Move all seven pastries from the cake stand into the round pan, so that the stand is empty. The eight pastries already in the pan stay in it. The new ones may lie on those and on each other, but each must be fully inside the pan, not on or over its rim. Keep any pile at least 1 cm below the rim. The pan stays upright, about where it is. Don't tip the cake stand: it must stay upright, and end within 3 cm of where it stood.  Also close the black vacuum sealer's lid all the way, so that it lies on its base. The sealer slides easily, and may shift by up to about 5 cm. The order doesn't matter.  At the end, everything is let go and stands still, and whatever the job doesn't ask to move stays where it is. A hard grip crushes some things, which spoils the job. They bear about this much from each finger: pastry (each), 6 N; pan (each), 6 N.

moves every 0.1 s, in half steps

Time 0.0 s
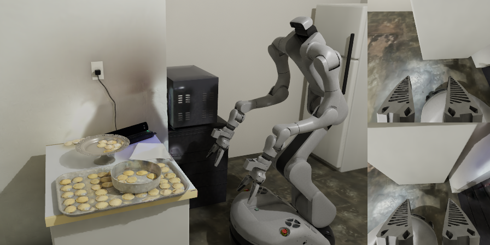C521 R547765770454587484469501595119e661658797 L583767668454588489472498596119e695658688 E500533

R496496493e498500499 L500498500 E496502
R487488473495498503500e492502500
R475476440493492504500e484502499
R461460409488488507500e472504496
R450444384485486508500e460504494
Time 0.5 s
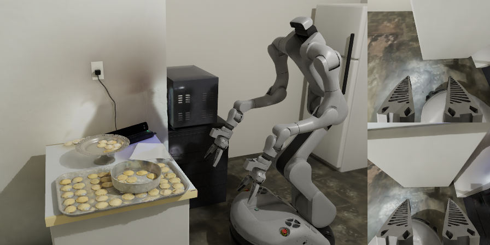C521 R542760756453585476464507593119e657658796 L583767668455588489472498596119e695658688 E500533

R446432362483484509500e451504495
R444418349482480511500e441502494
R449406340482478511500e435500495
R456396332482476511500e426498494
R468390331484472512500e420494494
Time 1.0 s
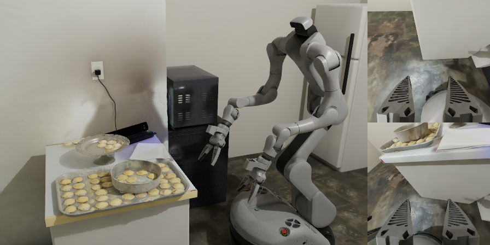C521 R534741719454576455448518583119e644658795 L583767668455588489472498596119e695658688 E500533

R482390340486470510500e413490496
R496392350489468509500e409484497
R509402367493466508500e404478498
R522416388498466506500e401472501
R525432413503468505500e398464504
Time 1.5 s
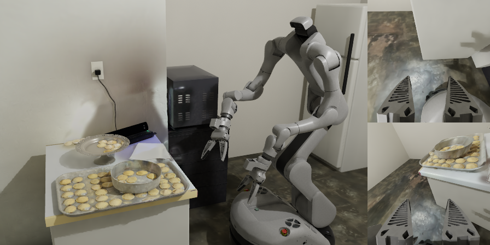C521 R541716677470569434423523559119e620653795 L583767668455588489472498596119e695658688 E500533

R522448442507472504500e399456509
R517466472513474504500e400450513
R504480501517478505500e399440515
R490494533522484503500e402432520
R469502560527490502500e406424521
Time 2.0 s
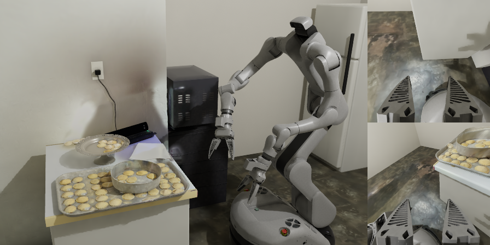C521 R551713673485577438412518544119e599642798 L583767668455588489472498596119e695658688 E500533

R446502586529494502500e411416525
R431500610530500503500e417410531
R415496633533508502500e424404535
R402486648533516502500e434400538
R392472659531522501500e443396543
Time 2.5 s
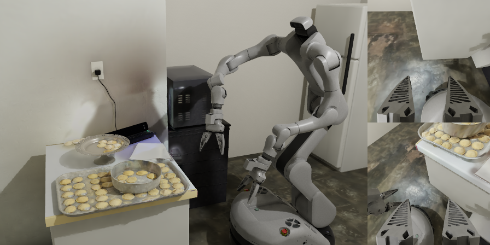C521 R539717706487593465414508551119e578618807 L583767668455588489472498596119e695658688 E500533

R388458667527526500500e452396546
R388444668525530501500e462396549
R396434669523534501500e472396550
R404424663518538501500e482400551
R411414655514540502500e492404552
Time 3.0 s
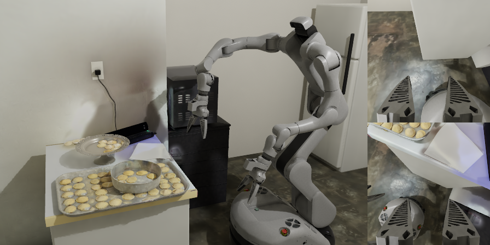C521 R520708745485598488430498571119e571597818 L583767668455588489472498596119e695658688 E500533

R422410645510540501500e499410550
R432408632506540502500e506418548
R446410621504540501500e513424548
R456414610502538501500e516432545
R462418595498534501500e519440541
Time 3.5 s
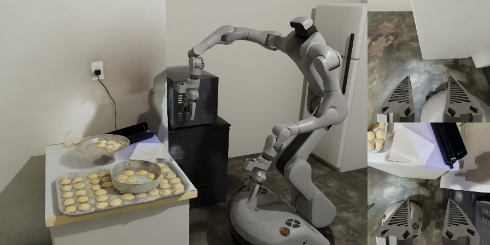C521 R508688780486599499462495592119e573577830 L583767668455588489472498596119e695658688 E500533

R474426584496532501500e521448540
R480434571496530501500e521456534
R484442558496526501500e518464529
R488452546496520501500e518470524
R491462537496516501500e515476519
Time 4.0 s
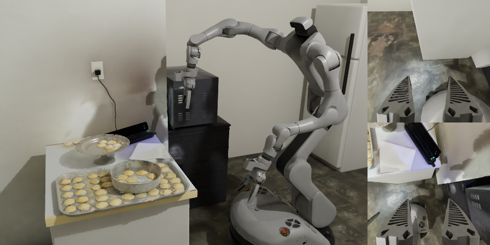C521 R505676795487599499483499599119e577568838 L583767668455588489472498596119e695658688 E500533

R496470526498512501500e512482514
R497480518498508499500e508490509
R496490507e503496503
R501496504
R504500499
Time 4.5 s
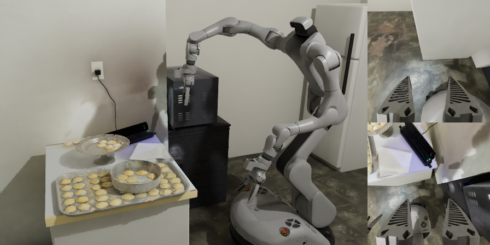C521 R504672798486599498488500599119e578566840 L583767668455588489472498596119e695658688 E500533

R504500499
R504500499
R504500501
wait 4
B504498505
B509496510
B513493515
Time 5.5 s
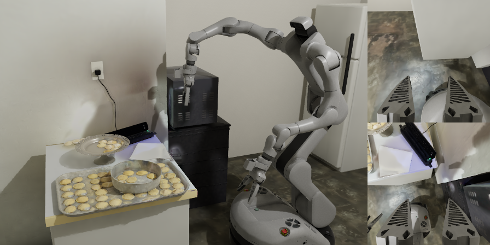C521 R503673797487599498487500599119e577566839 L583767667455588488472498596119e695658688 E500533

B517491517
B519490518
B519489518
B520489518
B520489518
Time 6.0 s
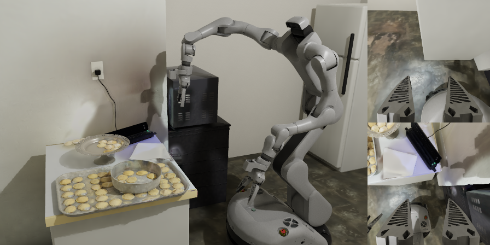C521 R497673791487599497483500599119e569566836 L582767664455588487468498595119e693658690 E500533

B520489517
B520489517
B520488517
B520488518
B520488518
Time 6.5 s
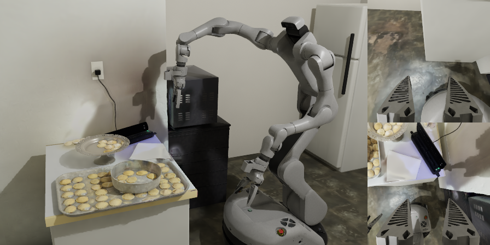C521 R488673784487599497478500598119e558566832 L579767661456588484463498593119e689658692 E500533

B519488518
B519489518
B519489518
B520489518
B520489517
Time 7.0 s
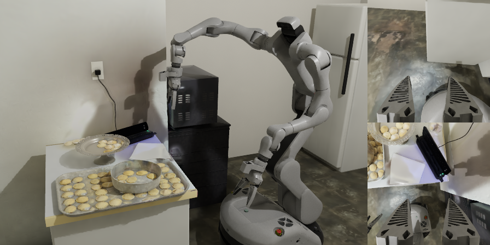C521 R482673777487599496474500597119e550566829 L578767659457588483459498591119e686658694 E500533

B520488517
B520488517
B519488518
B519488518
B519489518
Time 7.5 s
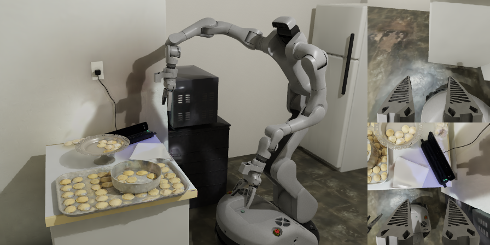C521 R474673769487599496470500595119e540566824 L576767656457588480455498589119e682658696 E500533

B519489518
B520489518
B520489518
B520488518
B520488517
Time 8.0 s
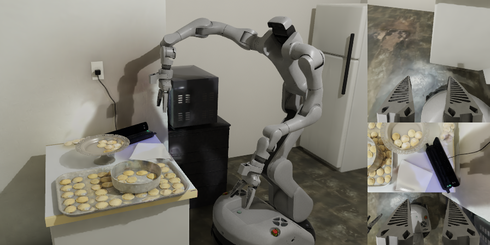C521 R468673762488599495466500594119e531566819 L574767653458588479451498587119e679658698 E500533

B519488517
B519488517
B519488518
B519488518
B519488518
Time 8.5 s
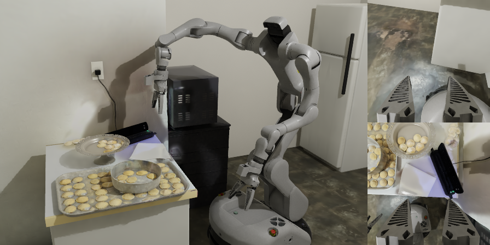C521 R461673754488599495461500592119e522566814 L572767649459588477447498585119e675658699 E500533

B519489518
B519489518
B519489518
B519488518
B519488517
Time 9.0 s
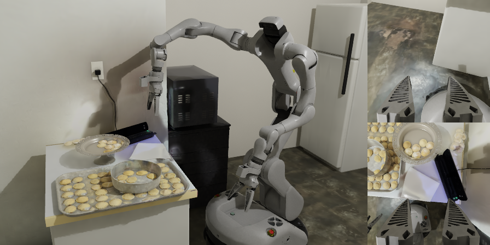C521 R455673745488599494457500590119e513566808 L571767646460588475443498582119e671658701 E500533

B519488517
B519488517
B519488518
B519488518
B519488518
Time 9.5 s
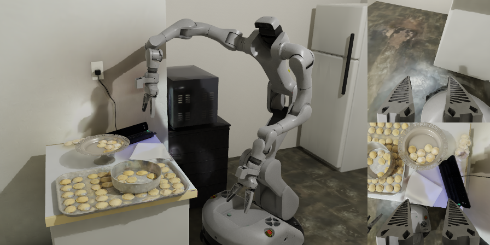C521 R450673737488599493453500588119e504566802 L570767643462588473440498580119e667658702 E500533

B519488518
B519488518
B519489518
B519489517
B519489517
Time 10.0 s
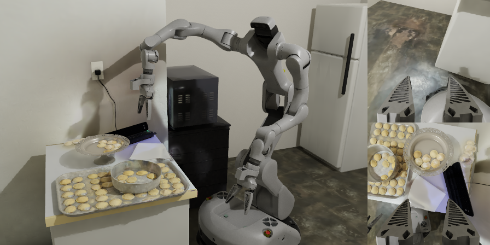C521 R445673729489599493450500586119e497566796 L569767640463588472437498577119e664658703 E500533

B519488517
B519488518
B519488518
B519488518
B519488518
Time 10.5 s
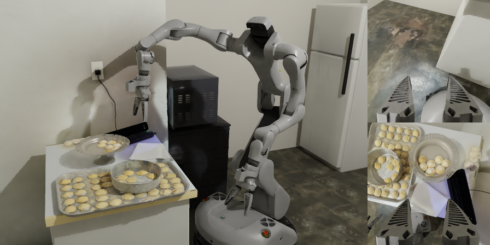C521 R440673719489599492446500584119e489566789 L568767636464588470433498574119e660658704 E500533

B519488518
B519488518
B519488517
B519488517
B519488518
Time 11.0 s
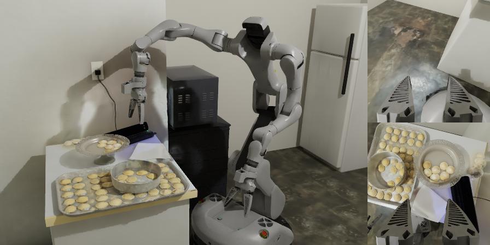C521 R435673710489599492442500581119e481566782 L567767633465588468430498571119e656658704 E500533

B519488518
B518489518
B518489517
B518489517
B519489518
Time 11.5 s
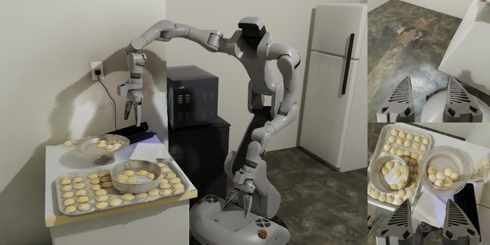C521 R432673702490599492439500579119e474566775 L566767630467588467427498568119e652658705 E500533

B519489518
B520489518
B520490518
B520490517
B520491518
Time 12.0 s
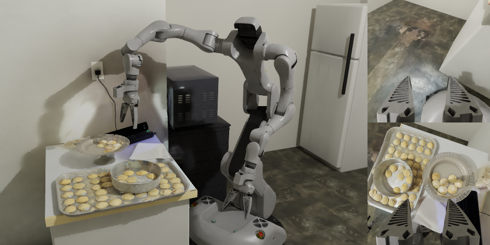C521 R428673692490599491435500576119e467566767 L566767626468588465424498565119e648658706 E500533

B520491518
B520491518
B521491518
B521491518
B521492517
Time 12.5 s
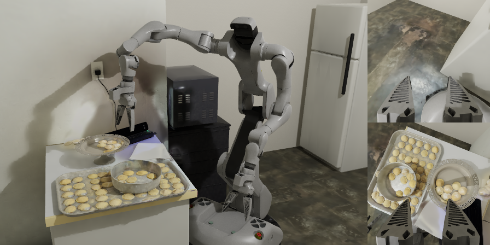C521 R425673683491599491432500573119e461566760 L565767624470588464421498561119e644658706 E500533

B521492517
B521492517
B521492518
B516494513
B512496508
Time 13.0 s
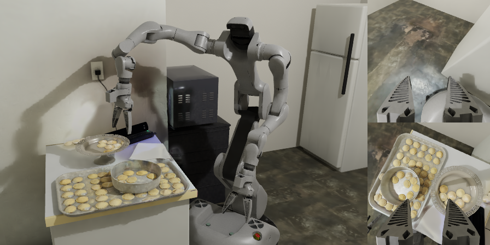C521 R422672673491599490429500570119e455566752 L565767620471588463418498558119e640658706 E500533

B508498503
B505499501
hold
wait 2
R494502509e500500507
R476512529501500502500e499502516
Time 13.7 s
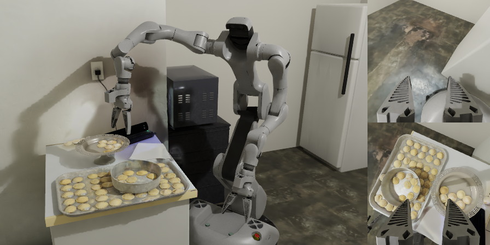C521 R421672672491599490428501570119e453566751 L564767619472588463418498558119e639658705 E500533

R451526567504500502500e497506531
R436536602506500501500e497510541
R433544633509500499500e498512550
R438550658512502497500e498516554
R450550682516504492500e501518558
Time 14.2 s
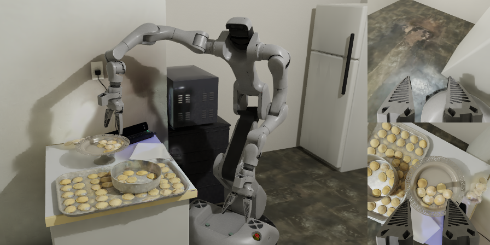C521 R405684704491600498428495569119e453569762 L565767619472588463418498558119e639658705 E500533

R468548698518506488500e502520557
R486544700520508486500e505520557
R503536686519508485500e506518552
R514526662517510486500e508516543
R518516626512508489500e508512536
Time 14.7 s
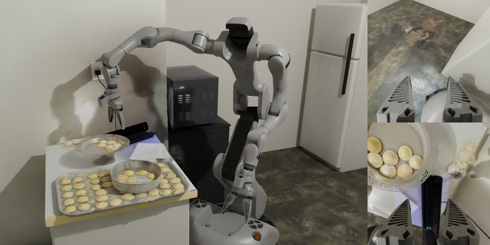C521 R403693750503599515431491572119e454573773 L565767619472588463418498558119e639658705 E500533

R514508578507506493500e507508524
R507502529e502504511
R501502509
R502502506
R501502504
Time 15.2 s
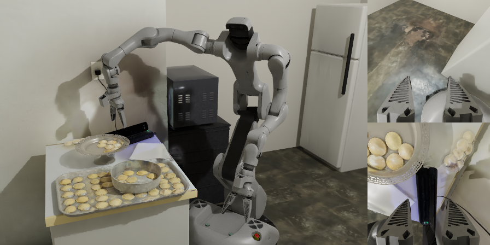C521 R404694757506598517432491573119e454575775 L564767619472588463418498558119e639658705 E500533

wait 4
R498510501e499504498
R493540500e497518488
R487576499e495536475
R489604505e496554469
R498616508501496502500e497562471
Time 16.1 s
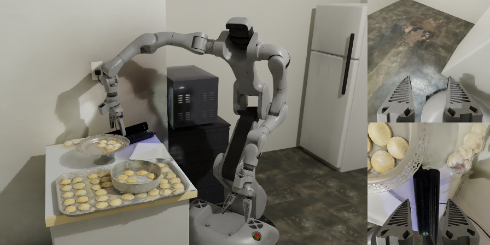C521 R402707756506599516433492573119e453581771 L564767619472588463418498558119e639658705 E500533

R507608514e501560477
R510574510502496499500e502544484
R506534505e500522490
R499510503
R496502498
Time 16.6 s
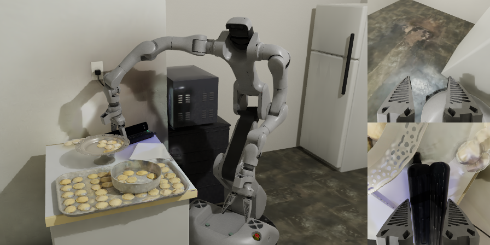C521 R404722758506598517431491572119e454589768 L564767619472588463418498558119e639658705 E500533

R496502498
R495502496
R497500495
hold
R501492497510500510495
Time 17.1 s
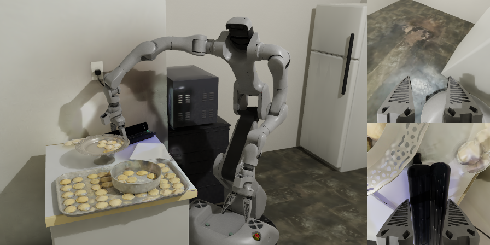C521 R403722758504598519431489571119e454589768 L564767619472588463418498558119e639658705 E500533

R501484494519500521495
R511480485523500523494
R515480480526500524494
R511488480515500514494
R511492478513498515494
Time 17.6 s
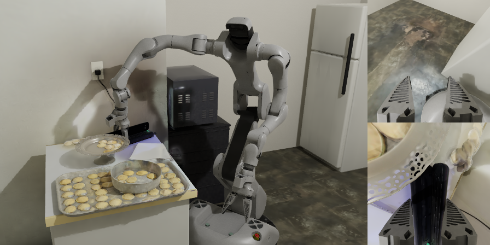C521 R405719757488592536435465568108e453586768 L565767619472588463418498558119e639658705 E500533

R514490478520500523494
R517482476507498507494
R519480482490498490494
R517482486488500486494
R516486492492500491494
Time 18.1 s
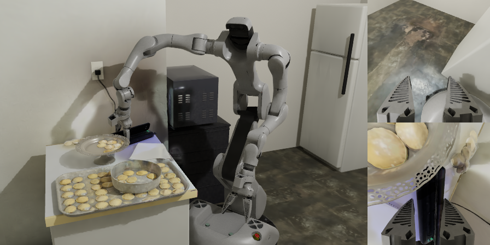C521 R408715751485591538436462567094e453584767 L565767619472588463418498558119e639658705 E500533

R513490491493500493494
R515492490493500493494
R512492492495500493494
R512492492497500495494
R509492492497500495494
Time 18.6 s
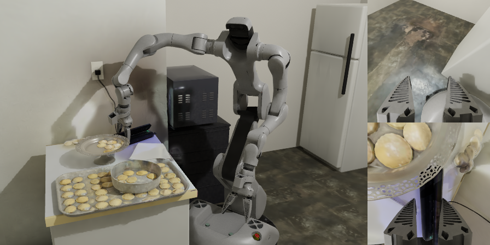C521 R411714749489594534434468568081e453583769 L565767619472588463418498558119e639658705 E500533

R509494492495500496494
R509494492495500496494
R509496492497500495494
R509496492
R505496494498500497500
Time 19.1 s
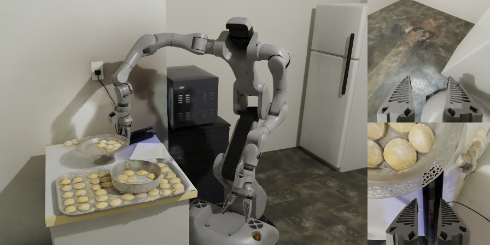C521 R412713747492595531434472569071e453582770 L565767619472588463418498558119e639658705 E500533

R509496496
R508496497
R507496495498500497500
R508496494
R505496497
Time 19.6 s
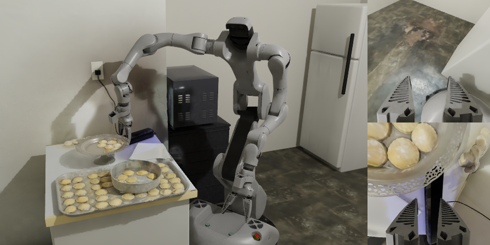C521 R413713747494595530433474570071e453582770 L565767619472588463418498558119e639658705 E500533

R505496497496500498500
R507496495
R507496493
R507496493498500497500
R507496493
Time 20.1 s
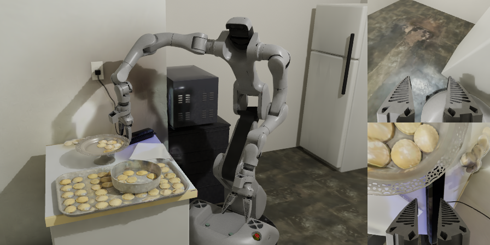C521 R414713746495596528433476570071e453582771 L565767619472588463418498558119e639658705 E500533

R505494497498498497500
R505496497
R503496498
R503496498
R503496498
R503496498
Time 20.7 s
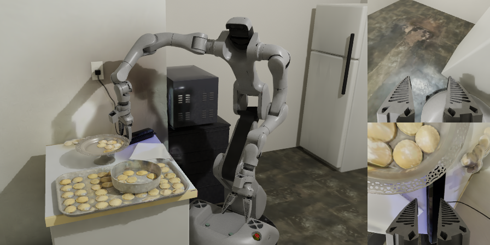C521 R414712745496596527432477570071e453582771 L565767619472588463418498558119e639658705 E500533

hold
hold
R502502499
R502504499
R502506499
R501506502
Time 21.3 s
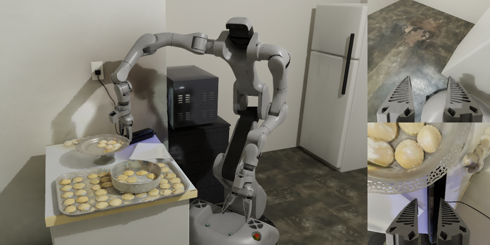C521 R415712745496596527432478570071e453582771 L565767619472588463418498558119e639658705 E500533

R498506501
R498506501
R497506499
R497508499
R497508499
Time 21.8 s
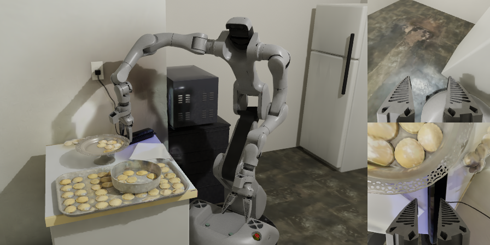C521 R415713745497596527432478570071e453583771 L565767619472588463418498558119e639658705 E500533

R498506501
R497506499
R497506499
R497508499
R497508499
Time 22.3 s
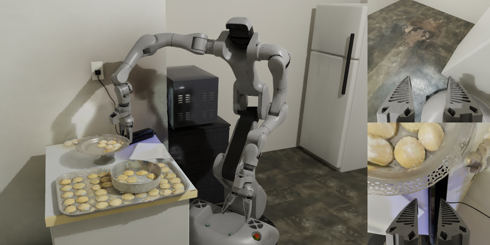C521 R416714745497596527432478570071e453583770 L565767619472588463418498558119e639658705 E500533

R498506501
R497506499
R497508499
R500500500
hold
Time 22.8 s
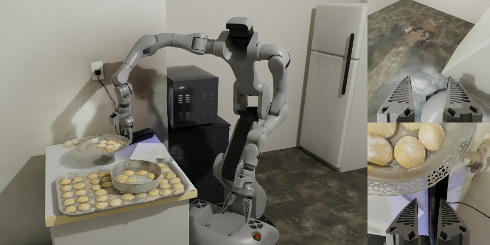C521 R416715745496596527432478570071e453583770 L564767619472588463418498558119e639657705 E500533

hold
hold
hold
R498456501500500500483
R499408503500500500483
R501384497499500498494
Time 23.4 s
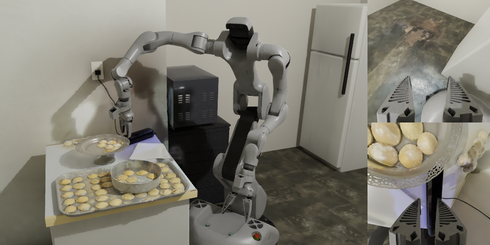C521 R416703745496596527432477570052e454579774 L565767619472588463418498558119e639657705 E500533

R498380494
R497426495
R497474495e501480502
R504498502e499488498
R498496494
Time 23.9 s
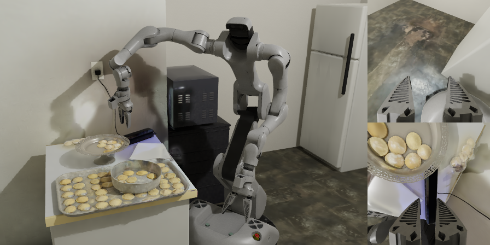C521 R416691745497596527432478570052e455573776 L565767619472588463418498558119e639657705 E500533

R499498498
hold
hold
R495502493e499498496
R481504472495500503500e497498488
R462510444488498508500e496496476
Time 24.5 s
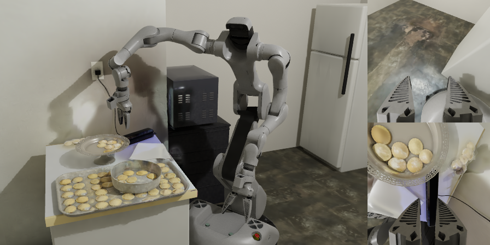C521 R413692740495597524432479570052e454573774 L565767619472588463418498558119e639657705 E500533

R448512417482496510500e492498464
R443512391478492507500e491500451
R445514373476486507500e492504442
R456516361475482505500e494510438
R471516358475480502500e497514439
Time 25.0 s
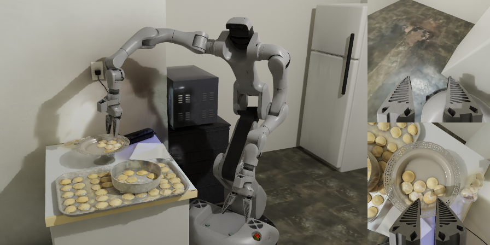C521 R400694708489599500425491566052e452574762 L565767619472588463418498558119e639657705 E500533

R486514366478480500500e499516442
R501512384480480499500e501518451
R509512409484482498500e502516464
R507510447492488498500e502512474
R503506479e501506487
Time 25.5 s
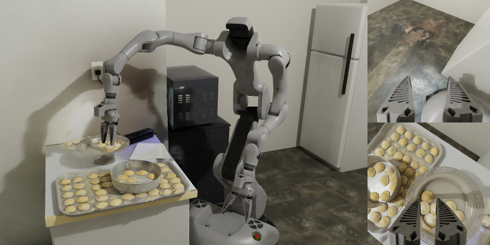C521 R401696686491599485417500556052e453577753 L565767619472588463418498558119e639657705 E500533

R501502494
hold
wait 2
R499518498e501512494
R500552500e502530489
R501562504e502534489
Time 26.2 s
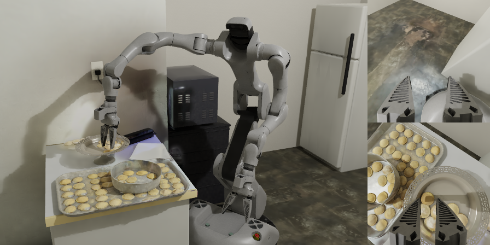C521 R400701685491598485417500555052e453579752 L565767619472588463418498558119e639657705 E500533

R503538505e501520494
R501512502
hold
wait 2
R496500501
R491500501
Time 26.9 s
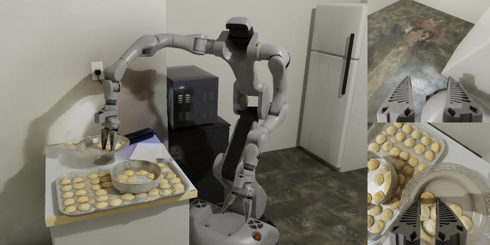C521 R400704685491598485417500555052e453582751 L565767619472588463418498558119e639657705 E500533

R489500502
R491500504
R490500507
R490502507
R490502510
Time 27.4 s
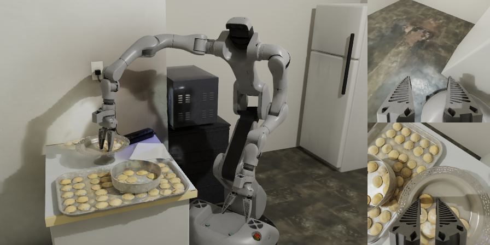C521 R397704684490598484417501555052e453583749 L565767619472588463418498558119e639657705 E500533

R492504513
R492504513
R493504514
R491504516
R491504516
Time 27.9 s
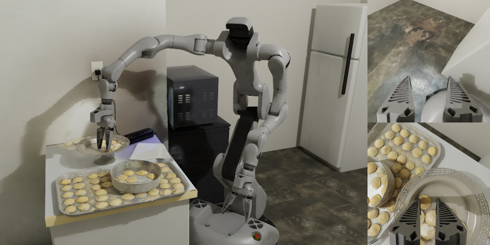C521 R394704685490598484417501555052e453583747 L565767619472588463418498558119e639657705 E500533

R496498515
R502490513
R513476501506502498500
R518466490509502496500
R514476488505500497500
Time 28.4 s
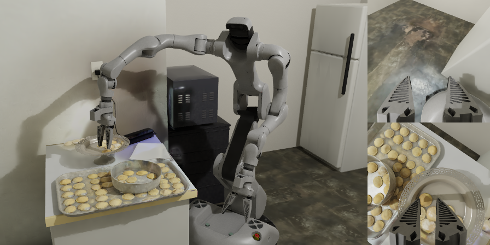C521 R396700685492599488417500556052e454582745 L564767619472588463418498558119e639657705 E500533

R507490493
R504498502
R501496502
R501496502
hold
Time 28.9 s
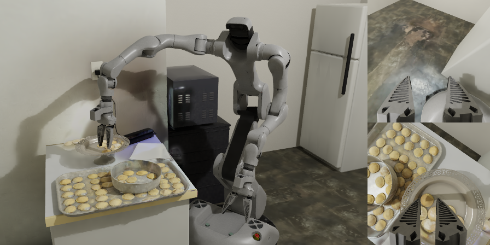C521 R397699684492599488417500555052e454582743 L565767619472588463418498557119e639657705 E500533

hold
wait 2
R503514501e502508496
R508540502e502520496
R508550502e504526495
R504532502e504516495
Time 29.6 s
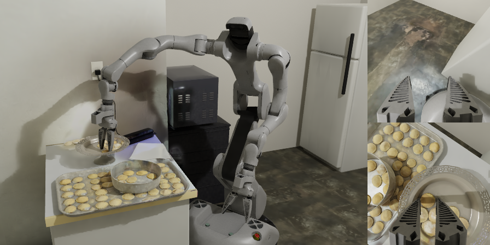C521 R398704684493599488417501556052e454584743 L565767619472588463418498557119e639657705 E500533

R502512499
R497506499
R498506501
R498506501
R498504501
hold
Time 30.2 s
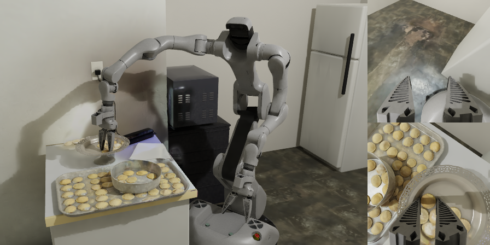C521 R398705684492599488417500556052e454585743 L565767619472588463418498557119e639657705 E500533

hold
R500502500500500500490
R500502500500500500490
hold
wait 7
R501470502
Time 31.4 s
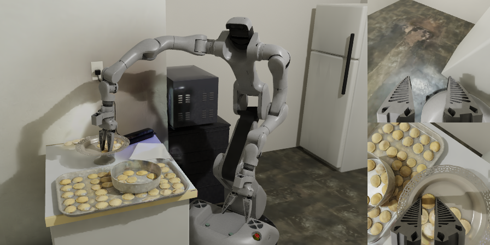C521 R398705684492599488417500555043e454584743 L565767619472588463418498557119e639657705 E500533

R501442502
R497424499
R496424501
R495452503
R495478503
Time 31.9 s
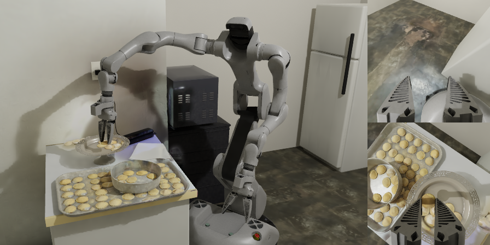C521 R398692683493599487417501555043e454577745 L565767619472588463418498557119e639657705 E500533

R497494507
R497496507
R497496507
R497496507
R499496506
hold
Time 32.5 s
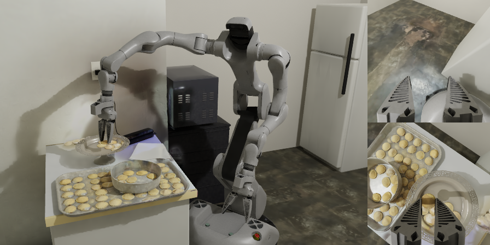C521 R398692684493599488417500555043e454577745 L565767619472588463418498557119e639657705 E500533

hold
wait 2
R502502492e501502494
R507504468497500502500e503504486
R521508435495498503500e505506479
R535510399492496506500e507510468
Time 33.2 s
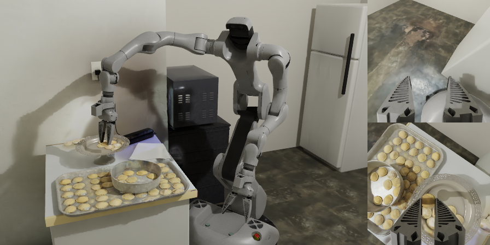C521 R400692676490599487417499556043e454577742 L564767619472588463418498558119e639657705 E500533

R549512377488498508500e510514464
R566516370488500508500e512516460
R581516370489502505500e514518454
R595516373492504503500e520522448
R608516385493506500500e523524448
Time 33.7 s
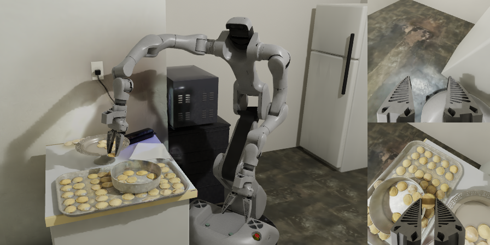C521 R414694648484597480418499558043e457580733 L564767619472588463418498558119e639657705 E500533

R619520404496508498500e523526453
R621518425501510494500e525526454
R620518445505510494500e526524456
R612516462505508494500e524522464
R600514476505508494500e518518473
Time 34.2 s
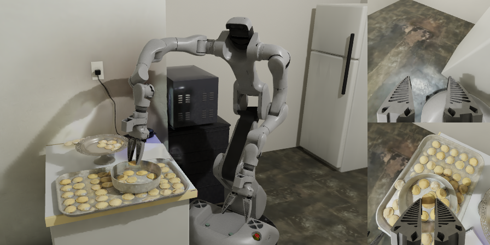C521 R444697632485598483424500565043e463586722 L564767619472588463418498558119e639657705 E500533

R579512488505506494500e515516480
R550508492504504495500e511510488
R525506495e505506494
R510502493
R507500493
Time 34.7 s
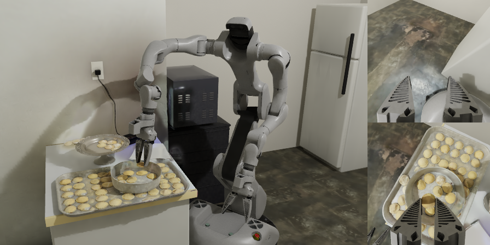C521 R452698631487598487425499566043e465587719 L564767619472588463418498558119e639657705 E500533

R507500493
R507500493
R507500493
R505500497
R503500498
hold
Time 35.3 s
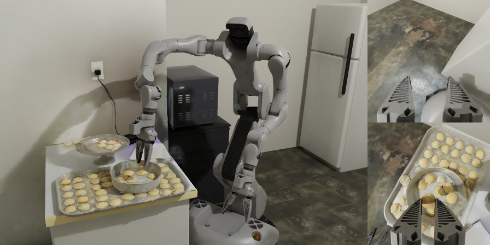C521 R453698630488598486426500567043e466589719 L564767619472588463418498558119e639657705 E500533

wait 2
R499542496e510526493
R504622495e532578483
R509644503e539592483
R515588511e523554494
R509526506
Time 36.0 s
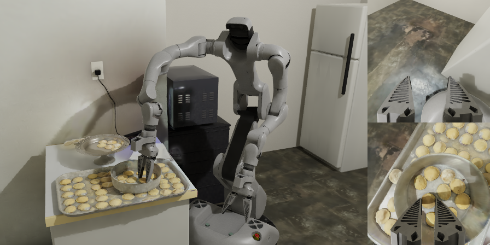C521 R454719630488598486426500567043e471601716 L564767619472588463418498558119e639657705 E500533

hold
hold
R496500501
R497500499
R497500499
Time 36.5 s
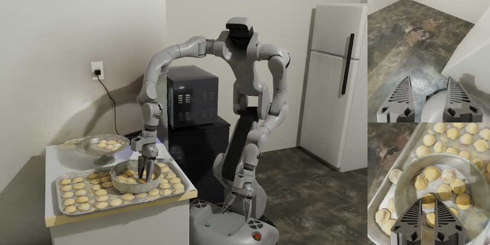C521 R454719630488598486426500567043e471601716 L564767619472588463418498558119e639657705 E500533

hold
R500500500498500501509
R500500500500500500509
R497498499500500500506
hold
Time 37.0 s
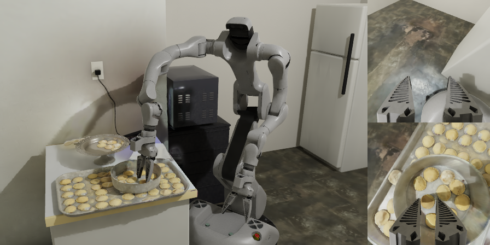C521 R453719630487598486426500567051e471601716 L564767619472588463418498558119e639657705 E500533

R506500501
hold
hold
R499466498
R499432498
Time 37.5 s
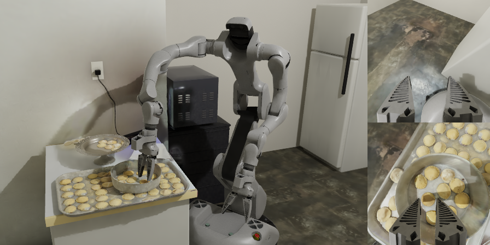C521 R455715631488598486425500567052e470599717 L564767619472588463418498558119e639657705 E500533

R494414495
R494412495
R496446498
R499478498
R501496502
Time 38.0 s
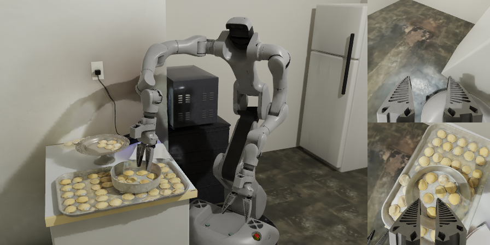C521 R454703630487598486426500567052e466591719 L564767619472588463418498558119e639657705 E500533

R502498503
R502498503
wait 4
R493498500e498498501
R467496498496498505500e495494506
R436492498491498508500e487490516
R402488502489498512500e480486528
R376480502487498516500e476482533
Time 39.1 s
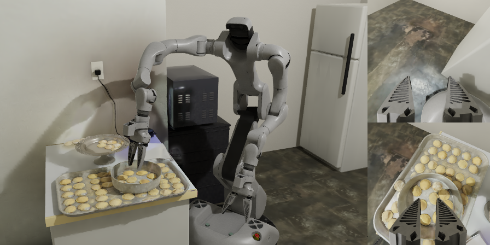C521 R440701630482596480424500565052e463589723 L565767619472588463418498558119e639657705 E500533

R357474510485496517500e473478542
R346468523484492518500e470474552
R343462536485490517500e470472559
R351460551488488515500e472474562
R358464568490484514500e476474567
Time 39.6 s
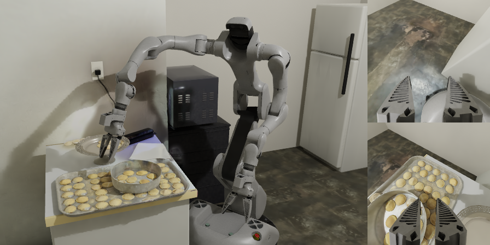C521 R404694639472590467417495556052e456583737 L565767619472588463418498558119e639657705 E500533

R374470588493482512500e477476573
R394474601498482508500e481478576
R416484615502480503500e487482574
R439496627504480499500e492486573
R459504635507482495500e496488573
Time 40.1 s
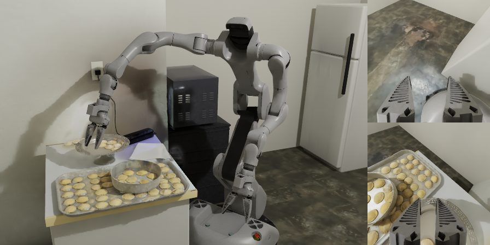C521 R383692669476590464408491539052e452578755 L565767619472588463418498558119e639657705 E500533

R482510633509482492500e499492566
R497514630510484490500e503496561
R510518621511486488500e503498554
R519520610510488486500e504500545
R517516592508492490500e504502538
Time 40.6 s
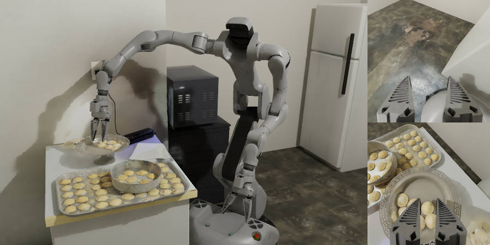C521 R385697700490595472404498526052e453578768 L565767619472588463418498558119e639657705 E500533

R515512568505494494500e506502530
R513506537504496495500e504502517
R505502514e501500504
R501500504
hold
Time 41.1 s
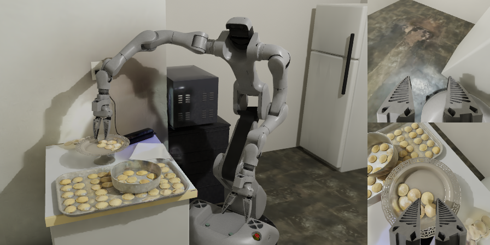C521 R387698707493596473403500524052e453578772 L565767619472588463418498558119e639657705 E500533

hold
R501502504
R501502504
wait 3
R498512501e498510494
R499538503504500499500e498528479
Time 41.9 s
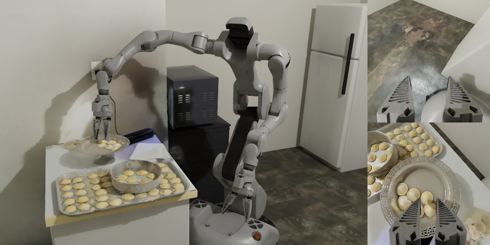C521 R386699707493596474403500524052e453578771 L564767619472588463418498558119e639657705 E500533

R504548502508500497500e498536475
R508536512508500497500e499524484
R508520516
R503506508
R502504506
R502504503
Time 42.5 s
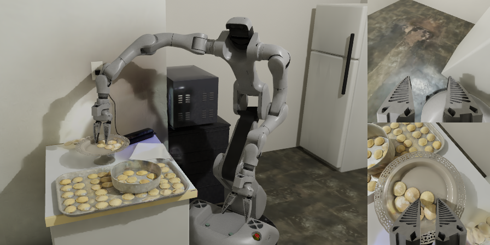C521 R387704707494597476403500524052e453582768 L564767619472588463418498558119e639657705 E500533

R502504503
hold
hold
hold
R497500499
R492500498
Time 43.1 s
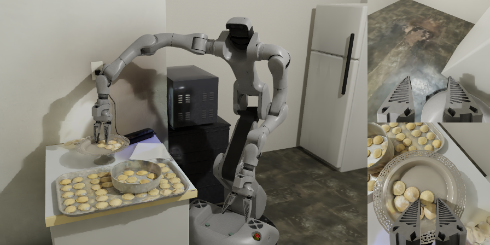C521 R386704708494597477403500525052e453583768 L564767619472588463418498558119e639657705 E500533

R488500496
R488500493
R489498491
R490498490
R490498490
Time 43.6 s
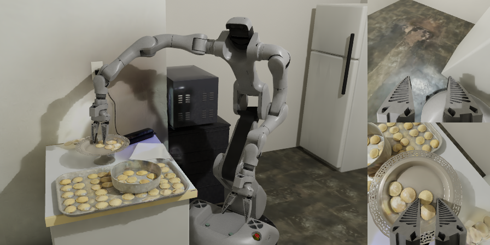C521 R384704708494597478403500525052e453584765 L564767619472588463418498558119e639657705 E500533

R490498490
R490498490
R490498490
R490498490
R489498488
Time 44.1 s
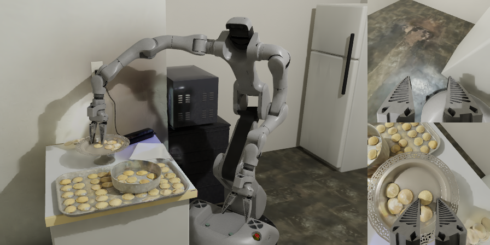C521 R381704707494597478403500525052e453587762 L564767619472588463418498558119e639657705 E500533

R489500488
R490500490
R495492493
R500482493
R513468484502498499500
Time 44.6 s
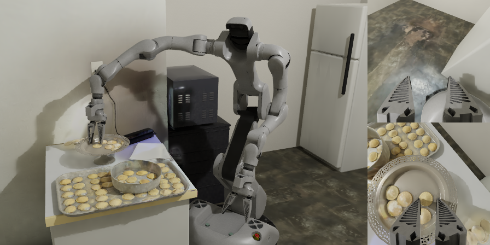C521 R380703705495597477403500524052e453587760 L564767619472588463418498558119e639657705 E500533

R524460481506500498500
R513470484
R502484492
R497496502
R497498502
R497498502
R498498504
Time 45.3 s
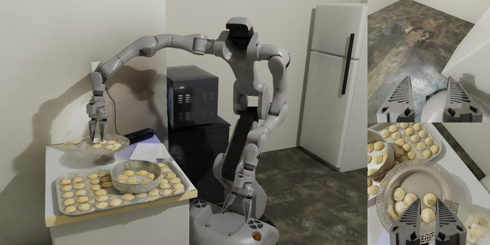C521 R382699703495598480403500524052e452583759 L565767619472588463418498558119e639657705 E500533

hold
hold
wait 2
R495500496498506501500e501502497
R483500490498522504500e501504494
R477500484495538503500e500506490
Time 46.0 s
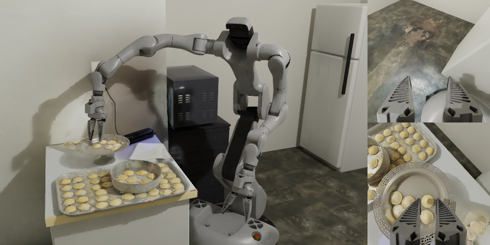C521 R380698702491597479406499534052e452583759 L564767619472588463418498558119e639657705 E500533

R487508495498548501500e502510489
R502512506501548497500e502510489
R520516515504538492500e502508492
R519510514505524494500e501506494
R511506502503510498500e501504497
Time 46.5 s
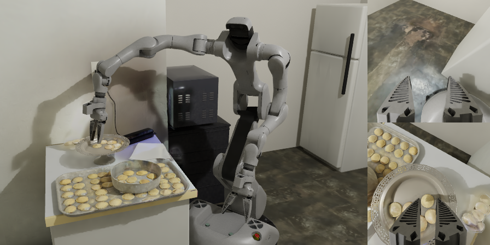C521 R380700703487598484422499562052e453585756 L565767619472588463418498558119e639657705 E500533

R506504498
R505502497
R507502495
R505502494
R503502498
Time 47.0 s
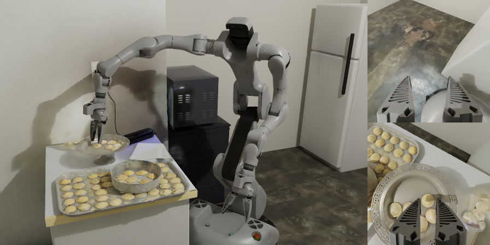C521 R381700703487598484422500563052e453586756 L565767619472588463418498558119e639657705 E500533

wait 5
R500510500e500506500
R502532499e502520496
R501538497e503524493
R499522498e502514496
R498506497
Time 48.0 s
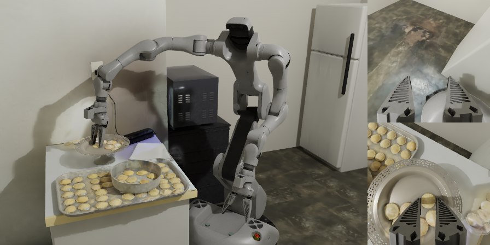C521 R381706703487598485422500563052e453589755 L565767619472588463418498558119e639657705 E500533

R495498493
R497498495
R497498495
R497498495
R498498497
hold
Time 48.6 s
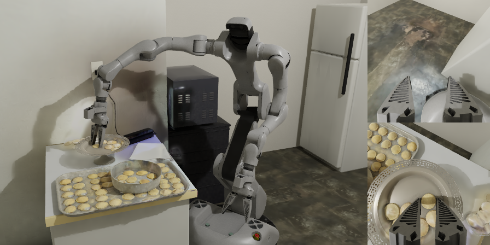C521 R381706703487598484422500563052e453589755 L564767619472588463418498558119e639657705 E500533

hold
hold
R497500499498500501489
R497500499498500501489
R497498502500500500495
R498498504
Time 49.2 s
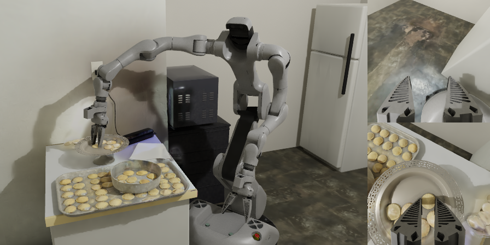C521 R381705702487598483422501563043e453589755 L564767619472588463418498558119e639657705 E500533

R499500506
R500502507
R502502506
R502502506
R501502504
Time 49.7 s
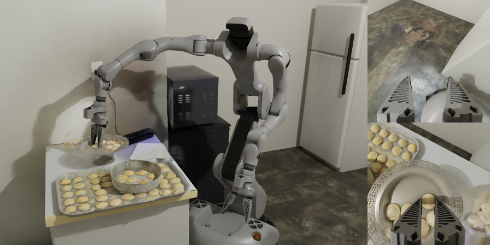C521 R381705702487598483422500563043e453588755 L564767619472588463418498558119e639657705 E500533

hold
hold
R501472502
R500444500
R495424493
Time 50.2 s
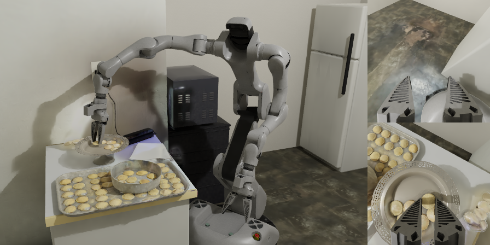C521 R382699703488598485422500562043e453585756 L564767619472588463418498558119e639657705 E500533

R494422495
R494450495
R494478495
R499494498
R499496498
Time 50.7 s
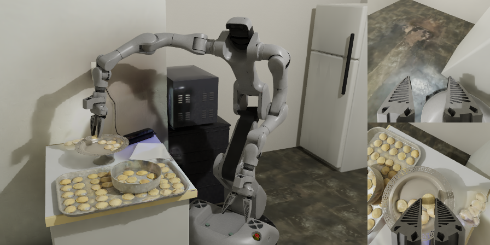C521 R381692703488598484422500563043e452581758 L564767619472588463418498558119e639657705 E500533

R497496499
R496496498
R499496498
hold
hold
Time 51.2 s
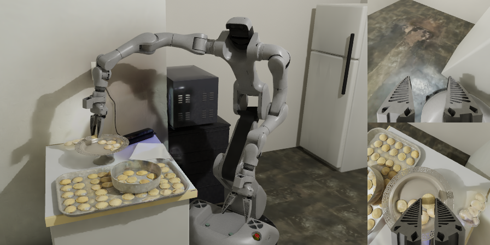C521 R381691703487598484422500563043e452581758 L564767619472588463418498558119e639657705 E500533

hold
hold
R502500492e501500497
R508502466497498502500e500500493
R516504431495496506500e500500486
R528502392490492507500e502500474
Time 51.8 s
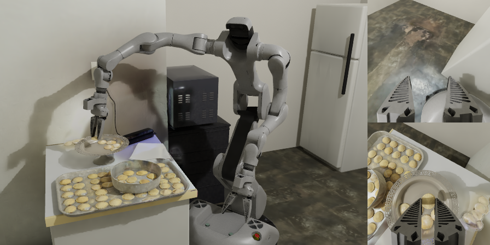C521 R382692697485597483422500562043e452580757 L564767619472588463418498558119e639657705 E500533

R541502368489492505500e502500464
R558504354489494505500e503500459
R575506347490494507500e505500458
R592506350489496505500e507500457
R608506361491500501500e508502456
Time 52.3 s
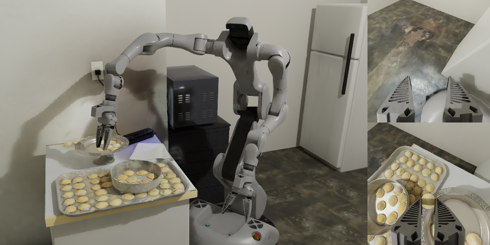C521 R397692663482595473420501560043e453580747 L564767619472588463418498558119e639657705 E500533

R620506377e511504452
R630510399501502497500e512504450
R636514422504506495500e513504452
R634514445505506494500e514506457
R627514466508506494500e513506462
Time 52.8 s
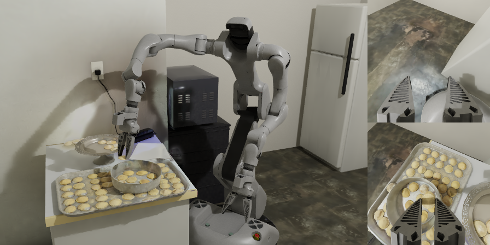C521 R432694640483596477424503565043e456580735 L564767619472588463418498558119e639657705 E500533

R615514484511504495500e514506464
R598512494511502495500e513506469
R575508500509502496500e510506476
R546504500505502497500e505504487
R521502495e503502493
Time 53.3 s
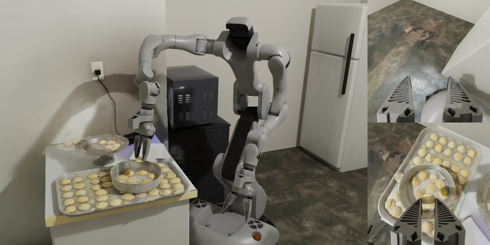C521 R450696640486598485425500566043e459581730 L564767619472588463418498558119e639657705 E500533

R508502494
R505502494
R504502495
R504502495
R504502495
R504500495
R502498496
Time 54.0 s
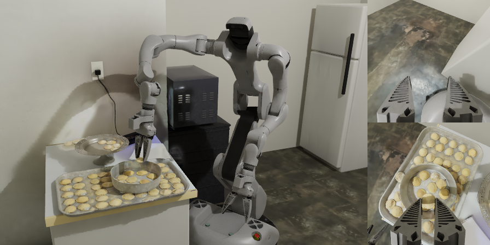C521 R450696640486598485425500567043e459581729 L564767619472588463418498558119e639657705 E500533

hold
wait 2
R499544498e506524491
R498624497e520568476
R500646507e525582476
R505590518e514550488
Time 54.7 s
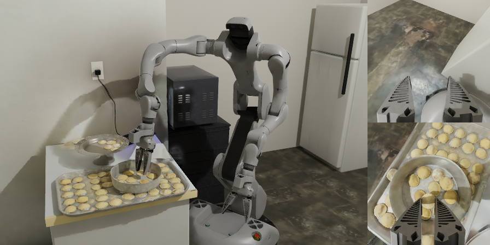C521 R450714639487598484426501567043e462591726 L564767619472588463418498558119e639657705 E500533

R501530512
R496506505
R497502502
R498502504
R498502504
R498502504
R498502504
R498502504
hold
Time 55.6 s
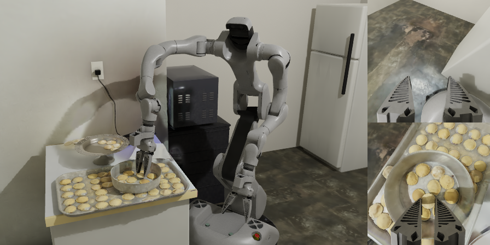C521 R450717639487598484425500567043e462593726 L564767619472588463418498558119e639657705 E500533

R498500501500500500508
R500500500500500500508
R500500500500500500505
hold
hold
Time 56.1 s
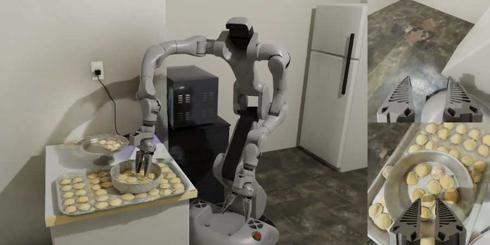C521 R450717639486598484425500567049e462593726 L564767619472588463418498558119e639657705 E500533

hold
R500464500
R500426500
R498402497
R499396491
R500432490
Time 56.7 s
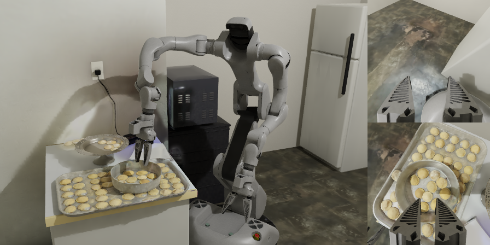C521 R450702641486598485426500567049e459585729 L564767619472588463418498558119e639657705 E500533

R500468490
R504488495
R504492495
R504492495
R502494496
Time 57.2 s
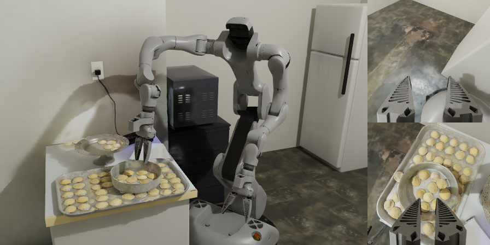C521 R450699640486598485425500567049e459583729 L564767619472588463418498558119e639657705 E500533

R501496497
hold
hold
R476496511501506502500e495496511
R415488546501522504500e483490538
R341480597500542507500e471484578
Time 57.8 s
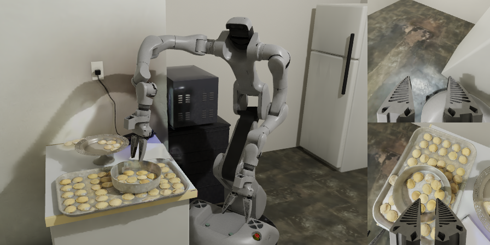C521 R440697645484598486432499573049e457582734 L565767619472588463418498557119e639657705 E500533

R289474648498560508500e464482611
R282474691497572507500e470484634
R304482721497578502500e482492642
R349496730496576498500e497502639
R395508713495566496500e509510624
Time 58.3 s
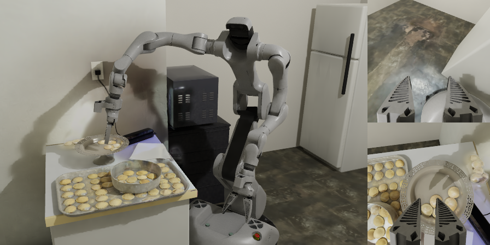C521 R395694695477597498486499599049e452580763 L565767619472588463418498557119e639657706 E500533

R438514672497552495500e516514598
R472512606498534497500e513512559
R488508547499516498500e507504524
R496504512
R498502504
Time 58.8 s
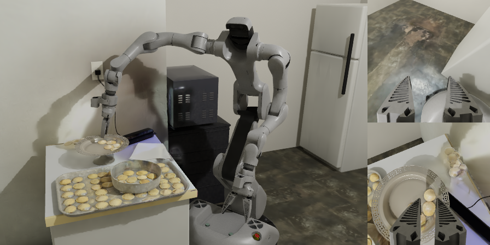C521 R389695714480598501507501600049e455582776 L564767619472588463418498558119e639657705 E500533

R501504504
R501504504
R501504504
hold
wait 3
R497518499e499508496
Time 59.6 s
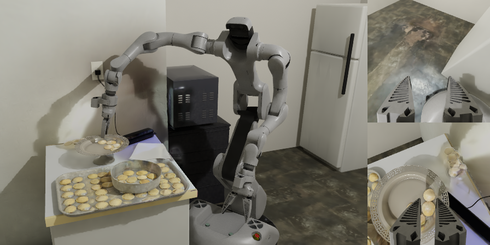C521 R389696715480598501507500600049e455582776 L564767619472588463418498558119e639657705 E500533

R496550501e498524487
R496560505e498530487
R501540512e500520493
R500514507
hold
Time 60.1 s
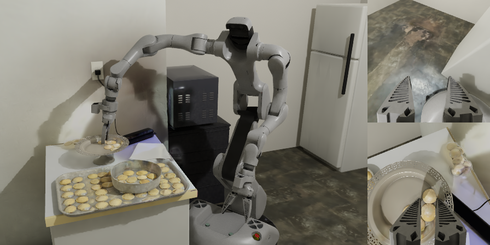C521 R389704715480598501507500600049e454586774 L564767619472588463418498558119e639657705 E500533

hold
hold
R496500498
R494500495
R493500490
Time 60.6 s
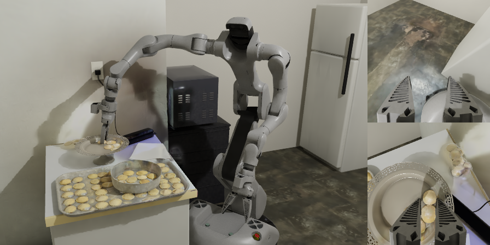C521 R388704715479598502507500600049e454586773 L564767619472588463418498558119e639657705 E500533

R497500488
R499500488
R499500488
R500502486
R500502486
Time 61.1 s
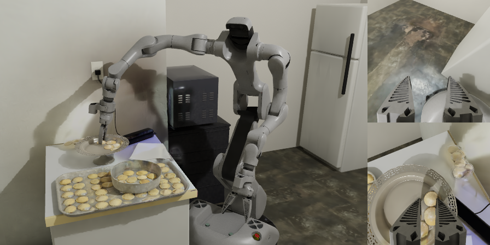C521 R386704712479598502508500600049e454586770 L564767619472588463418498558119e639657705 E500533

R501502487
R501500487
R500500486
R500500486
R501502487e502516492
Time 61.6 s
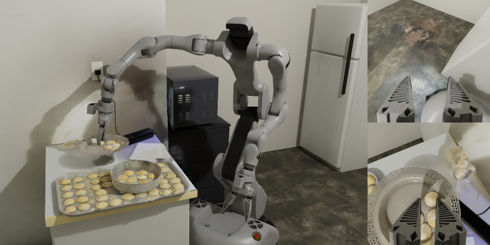C521 R384703709479598501507501600049e453587766 L564767619472588463418498558119e639657705 E500533

R501502487e501518494
R504502509
R505490511
R500480510499488496500
R493474512499478491500
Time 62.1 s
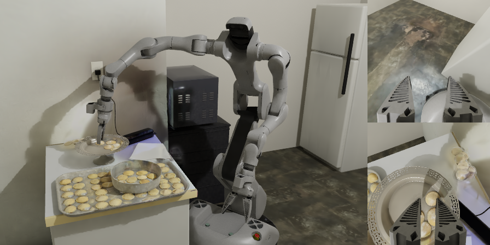C521 R384702710481598501502500600049e453588766 L564767619472588463418498558119e639657705 E500533

R489472515500476490500
R489474512500476490500
R498488508500484493500
R507498503501494497500
R506500498
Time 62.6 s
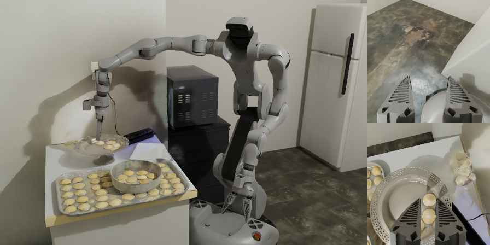C521 R382698712486599498489500599049e453589761 L564767619472588463418498558119e639657705 E500533

hold
R498496501
R497496499
hold
hold
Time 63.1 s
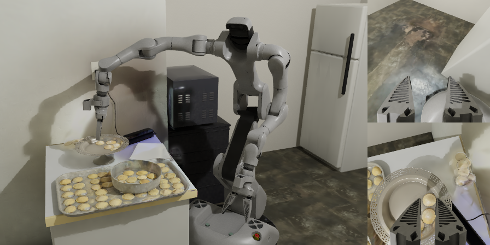C521 R382698712486599498489500599049e453588761 L564767619472588463418498558119e639657705 E500533

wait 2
R503496498500496500500e499496503
R507484495501488502500e498482511
R516472492501476504500e498466526
R525460488499468506500e500454539
R536454478496462505500e502452545
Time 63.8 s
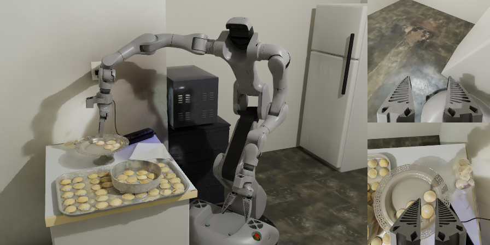C521 R386693712483599497470497596049e453582767 L565767619472588463418498558119e639657705 E500533

R546452471495460503500e505454547
R559458469494460502500e508462548
R562466470494462502500e510470546
R556472472493470500500e509480538
R540482480494482499500e507488524
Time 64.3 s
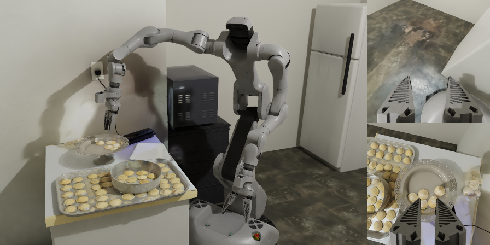C521 R399685705483598489443500582049e455574776 L564767619472588463418498558119e639657705 E500533

R519492492497492499500e503496512
R507500500
R505504504
R505504504
R503504505
R503504505
R503504505
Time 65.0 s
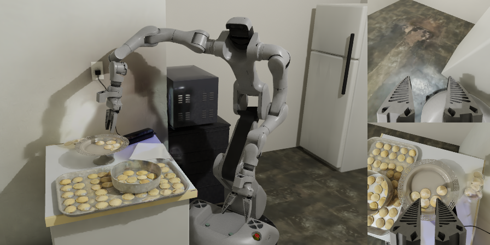C521 R400684705483598487441500581049e455574777 L564767619472588463418498558119e639657705 E500533

hold
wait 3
R491506504500508500500e498502494
R469520511501524497500e494512480
R442542525504544495500e490530461
R433560533505556494500e488546447
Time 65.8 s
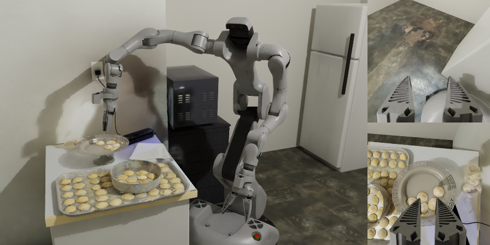C521 R393688707484598490460503591049e454577773 L564767619472588463418498558119e639657705 E500533

R444578546507558493500e492556450
R459576543507552495500e496556459
R478556532505534497500e499540474
R492530517503514498500e501520487
R498508504
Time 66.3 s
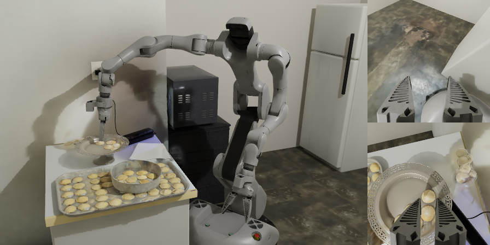C521 R386700714486599498489500599049e453586766 L564767619472588463418498558119e639657705 E500533

R501502497
R499500496
R499500496
R503500493
hold
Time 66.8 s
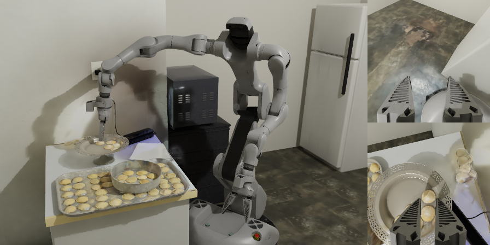C521 R386700713486599498489500599049e453587765 L564767619472588463418498558119e639657705 E500533

hold
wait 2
R499510498e501510497
R497528499e503526493
R495536511e504530495
R503526515e502518499
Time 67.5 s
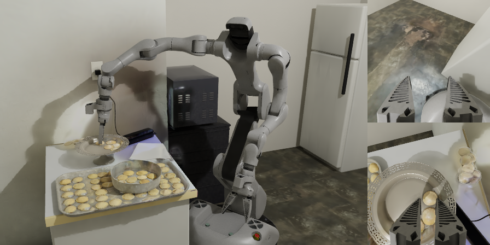C521 R385703712486599497489501599049e453590764 L564767619472588463418498558119e639657705 E500533

R505512511
R501502504
R498500504
R498500504
hold
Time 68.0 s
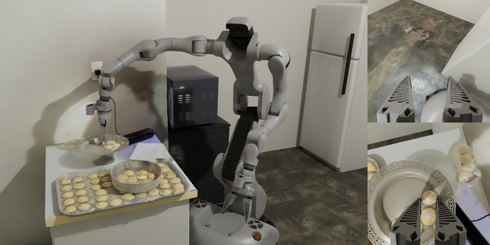C521 R386705713486599498489500599049e453591764 L564767619472588463418498558119e639657705 E500533

hold
R498500497
R497500492
R500500486
R500500483
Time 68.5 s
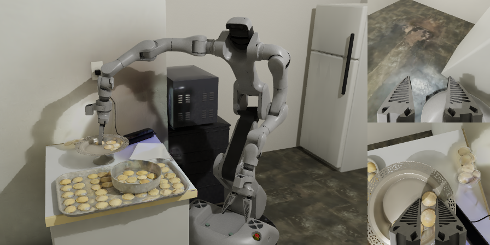C521 R384705712486599499489500599049e453592762 L564767619472588463418498558119e639657705 E500533

R500500483
R502500482
R502500482
R503500483
R503500483
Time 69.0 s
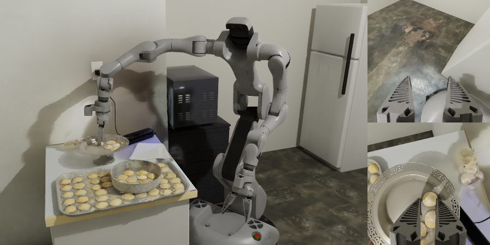C521 R384705710486599499489500599049e453592759 L564767619472588463418498558119e639657705 E500533

R500498483e503518486
R502492489e502512496
R506494513
R492480517502500503500
R479466515498500508500
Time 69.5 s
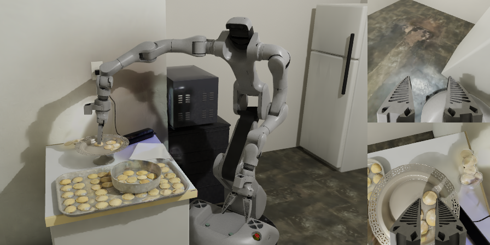C521 R384702708486599499489500599049e454593759 L565767619472588463418498558119e639657705 E500533

R480474509497502507500
R489488505
R497496502
R497498502
R497498502
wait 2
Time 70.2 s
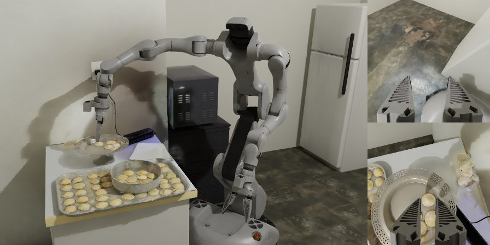C521 R382699709483599498489500599049e453592762 L565767619472588463418498558119e639657705 E500533

hold
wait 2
R498506501502502499500e502508492
R496522501501510497500e504526473
R506542498500514493500e509544460
R514548507502510492500e511542466
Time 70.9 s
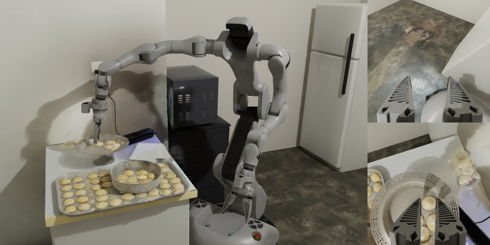C521 R379703709484599498497501600049e454596758 L565767619472588463418498558119e639657705 E500533

R516532509504504495500e506524484
R513514501
R508506497
R505504497
R503502498
R503502498
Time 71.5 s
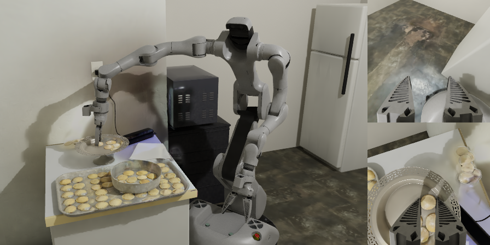C521 R381705710486599500498500600049e455598756 L565767619472588463418498558119e639657705 E500533

hold
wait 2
R500500500499500498490
R500500500499500498490
R505500497
R503500498
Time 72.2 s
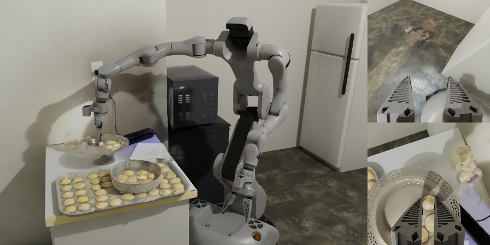C521 R382706710487599500498500600040e455599755 L565767619472588463418498558119e639657705 E500533

hold
hold
hold
hold
hold
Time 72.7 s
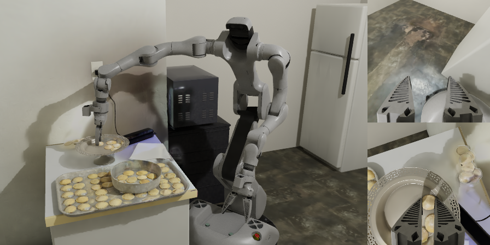C521 R381706710486599500499500600040e455598756 L565767619472588463418498558119e639657705 E500533

hold
R502472499
R500444500
R492426498
R491424497
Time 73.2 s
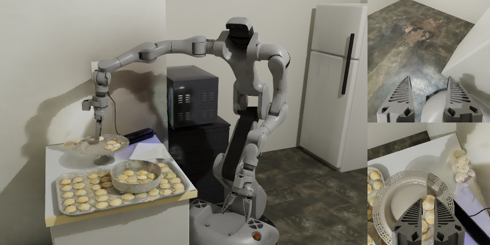C521 R382698710487599500498500600040e454595758 L565767619472588463418498558119e639657705 E500533

R495452496
R496480498
R496494501
R496496501
R496496501
R497498499
hold
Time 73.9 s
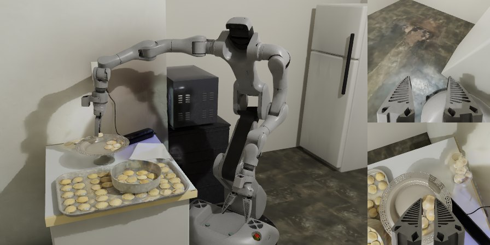C521 R382692710487599500498500600040e453592760 L565767619472588463418498558119e639657705 E500533

hold
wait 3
R506500477501494502500e501498494
R526504414501480504500e500496468
R561512337498462508500e502494436
R600514274497446509500e510492408
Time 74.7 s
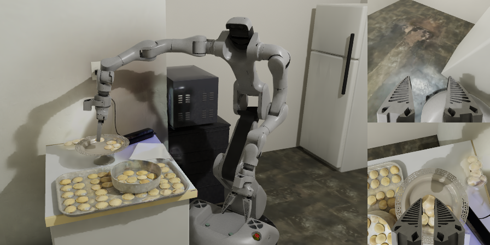C521 R389693688483598496481501598040e454591751 L564767619472588463418498558119e639657705 E500533

R640514244495436511500e519490386
R677512241496432512500e531486379
R699512267496432512500e540484385
R698512307495438511500e543486400
R667510362496450508500e539488425
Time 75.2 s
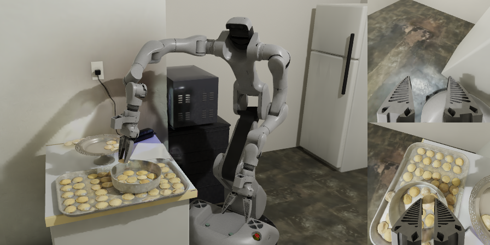C521 R433696631481596481433501574040e461588726 L565767619472588463418498557119e639657705 E500533

R609508421497468507500e526492456
R543504471499486503500e512496482
R508504497
R496504505
R499506506
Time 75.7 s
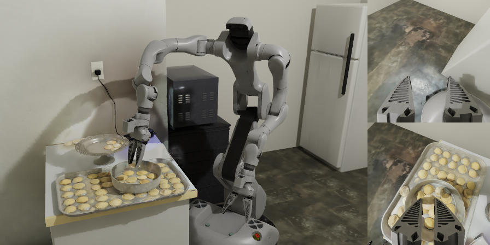C521 R443696623481596477426501567040e464587720 L565767619472588463418498557119e639657706 E500533

R500506507
R500506507
R501504504
hold
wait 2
R496542501e508524494
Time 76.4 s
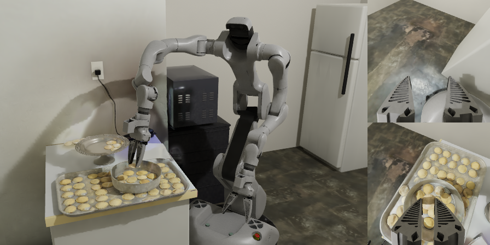C521 R443697624481596478425501566040e465588720 L565767619472588463418498557119e639657706 E500533

R493616504e526572485
R500642514e533588488
R509588513e520554494
R508528502
R502504496
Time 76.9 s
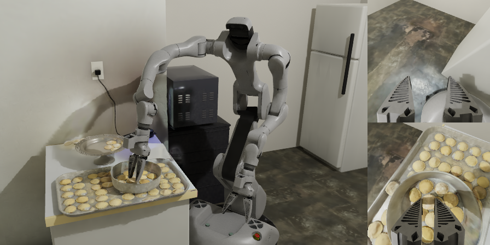C521 R442716625481596479425500566040e469599718 L565767619472588463418498557119e639657706 E500533

R502502496
hold
hold
hold
hold
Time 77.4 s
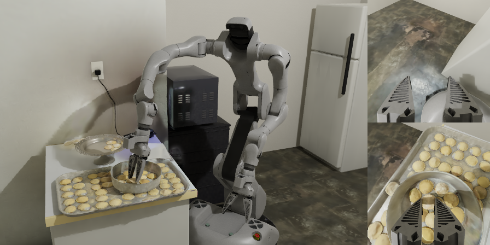C521 R442716625481596478425500566040e469600718 L565767619472588463418498557119e639657706 E500533

hold
hold
R500500500500500500521
R500500500500500500521
R500498500500500500512
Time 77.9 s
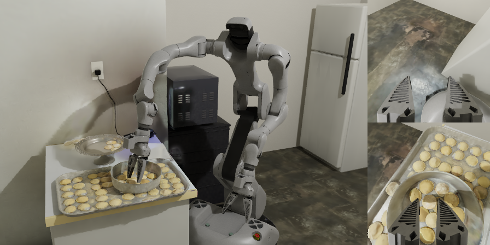C521 R442716625481596478425500566059e469599718 L565767619472588463418498557119e639657706 E500533

hold
hold
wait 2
R500452500
R500404500
R494374494
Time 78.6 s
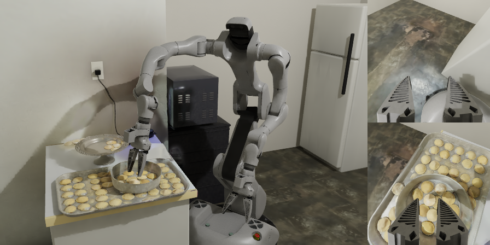C521 R443705625481596479425500567060e466594719 L565767619472588463418498557119e639657706 E500533

R493372497
R494422499
R494470499
R499496503
hold
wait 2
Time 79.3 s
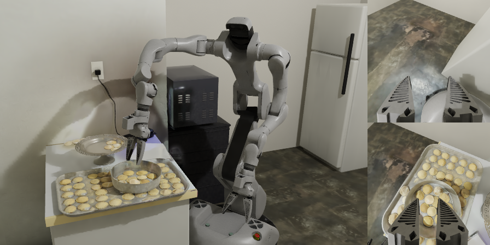C521 R443693625481596478425501567060e463586721 L565767619472588463418498557119e639657706 E500533

hold
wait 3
R491498501499500503500e498498504
R472494502496498505500e494494509
R442490503494496509500e488490518
R414482505492496513500e484486526
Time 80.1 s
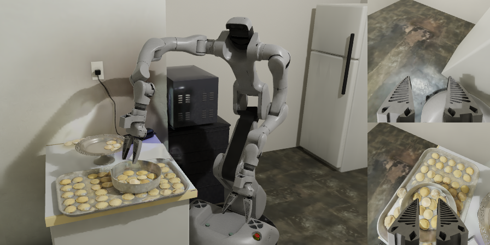C521 R435691626478594475424499564060e461584724 L565767619472588463418498557119e639657706 E500533

R394476511490494517500e480482535
R381470520490492517500e477478545
R374464527490490517500e476474550
R370462540490486517500e476474557
R377464554491484516500e477474566
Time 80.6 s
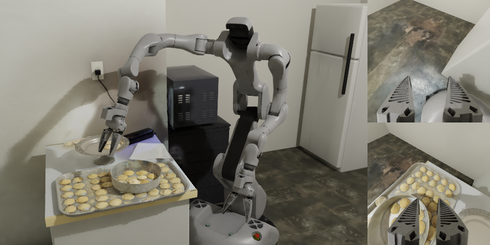C521 R409685632469589466418493557061e456579734 L565767619472588463418498557119e639657706 E500533

R386468567496482515500e480476571
R399474580498480511500e484478573
R418484596500478507500e488480578
R436494609503478505500e492484580
R457504616507478500500e495490578
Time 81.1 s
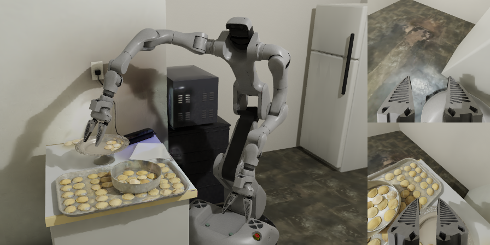C521 R385683659469587461409484537061e452574755 L565767619472588463418498557119e639657706 E500533

R479516623509478496500e500494575
R498528629512478492500e503498573
R515530625511478488500e507502568
R527534622512480485500e510506561
R537536615512482485500e511508555
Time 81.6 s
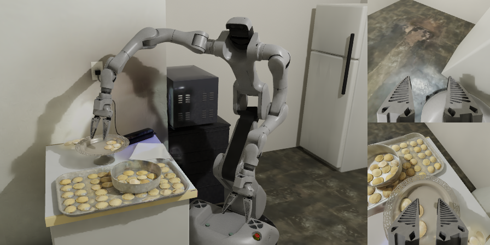C521 R388692693485594468402490517061e454575772 L565767619472588463418498557119e639657706 E500533

R543534603512484485500e511508548
R544530586510488486500e510508539
R540524570509490489500e510508532
R532518551506492491500e507508524
R521512534503496493500e506504515
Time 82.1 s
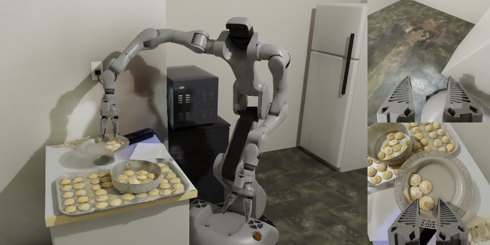C521 R398699712498597476400500507061e456576780 L565767619472588463418498557119e639657706 E500533

R508506516e503502508
hold
hold
hold
hold
hold
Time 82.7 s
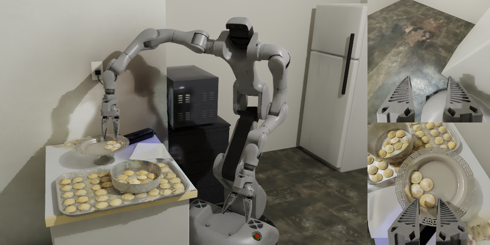C521 R398699713499597476400500507061e456577781 L565767619472588463418498557119e639657706 E500533

hold
hold
R500510500e499506498
R503530501e501520497
R502538506e501526497
R505530514e500516500
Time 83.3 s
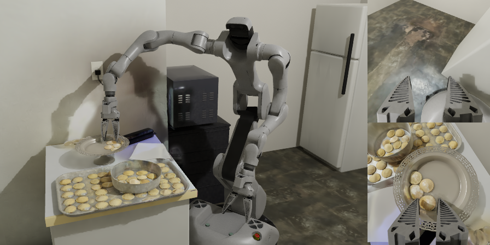C521 R398703712499597475400500506061e456579781 L565767619472588463418498557119e639657706 E500533

R502514511
R499504503
R499504503
R499504503
hold
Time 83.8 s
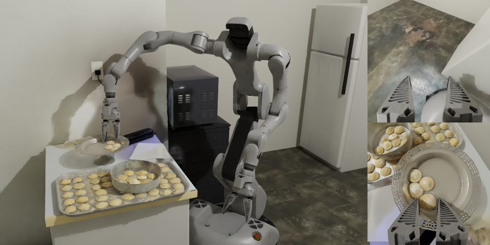C521 R399704713499597476400500506061e456580781 L565767619472588463418498557119e639657706 E500533

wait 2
R496498498
R492498498
R491500497
R492500498
R492500498
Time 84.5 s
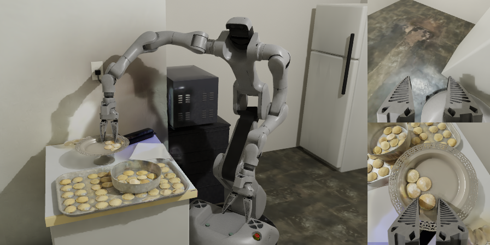C521 R396704713498597476400500507061e455580779 L565767619472588463418498557119e639657706 E500533

R492500498
R492500498
R492500498
R491500497
R492500498
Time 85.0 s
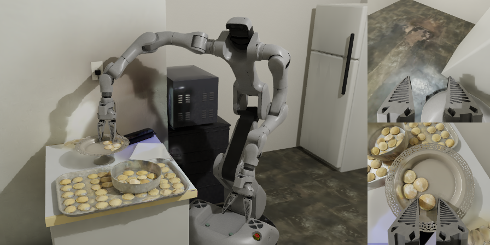C521 R393704713498597476400500507061e455581777 L565767619472588463418498557119e639657706 E500533

R492500498
R492500498
R492500498
R492500498
R496492498
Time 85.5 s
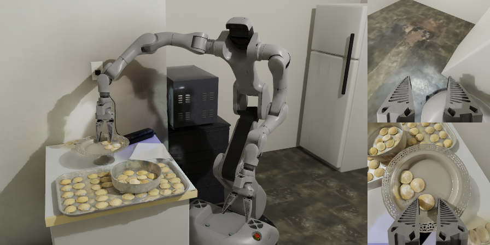C521 R390704713498597476400500507061e454581774 L565767619472588463418498557119e639657706 E500533

R503484498
R510480500510488500500
R517482510522480500500
R518482505524476500500
R515482504526476502500
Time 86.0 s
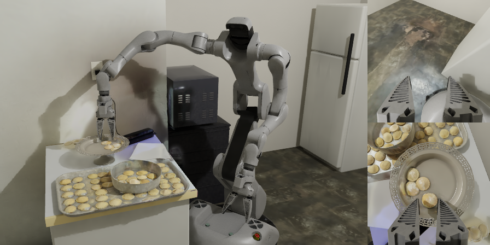C521 R393700713501599488400500493061e453578769 L565767619472588463418498557119e639657706 E500533

R506486506516486502500
R502492503507496500500
R500498507
R498500508
R501502509
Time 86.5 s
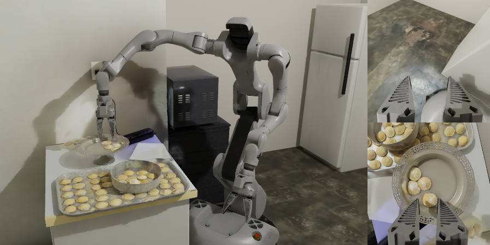C521 R394699712501600493401500489061e452576765 L565767619472588463418498557119e639657706 E500533

R501502509
R503502508
R502502506
hold
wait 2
R496504498498508501500e501502504
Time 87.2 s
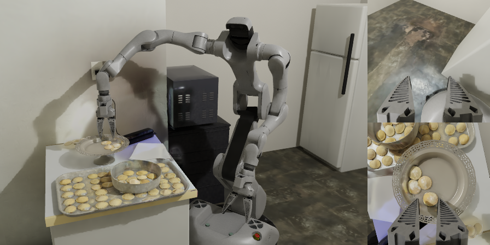C521 R394699713501600493401500490061e452577765 L565767619472588463418498557119e639657706 E500533

R489512488492526503500e501512504
R486522483488546503500e501522504
R491532501493556500500e501526504
R501534519498552497500e502526503
R506526523501534497500e501518504
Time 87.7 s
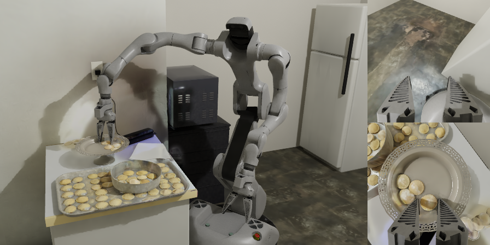C521 R392705713496599488404500528061e453581766 L565767619472588463418498557119e639657706 E500533

R505512511502514499500e501508504
hold
R501500494
R499498496
R499498496
R499498496
R499498496
R499498496
R499498496
R499498496
R499498496
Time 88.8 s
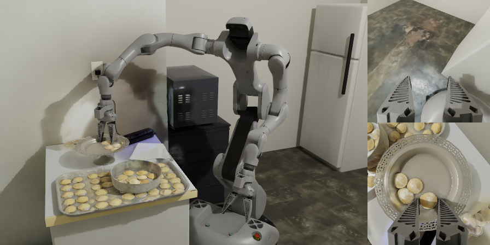C521 R392706714496599489405500531061e453582766 L565767619472588463418498557119e639657706 E500533

hold
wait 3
R502500499500502500489
R502500499500502500489
hold
hold
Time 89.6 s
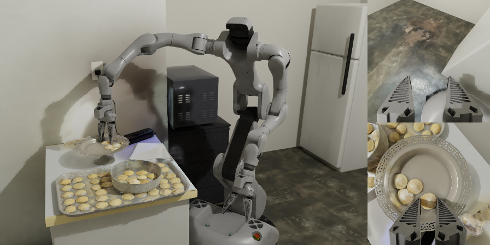C521 R392705713496599489405500532051e453581766 L565767619472588463418498557119e639657706 E500533

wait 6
R498472501
R498444501
R496428501
R496424498
R494452499
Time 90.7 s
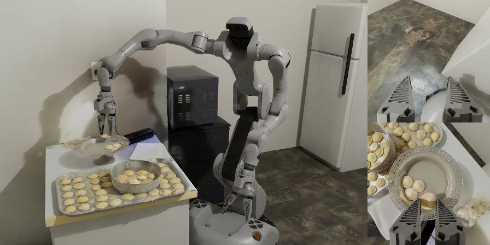C521 R393693713496599489405500532051e453576768 L565767619472588463418498557119e639657706 E500533

R494480499
R497496507
R497498507
R496498505
R496498505
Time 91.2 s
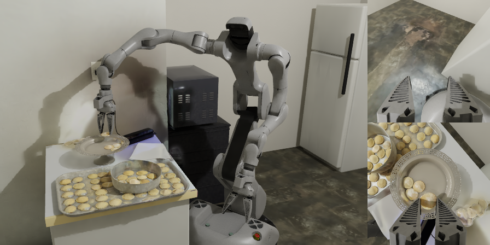C521 R393692713496599489405500532051e453575769 L565767619472588463418498557119e639657706 E500533

R498498504
hold
hold
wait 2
R497500495e500500500
R494498480497502502500e500500493
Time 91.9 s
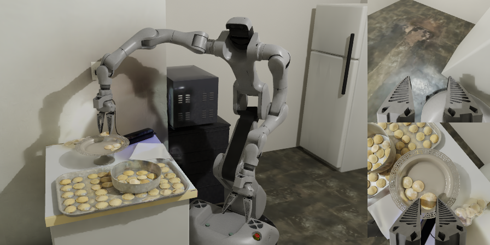C521 R392692713496599489405500532051e453575769 L565767619472588463418498557119e639657706 E500533

R490496456494504506500e499498484
R484492434494506509500e498498472
R485490414492508510500e496500459
R489494406492510510500e497502453
R498496397492512510500e499506448
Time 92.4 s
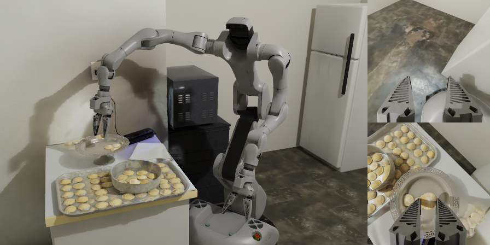C521 R388689694486598483409494541051e452575760 L565767619472588463418498557119e639657706 E500533

R508498391492514510500e501508441
R523504391494514506500e503512437
R538508388495514503500e506516431
R555518393497516499500e511520430
R571522401501516497500e513524431
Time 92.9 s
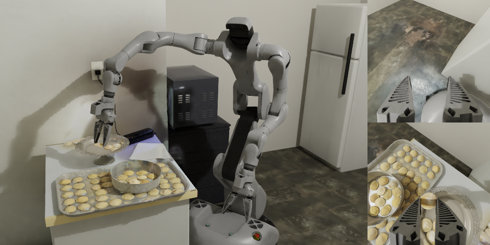C521 R396689666480596481416493554051e454578744 L565767619472588463418498557119e639657706 E500533

R586526410501514494500e517526436
R600530423503512491500e520528441
R605530434505512489500e521530442
R608532446507510488500e523530448
R606530457508508487500e522528454
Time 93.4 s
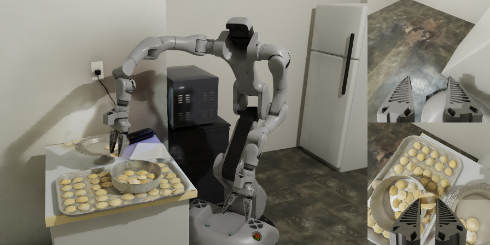C521 R420695649485598486423498564051e458584730 L565767619472588463418498557119e639657706 E500533

R599526467507506488500e522526461
R587520475505504489500e519522470
R567516481504504492500e516518477
R542510486504504495500e512512482
R518506490e508506490
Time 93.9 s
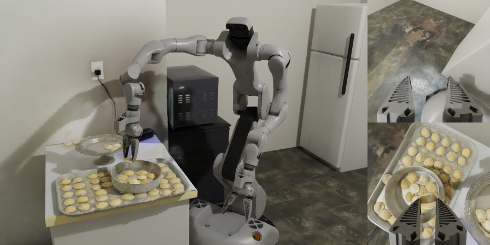C521 R436698644491599491425499566051e462588724 L565767619472588463418498557119e639657706 E500533

R508504494
R507504500
R506504501
R506504501
R506504501
R504504502
hold
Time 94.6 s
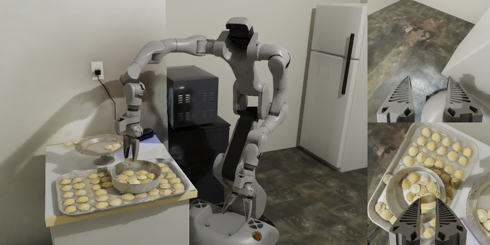C521 R437698644492599491425500567051e463589723 L565767619472588463418498557119e639657706 E500533

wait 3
R500538500e507522496
R502606503e523562487
R504622507e529574485
R507572507e517544493
R503520498
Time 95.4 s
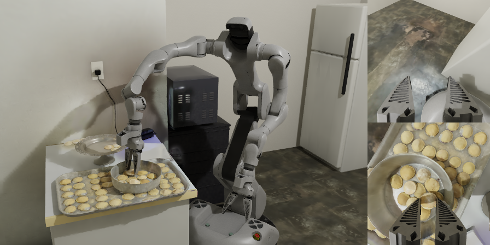C521 R437716646492599492425499567051e467599721 L565767619472588463418498557119e639657706 E500533

R499498491
R498498494
R498498494
R497498495
R499498496
R499498496
hold
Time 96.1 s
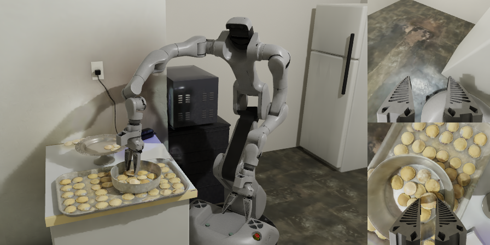C521 R437716645492599492426500567051e467599721 L565767619472588463418498557119e639657706 E500533

hold
R500500500499498498506
R500500500499500498506
R502500503
hold
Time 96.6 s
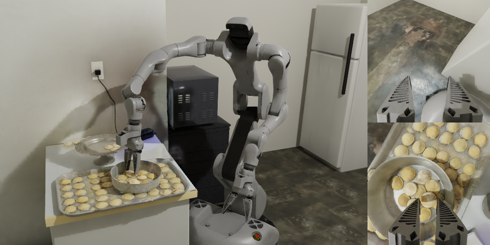C521 R437716645492599491425500567056e466598721 L565767619472588463418498557119e639657706 E500533

hold
hold
R503460501
R503422501
R492396496
R491392494
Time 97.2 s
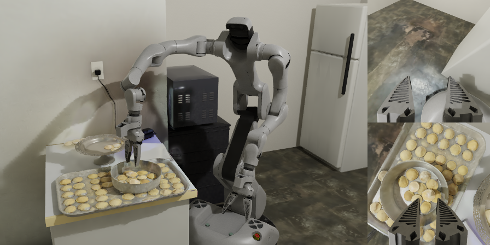C521 R438705646493599492426500567056e463592724 L565767619472588463418498557119e639657706 E500533

R491432494
R493472493
R496492498
R497494499
R497494499
R496494498
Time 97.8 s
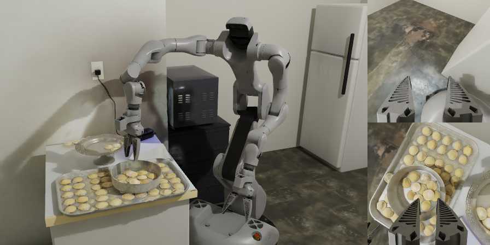C521 R438697645493599491425501567056e461588725 L565767619472588463418498557119e639657706 E500533

R496496498
hold
hold
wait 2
R481498511499504503500e493494512
R433492540497518507500e478486542
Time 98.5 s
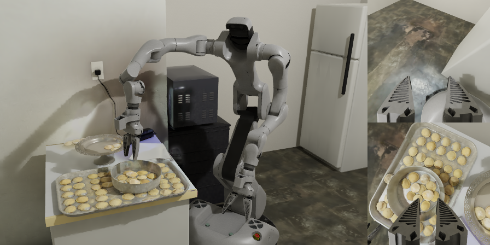C521 R435696646491599491427500568056e460587728 L565767619472588463418498557119e639657706 E500533

R375486587497540509500e463478581
R342484631495556511500e458474613
R344488666494566509500e464476636
R373498684496570505500e475484642
R414508676496564501500e492494631
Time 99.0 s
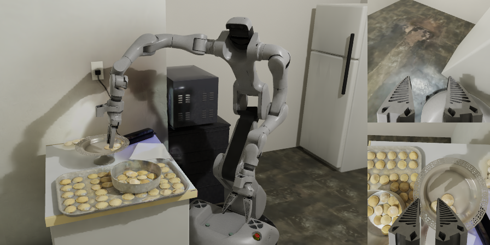C521 R403695683482598496469498595056e453582754 L565767619472588463418498557119e639657706 E500533

R453514645496552498500e501500608
R479510591498534497500e505504569
R491504537499516498500e503502529
R498502511
R499502506
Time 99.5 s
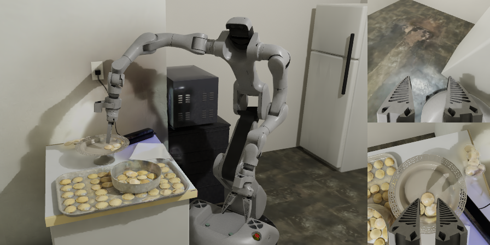C521 R399697699483599498489500599056e453582768 L564767619472588463418498558119e639657705 E500533

R497504507
R497504507
R499504506
R498502504
R499502503
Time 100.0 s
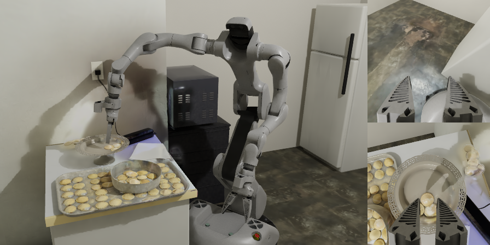C521 R398697700483598498489500599056e453583768 L564767619472588463418498558119e639657705 E500533

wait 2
R500518500e501510497
R499550496e501530487
R499558491e501536484
R504540502e502522492
R504514502
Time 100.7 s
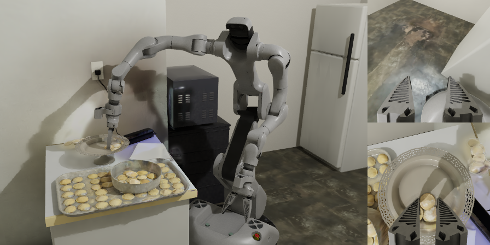C521 R398706700483599499490500600056e453587766 L564767619472588463418498558119e639657705 E500533

R498500494
R498498494
R498498494
R498498494
R499498496
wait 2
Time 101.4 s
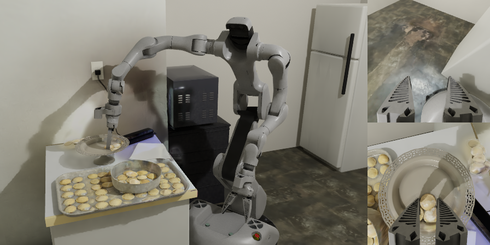C521 R398705699483599498490500599056e453587766 L564767619472588463418498558119e639657705 E500533

R502500499500500500490
R502500499500500500490
R502500499500500500495
hold
hold
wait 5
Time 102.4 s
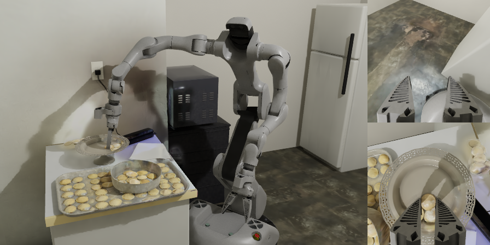C521 R398705699483598498490500599047e453587766 L564767619472588463418498558119e639657705 E500533

R500472500
R500444500
R498426494
R499424496
R499452496
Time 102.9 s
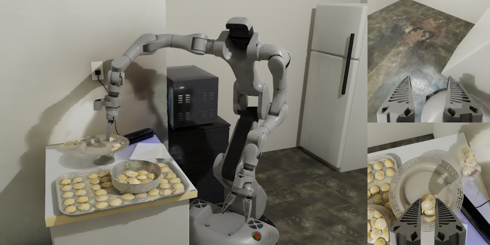C521 R398693700482598499490499599047e453583768 L564767619472588463418498558119e639657705 E500533

R501480494
R502494496
R502494499
R502496499
R502496499
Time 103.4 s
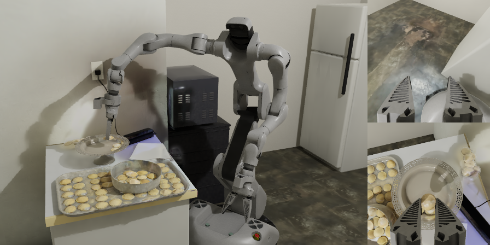C521 R398692699483598499490500599047e453583768 L564767619472588463418498558119e639657705 E500533

hold
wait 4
R502498489500496500500e500500493
R507496457499486503500e496498469
R516498414502476506500e495496436
R537502373505464507500e497498403
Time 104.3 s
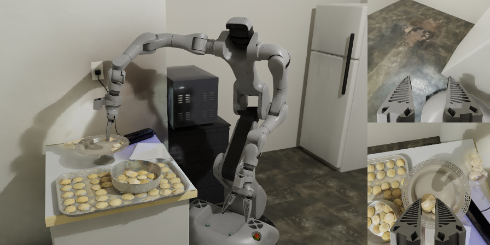C521 R400690687481598496478500598047e453582760 L564767619472588463418498558119e639657705 E500533

R566510341505456507500e505504380
R602522324505450504500e519514368
R637532321503446501500e533522364
R666542331502448496500e546528372
R679544354501452494500e555532382
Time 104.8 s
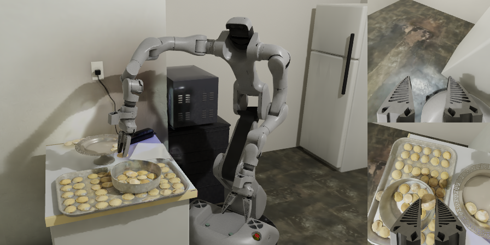C521 R430694644483598489440499580047e459585731 L564767619472588463418498558119e639657705 E500533

R673542382501458494500e557532403
R645538418503468493500e551528426
R594526453502480496500e536520454
R544514482502490499500e515510483
R512508497
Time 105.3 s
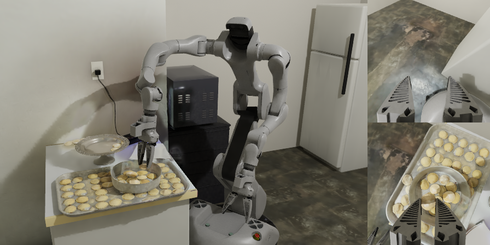C521 R455700628489599487426500567047e468590716 L565767619472588463418498557119e639657706 E500533

R503506501
R501506502
R501504502
R503504501
R503504501
hold
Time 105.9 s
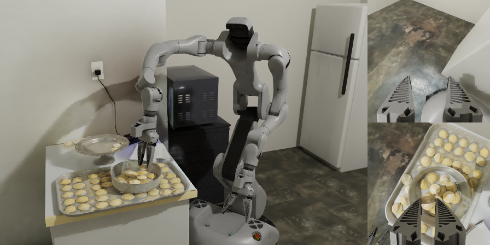C521 R455700628489599487425500567047e468590716 L565767619472588463418498557119e639657706 E500533

hold
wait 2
R499532496e510522493
R500592493e532564483
R504610502e539576483
R511568509e523546494
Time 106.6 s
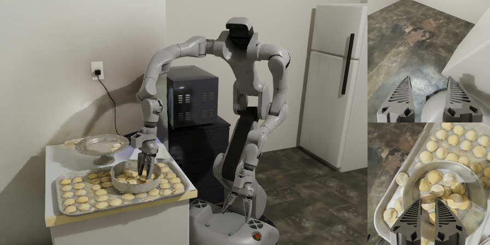C521 R455714627488598487425500566047e473599713 L565767619472588463418498557119e639657706 E500533

R507522507
hold
hold
hold
R498500501500500500513
R498500501500500500513
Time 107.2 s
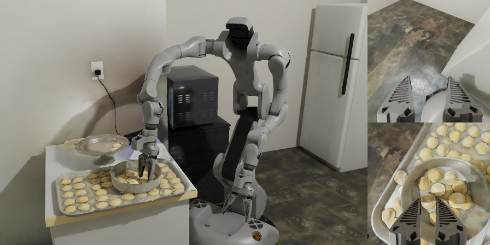C521 R456716627489598487425500566055e474601713 L565767619472588463418498557119e639657706 E500533

R499500503500500500508
hold
hold
R496498498
R496498498
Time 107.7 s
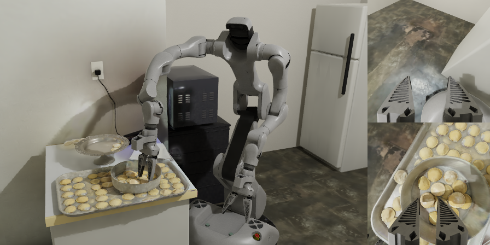C521 R456716628489599487425500566059e473600713 L565767619472588463418498557119e639657706 E500533

R499472498
R502446499
R497428495
R494426495
R496452493
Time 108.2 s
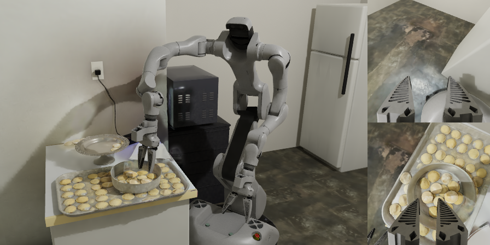C521 R456704628489599488425500566059e469594715 L565767619472588463418498557119e639657706 E500533

R497480495
R499494498
R499496498
R498496497
R498496497
R499496498
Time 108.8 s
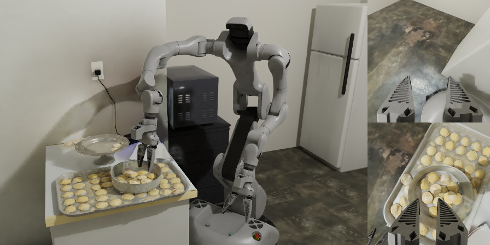C521 R456703628489599487425500566059e469593716 L565767619472588463418498557119e639657706 E500533

hold
hold
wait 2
R487496502498500501500e496496505
R451488509497500507500e484486516
R400480524496498515500e473474531
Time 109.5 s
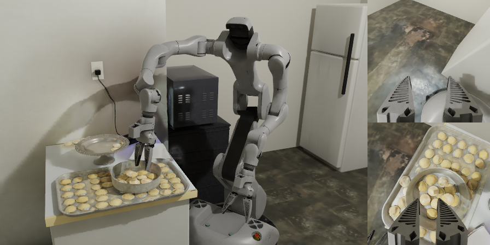C521 R449701629486598486425499566059e467591718 L565767619472588463418498557119e639657706 E500533

R356468540495496521500e459462550
R329454558494494523500e452454569
R319446582494492523500e449446585
R325448609495492521500e451444603
R339450626496492515500e459448615
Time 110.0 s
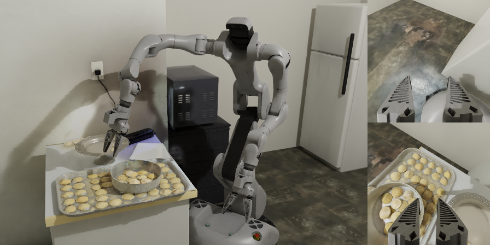C521 R407691648468593480421486560059e456580737 L565767619472588463418498557119e639657706 E500533

R367458636497490509500e471456621
R405476649499488506500e481466626
R449498650499488498500e493478628
R487514634496486491500e503492621
R519524613495486486500e512504610
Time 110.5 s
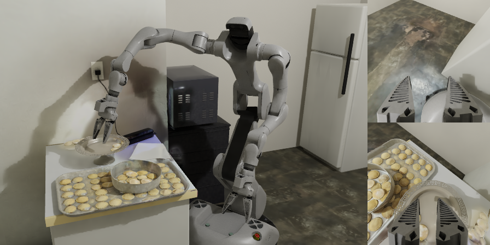C521 R390690682470592476415485551059e453574765 L565767619472588463418498557119e639657706 E500533

R546532592494486485500e517514597
R564536573496486483500e521518580
R567532549494488485500e521520563
R559526533495490486500e517518546
R538516517496494491500e511512527
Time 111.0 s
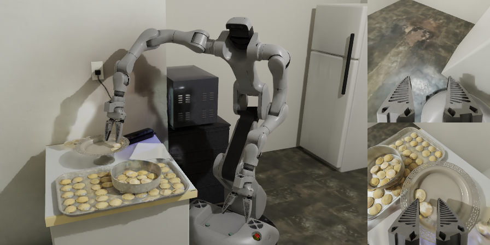C521 R404698699485594469409499541059e457578784 L565767619472588463418498557119e639657705 E500533

R518510512e505506511
R504504507
R502502503
R503504505
R502504506
R502504506
R502504503
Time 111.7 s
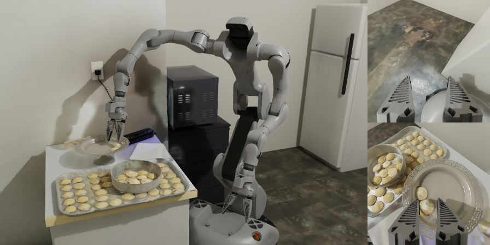C521 R405699699487594468408501540059e457578784 L565767619472588463418498557119e639657705 E500533

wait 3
R496512508509500499500e491494480
R497530507518500495500e476492436
R510540500520500491500e475496425
R515532507513500494500e487502456
R508516509505500497500
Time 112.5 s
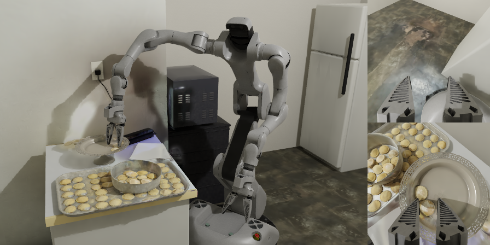C521 R406703699490597477408500540059e454577775 L565767619472588463418498557119e639657705 E500533

R503504505
R502502503
R504502502
R504502502
R502502503
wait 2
R498502504
R495500506
R491500508
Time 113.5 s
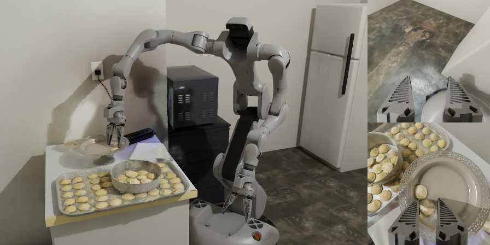C521 R406704700491597478409501541059e454577775 L565767619472588463418498557119e639657705 E500533

R490500510
R488500511
R488498511
R488498508
R487498506
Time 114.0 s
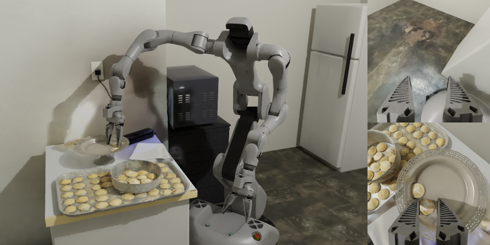C521 R404704702491597478409501540059e454578775 L565767619472588463418498557119e639657705 E500533

R486496507
R486496507
R485496506
R485496506
R485496506
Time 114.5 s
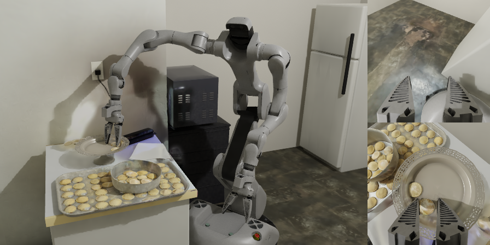C521 R402705705491597478409501540059e454578775 L565767619472588463418498557119e639657705 E500533

R485494506
R487486499
R492478496
R503476501505512497500
R511478505510526493500
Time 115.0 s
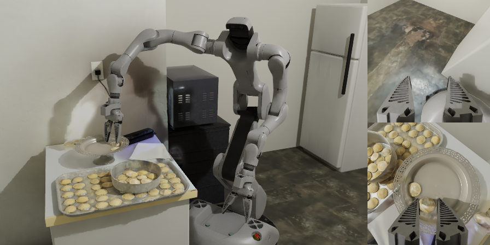C521 R402702706492598481412502547059e454577775 L565767619472588463418498557119e639657705 E500533

R510476500513530494500
R513480508514530493500
R513480508514530493500
R510480508514530493500
R504488502509516496500
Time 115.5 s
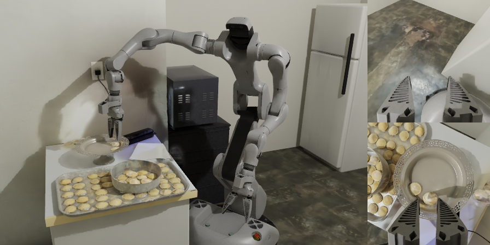C521 R406697708496600494428501569059e453575766 L565767619472588463418498557119e639657705 E500533

R497496499
R499498496
R499496496
R498496494
R498496494
R499496496
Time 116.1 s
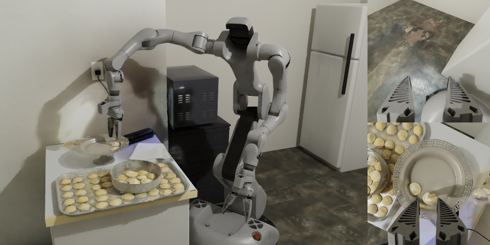C521 R406697708496600495428500569059e452575765 L565767619472588463418498557119e639657705 E500533

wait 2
R497518502497496502500e501506512
R493554507493486507500e504520527
R494564509493482507500e503524529
R504540509497492502500e502516518
R503514505
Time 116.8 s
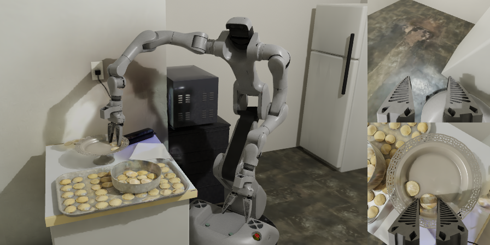C521 R405705709492599491422500563059e453578769 L565767619472588463418498557119e639657705 E500533

hold
hold
hold
hold
hold
hold
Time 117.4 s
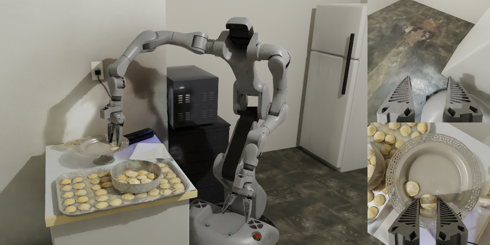C521 R405705708492599491422500563059e453578769 L565767619472588463418498557119e639657705 E500533

hold
R500500500500500500490
R500500500500500500490
hold
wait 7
R500472500
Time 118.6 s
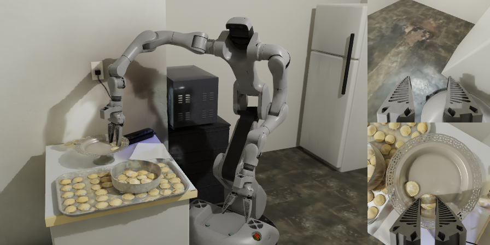C521 R405705708492599491422500563050e453578769 L565767619472588463418498557119e639657705 E500533

R500444500
R500428500
R500426500
R500454500
R500480500
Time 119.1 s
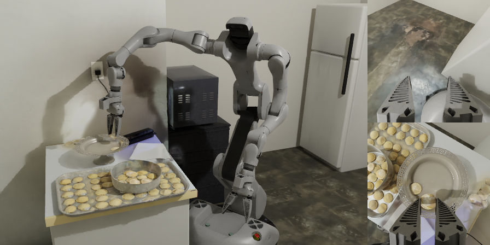C521 R404692708492599490422500563050e454573772 L565767619472588463418498557119e639657705 E500533

R501496504
R502498506
R502498506
R503498505
hold
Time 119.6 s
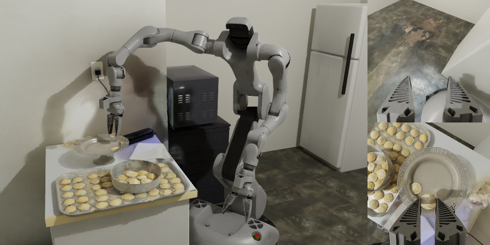C521 R405692708492599490422500563050e454573772 L565767619472588463418498557119e639657705 E500533

hold
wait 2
R491496487499500503500e498498489
R472488441500500510500e494496458
R457480377495500518500e490500417
R471486319493498522500e496510384
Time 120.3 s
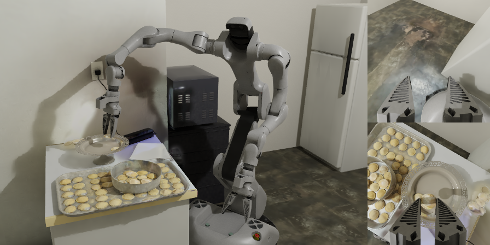C521 R399688692484598488423495564050e453574761 L564767619472588463418498558119e639657705 E500533

R511506279491498518500e506528360
R567532261491498511500e521548350
R618556276489502502500e537566356
R649570311491504494500e547572378
R642568364496504491500e548566407
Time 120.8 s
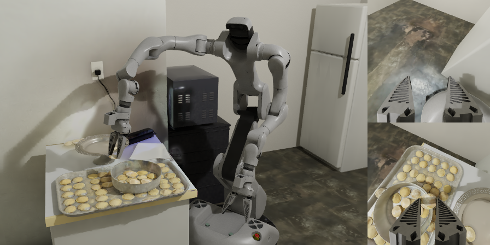C521 R421695639479596480425498566050e459584730 L565767619472588463418498558119e639657705 E500533

R601550421497502492500e535546442
R548526467e515522480
R515510490
R506502494
R504502492
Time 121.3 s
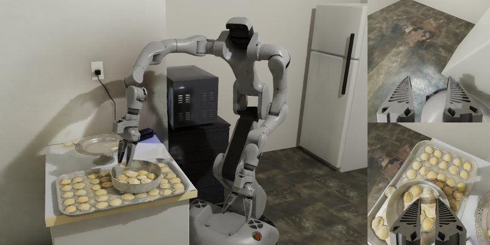C521 R430699632481596480425500566050e463589723 L565767619472588463418498557119e639657706 E500533

R503502493
R506500494
R504500495
hold
hold
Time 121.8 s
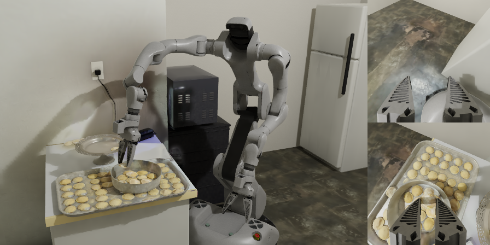C521 R431699631482596479425500566050e463590723 L565767619472588463418498557119e639657706 E500533

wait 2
R496532498e511522488
R493592497e531564474
R498610504e538576474
R508570509e524544486
R506524506
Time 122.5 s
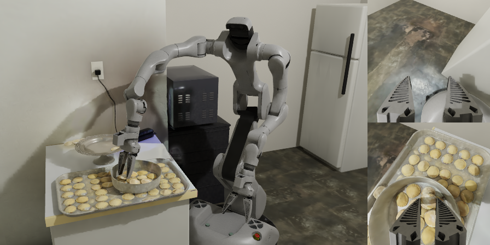C521 R430715631482596479425501567050e468600720 L565767619472588463418498557119e639657706 E500533

hold
hold
R499502503
R499502503
hold
hold
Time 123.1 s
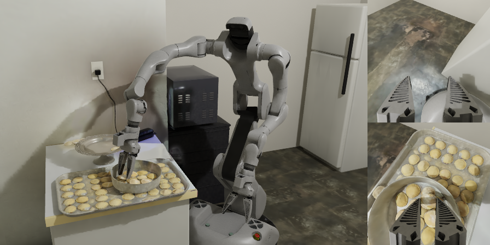C521 R430715631482596479425500566050e468600720 L565767619472588463418498557119e639657706 E500533

R500500500500500500506
R500500500500500500506
hold
hold
hold
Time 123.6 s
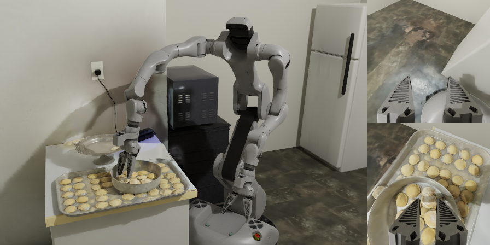C521 R430715631482596479425500566055e467599720 L565767619472588463418498557119e639657706 E500533

hold
R501474502
R501448502
R493430497
R493426493
R497450492
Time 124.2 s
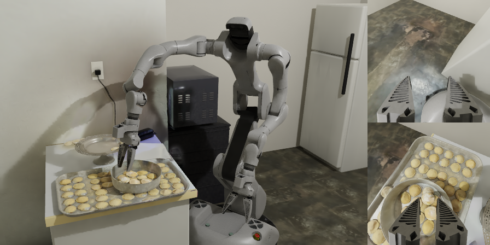C521 R430705632482596480425500567055e464593722 L565767619472588463418498557119e639657706 E500533

R498476494
R501490497
R501492497
R499492496
R501492494
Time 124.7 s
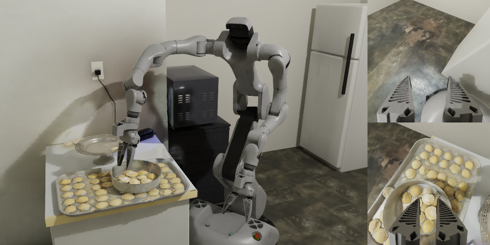C521 R430703632482596479425500566055e464592723 L565767619472588463418498557119e639657706 E500533

R501494497
R501496497
hold
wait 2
R489496502501502502500e498496501
R463486513499508506500e488486515
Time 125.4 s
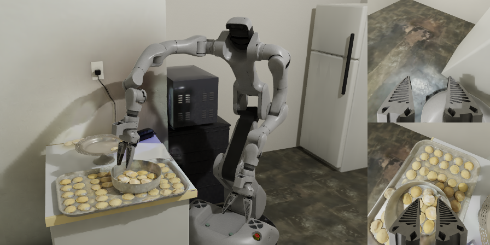C521 R429701631481596479426500567055e463591724 L565767619472588463418498557119e639657706 E500533

R429476534495518511500e473472542
R402464554491530516500e461460567
R390458579491538516500e458454584
R396458607491546511500e461452596
R415466632491552508500e469454608
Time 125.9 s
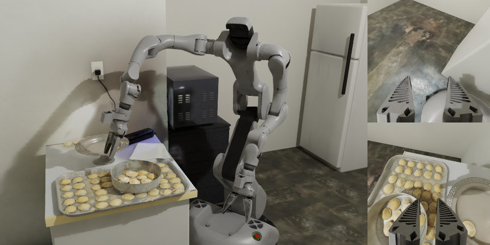C521 R407694651465592483450497587055e455582741 L565767619472588463418498557119e639657706 E500533

R443478647493554504500e477462612
R476490651494554499500e488472607
R506500645496552493500e495482600
R527506626497546492500e502490585
R533508596499536491500e505498564
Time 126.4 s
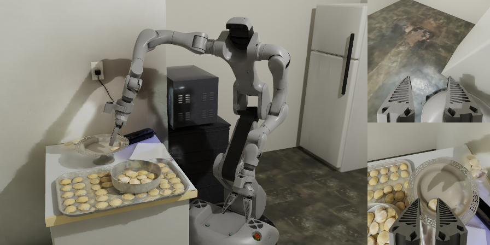C521 R406694687465593497491500600055e452576764 L565767619472588463418498557119e639657706 E500533

R524504556498522494500e504500538
R508502526499510498500e502500518
R501502509
R500504507
R500504507
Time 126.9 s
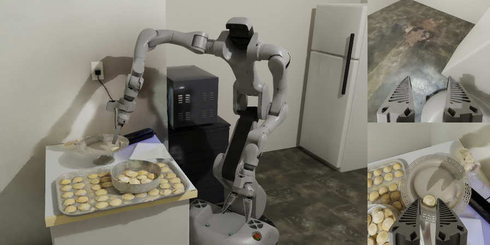C521 R409694691466594498497501600055e453576768 L565767619472588463418498557119e639657706 E500533

R500504507
R497504507
R499502506
R501502504
hold
hold
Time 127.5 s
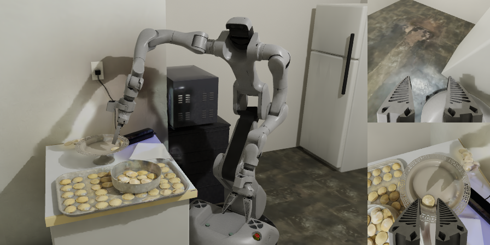C521 R408695692466594499498501600055e453577768 L565767619472588463418498557119e639657706 E500533

hold
R498522501501498497500e499512496
R497562502501498487500e498538487
R502574503502498484500e499546484
R507552514503500491500e500528493
R509522506
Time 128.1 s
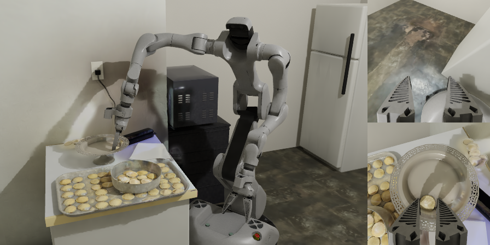C521 R407705693472596500498500600055e453582766 L565767619472588463418498557119e639657706 E500533

R507504496
R504500492
R503500493
R503500493
R504500495
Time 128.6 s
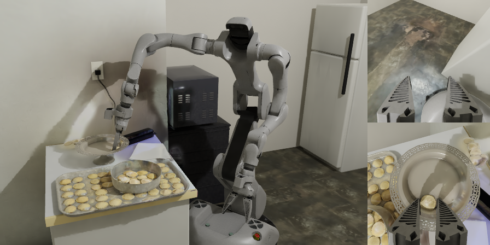C521 R408705693473596499498500600055e453583766 L565767619472588463418498557119e639657706 E500533

hold
hold
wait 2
R500500500500500500490
R500500500500500500490
hold
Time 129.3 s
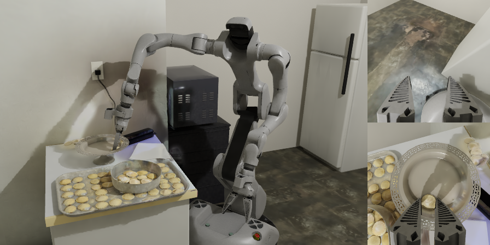C521 R408705693473596499498500600046e453582766 L565767619472588463418498557119e639657706 E500533

hold
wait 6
R500472500
R500444500
R496426498
R496424498
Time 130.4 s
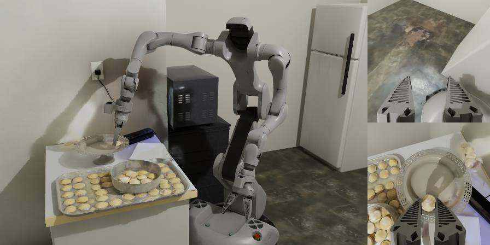C521 R409695693473596500498500600046e453580769 L565767619472588463418498557119e639657706 E500533

R496452498
R496480498
R498496501
hold
R498498501
R497498502
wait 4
R503500486501494502500e500498493
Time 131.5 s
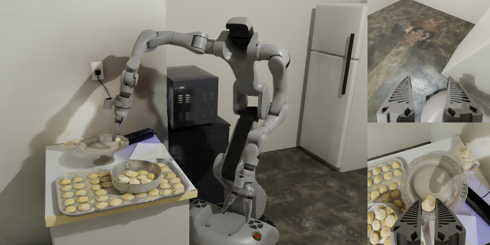C521 R408691692473596499497500600046e453578768 L565767619472588463418498557119e639657706 E500533

R517500443501476504500e496494466
R547502384499454506500e493490430
R586512342501438504500e496492401
R630526325502428503500e504498381
R668542335503424498500e515506376
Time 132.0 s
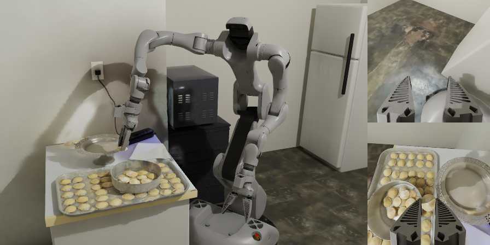C521 R422692664471595487459499591046e453577752 L565767619472588463418498557119e639657705 E500533

R686548364503430493500e522512386
R670544401504444492500e525516408
R617532445504464495500e520514440
R556518479501484497500e509508474
R520508494
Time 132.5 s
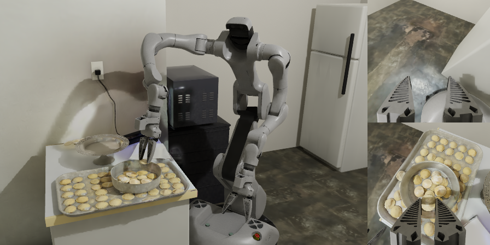C521 R454699642481596479426500567046e457579733 L565767619472588463418498557119e639657706 E500533

R509504499
R504504499
R504504499
R504504499
hold
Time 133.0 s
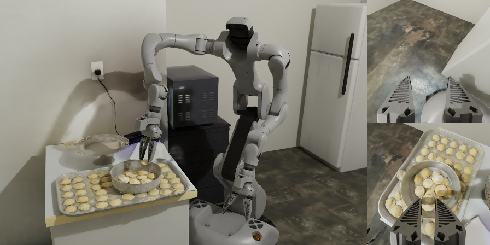C521 R455700642482596479425500566046e457579733 L565767619472588463418498557119e639657706 E500533

hold
hold
R500530500e503516491
R504588502e511548481
R505606511e513558479
R506564513e509536489
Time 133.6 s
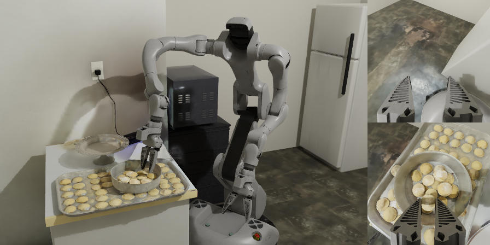C521 R456714642482596479425501566046e458586731 L565767619472588463418498557119e639657706 E500533

R502518506
hold
hold
hold
R497500499500500500509
R497500499500500500509
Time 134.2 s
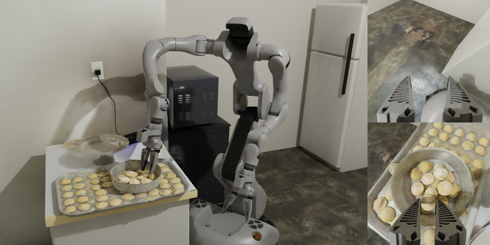C521 R456715642482596479425501566051e458587731 L565767619472588463418498557119e639657706 E500533

R500500500500500500505
hold
hold
hold
R500466500
R500432500
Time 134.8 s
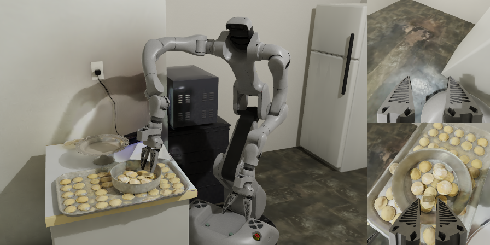C521 R456712643482596479425500566053e458585732 L565767619472588463418498557119e639657706 E500533

R498410494
R498406494
R497406495
R497406495
R497440495
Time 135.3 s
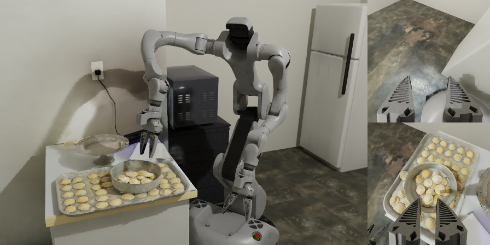C521 R456692642482596479425500566053e456575735 L565767619472588463418498557119e639657706 E500533

R498476497e502480499
R500494500e502488496
R500496500
R499496498
hold
hold
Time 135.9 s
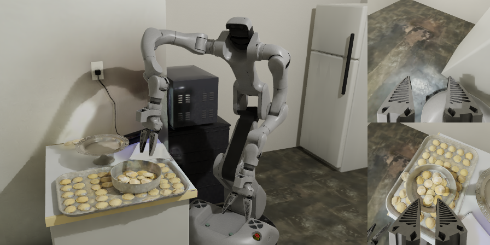C521 R456690642482596479425501566053e456572735 L565767619472588463418498557119e639657706 E500533

hold
hold
hold
hold
hold
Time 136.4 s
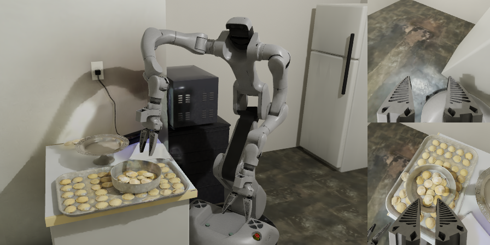C521 R456690642482596479425501566053e456572735 L565767619472588463418498557119e639657706 E500533

hold
hold
hold
hold
hold
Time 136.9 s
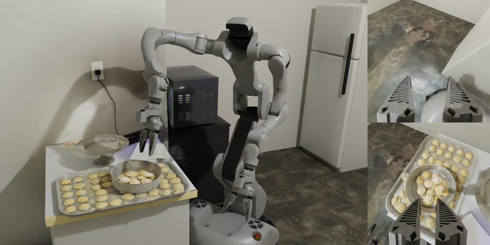C521 R456690642482596479425501566053e456572735 L565767619472588463418498557119e639657706 E500533

hold
hold
hold
hold
hold
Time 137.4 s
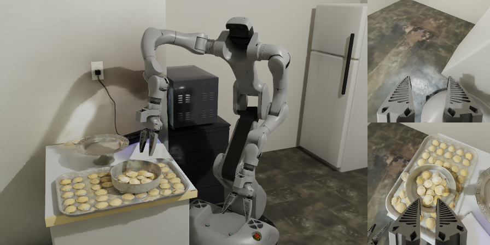C521 R456690642482596479425501566053e456572735 L565767619472588463418498557119e639657706 E500533

done
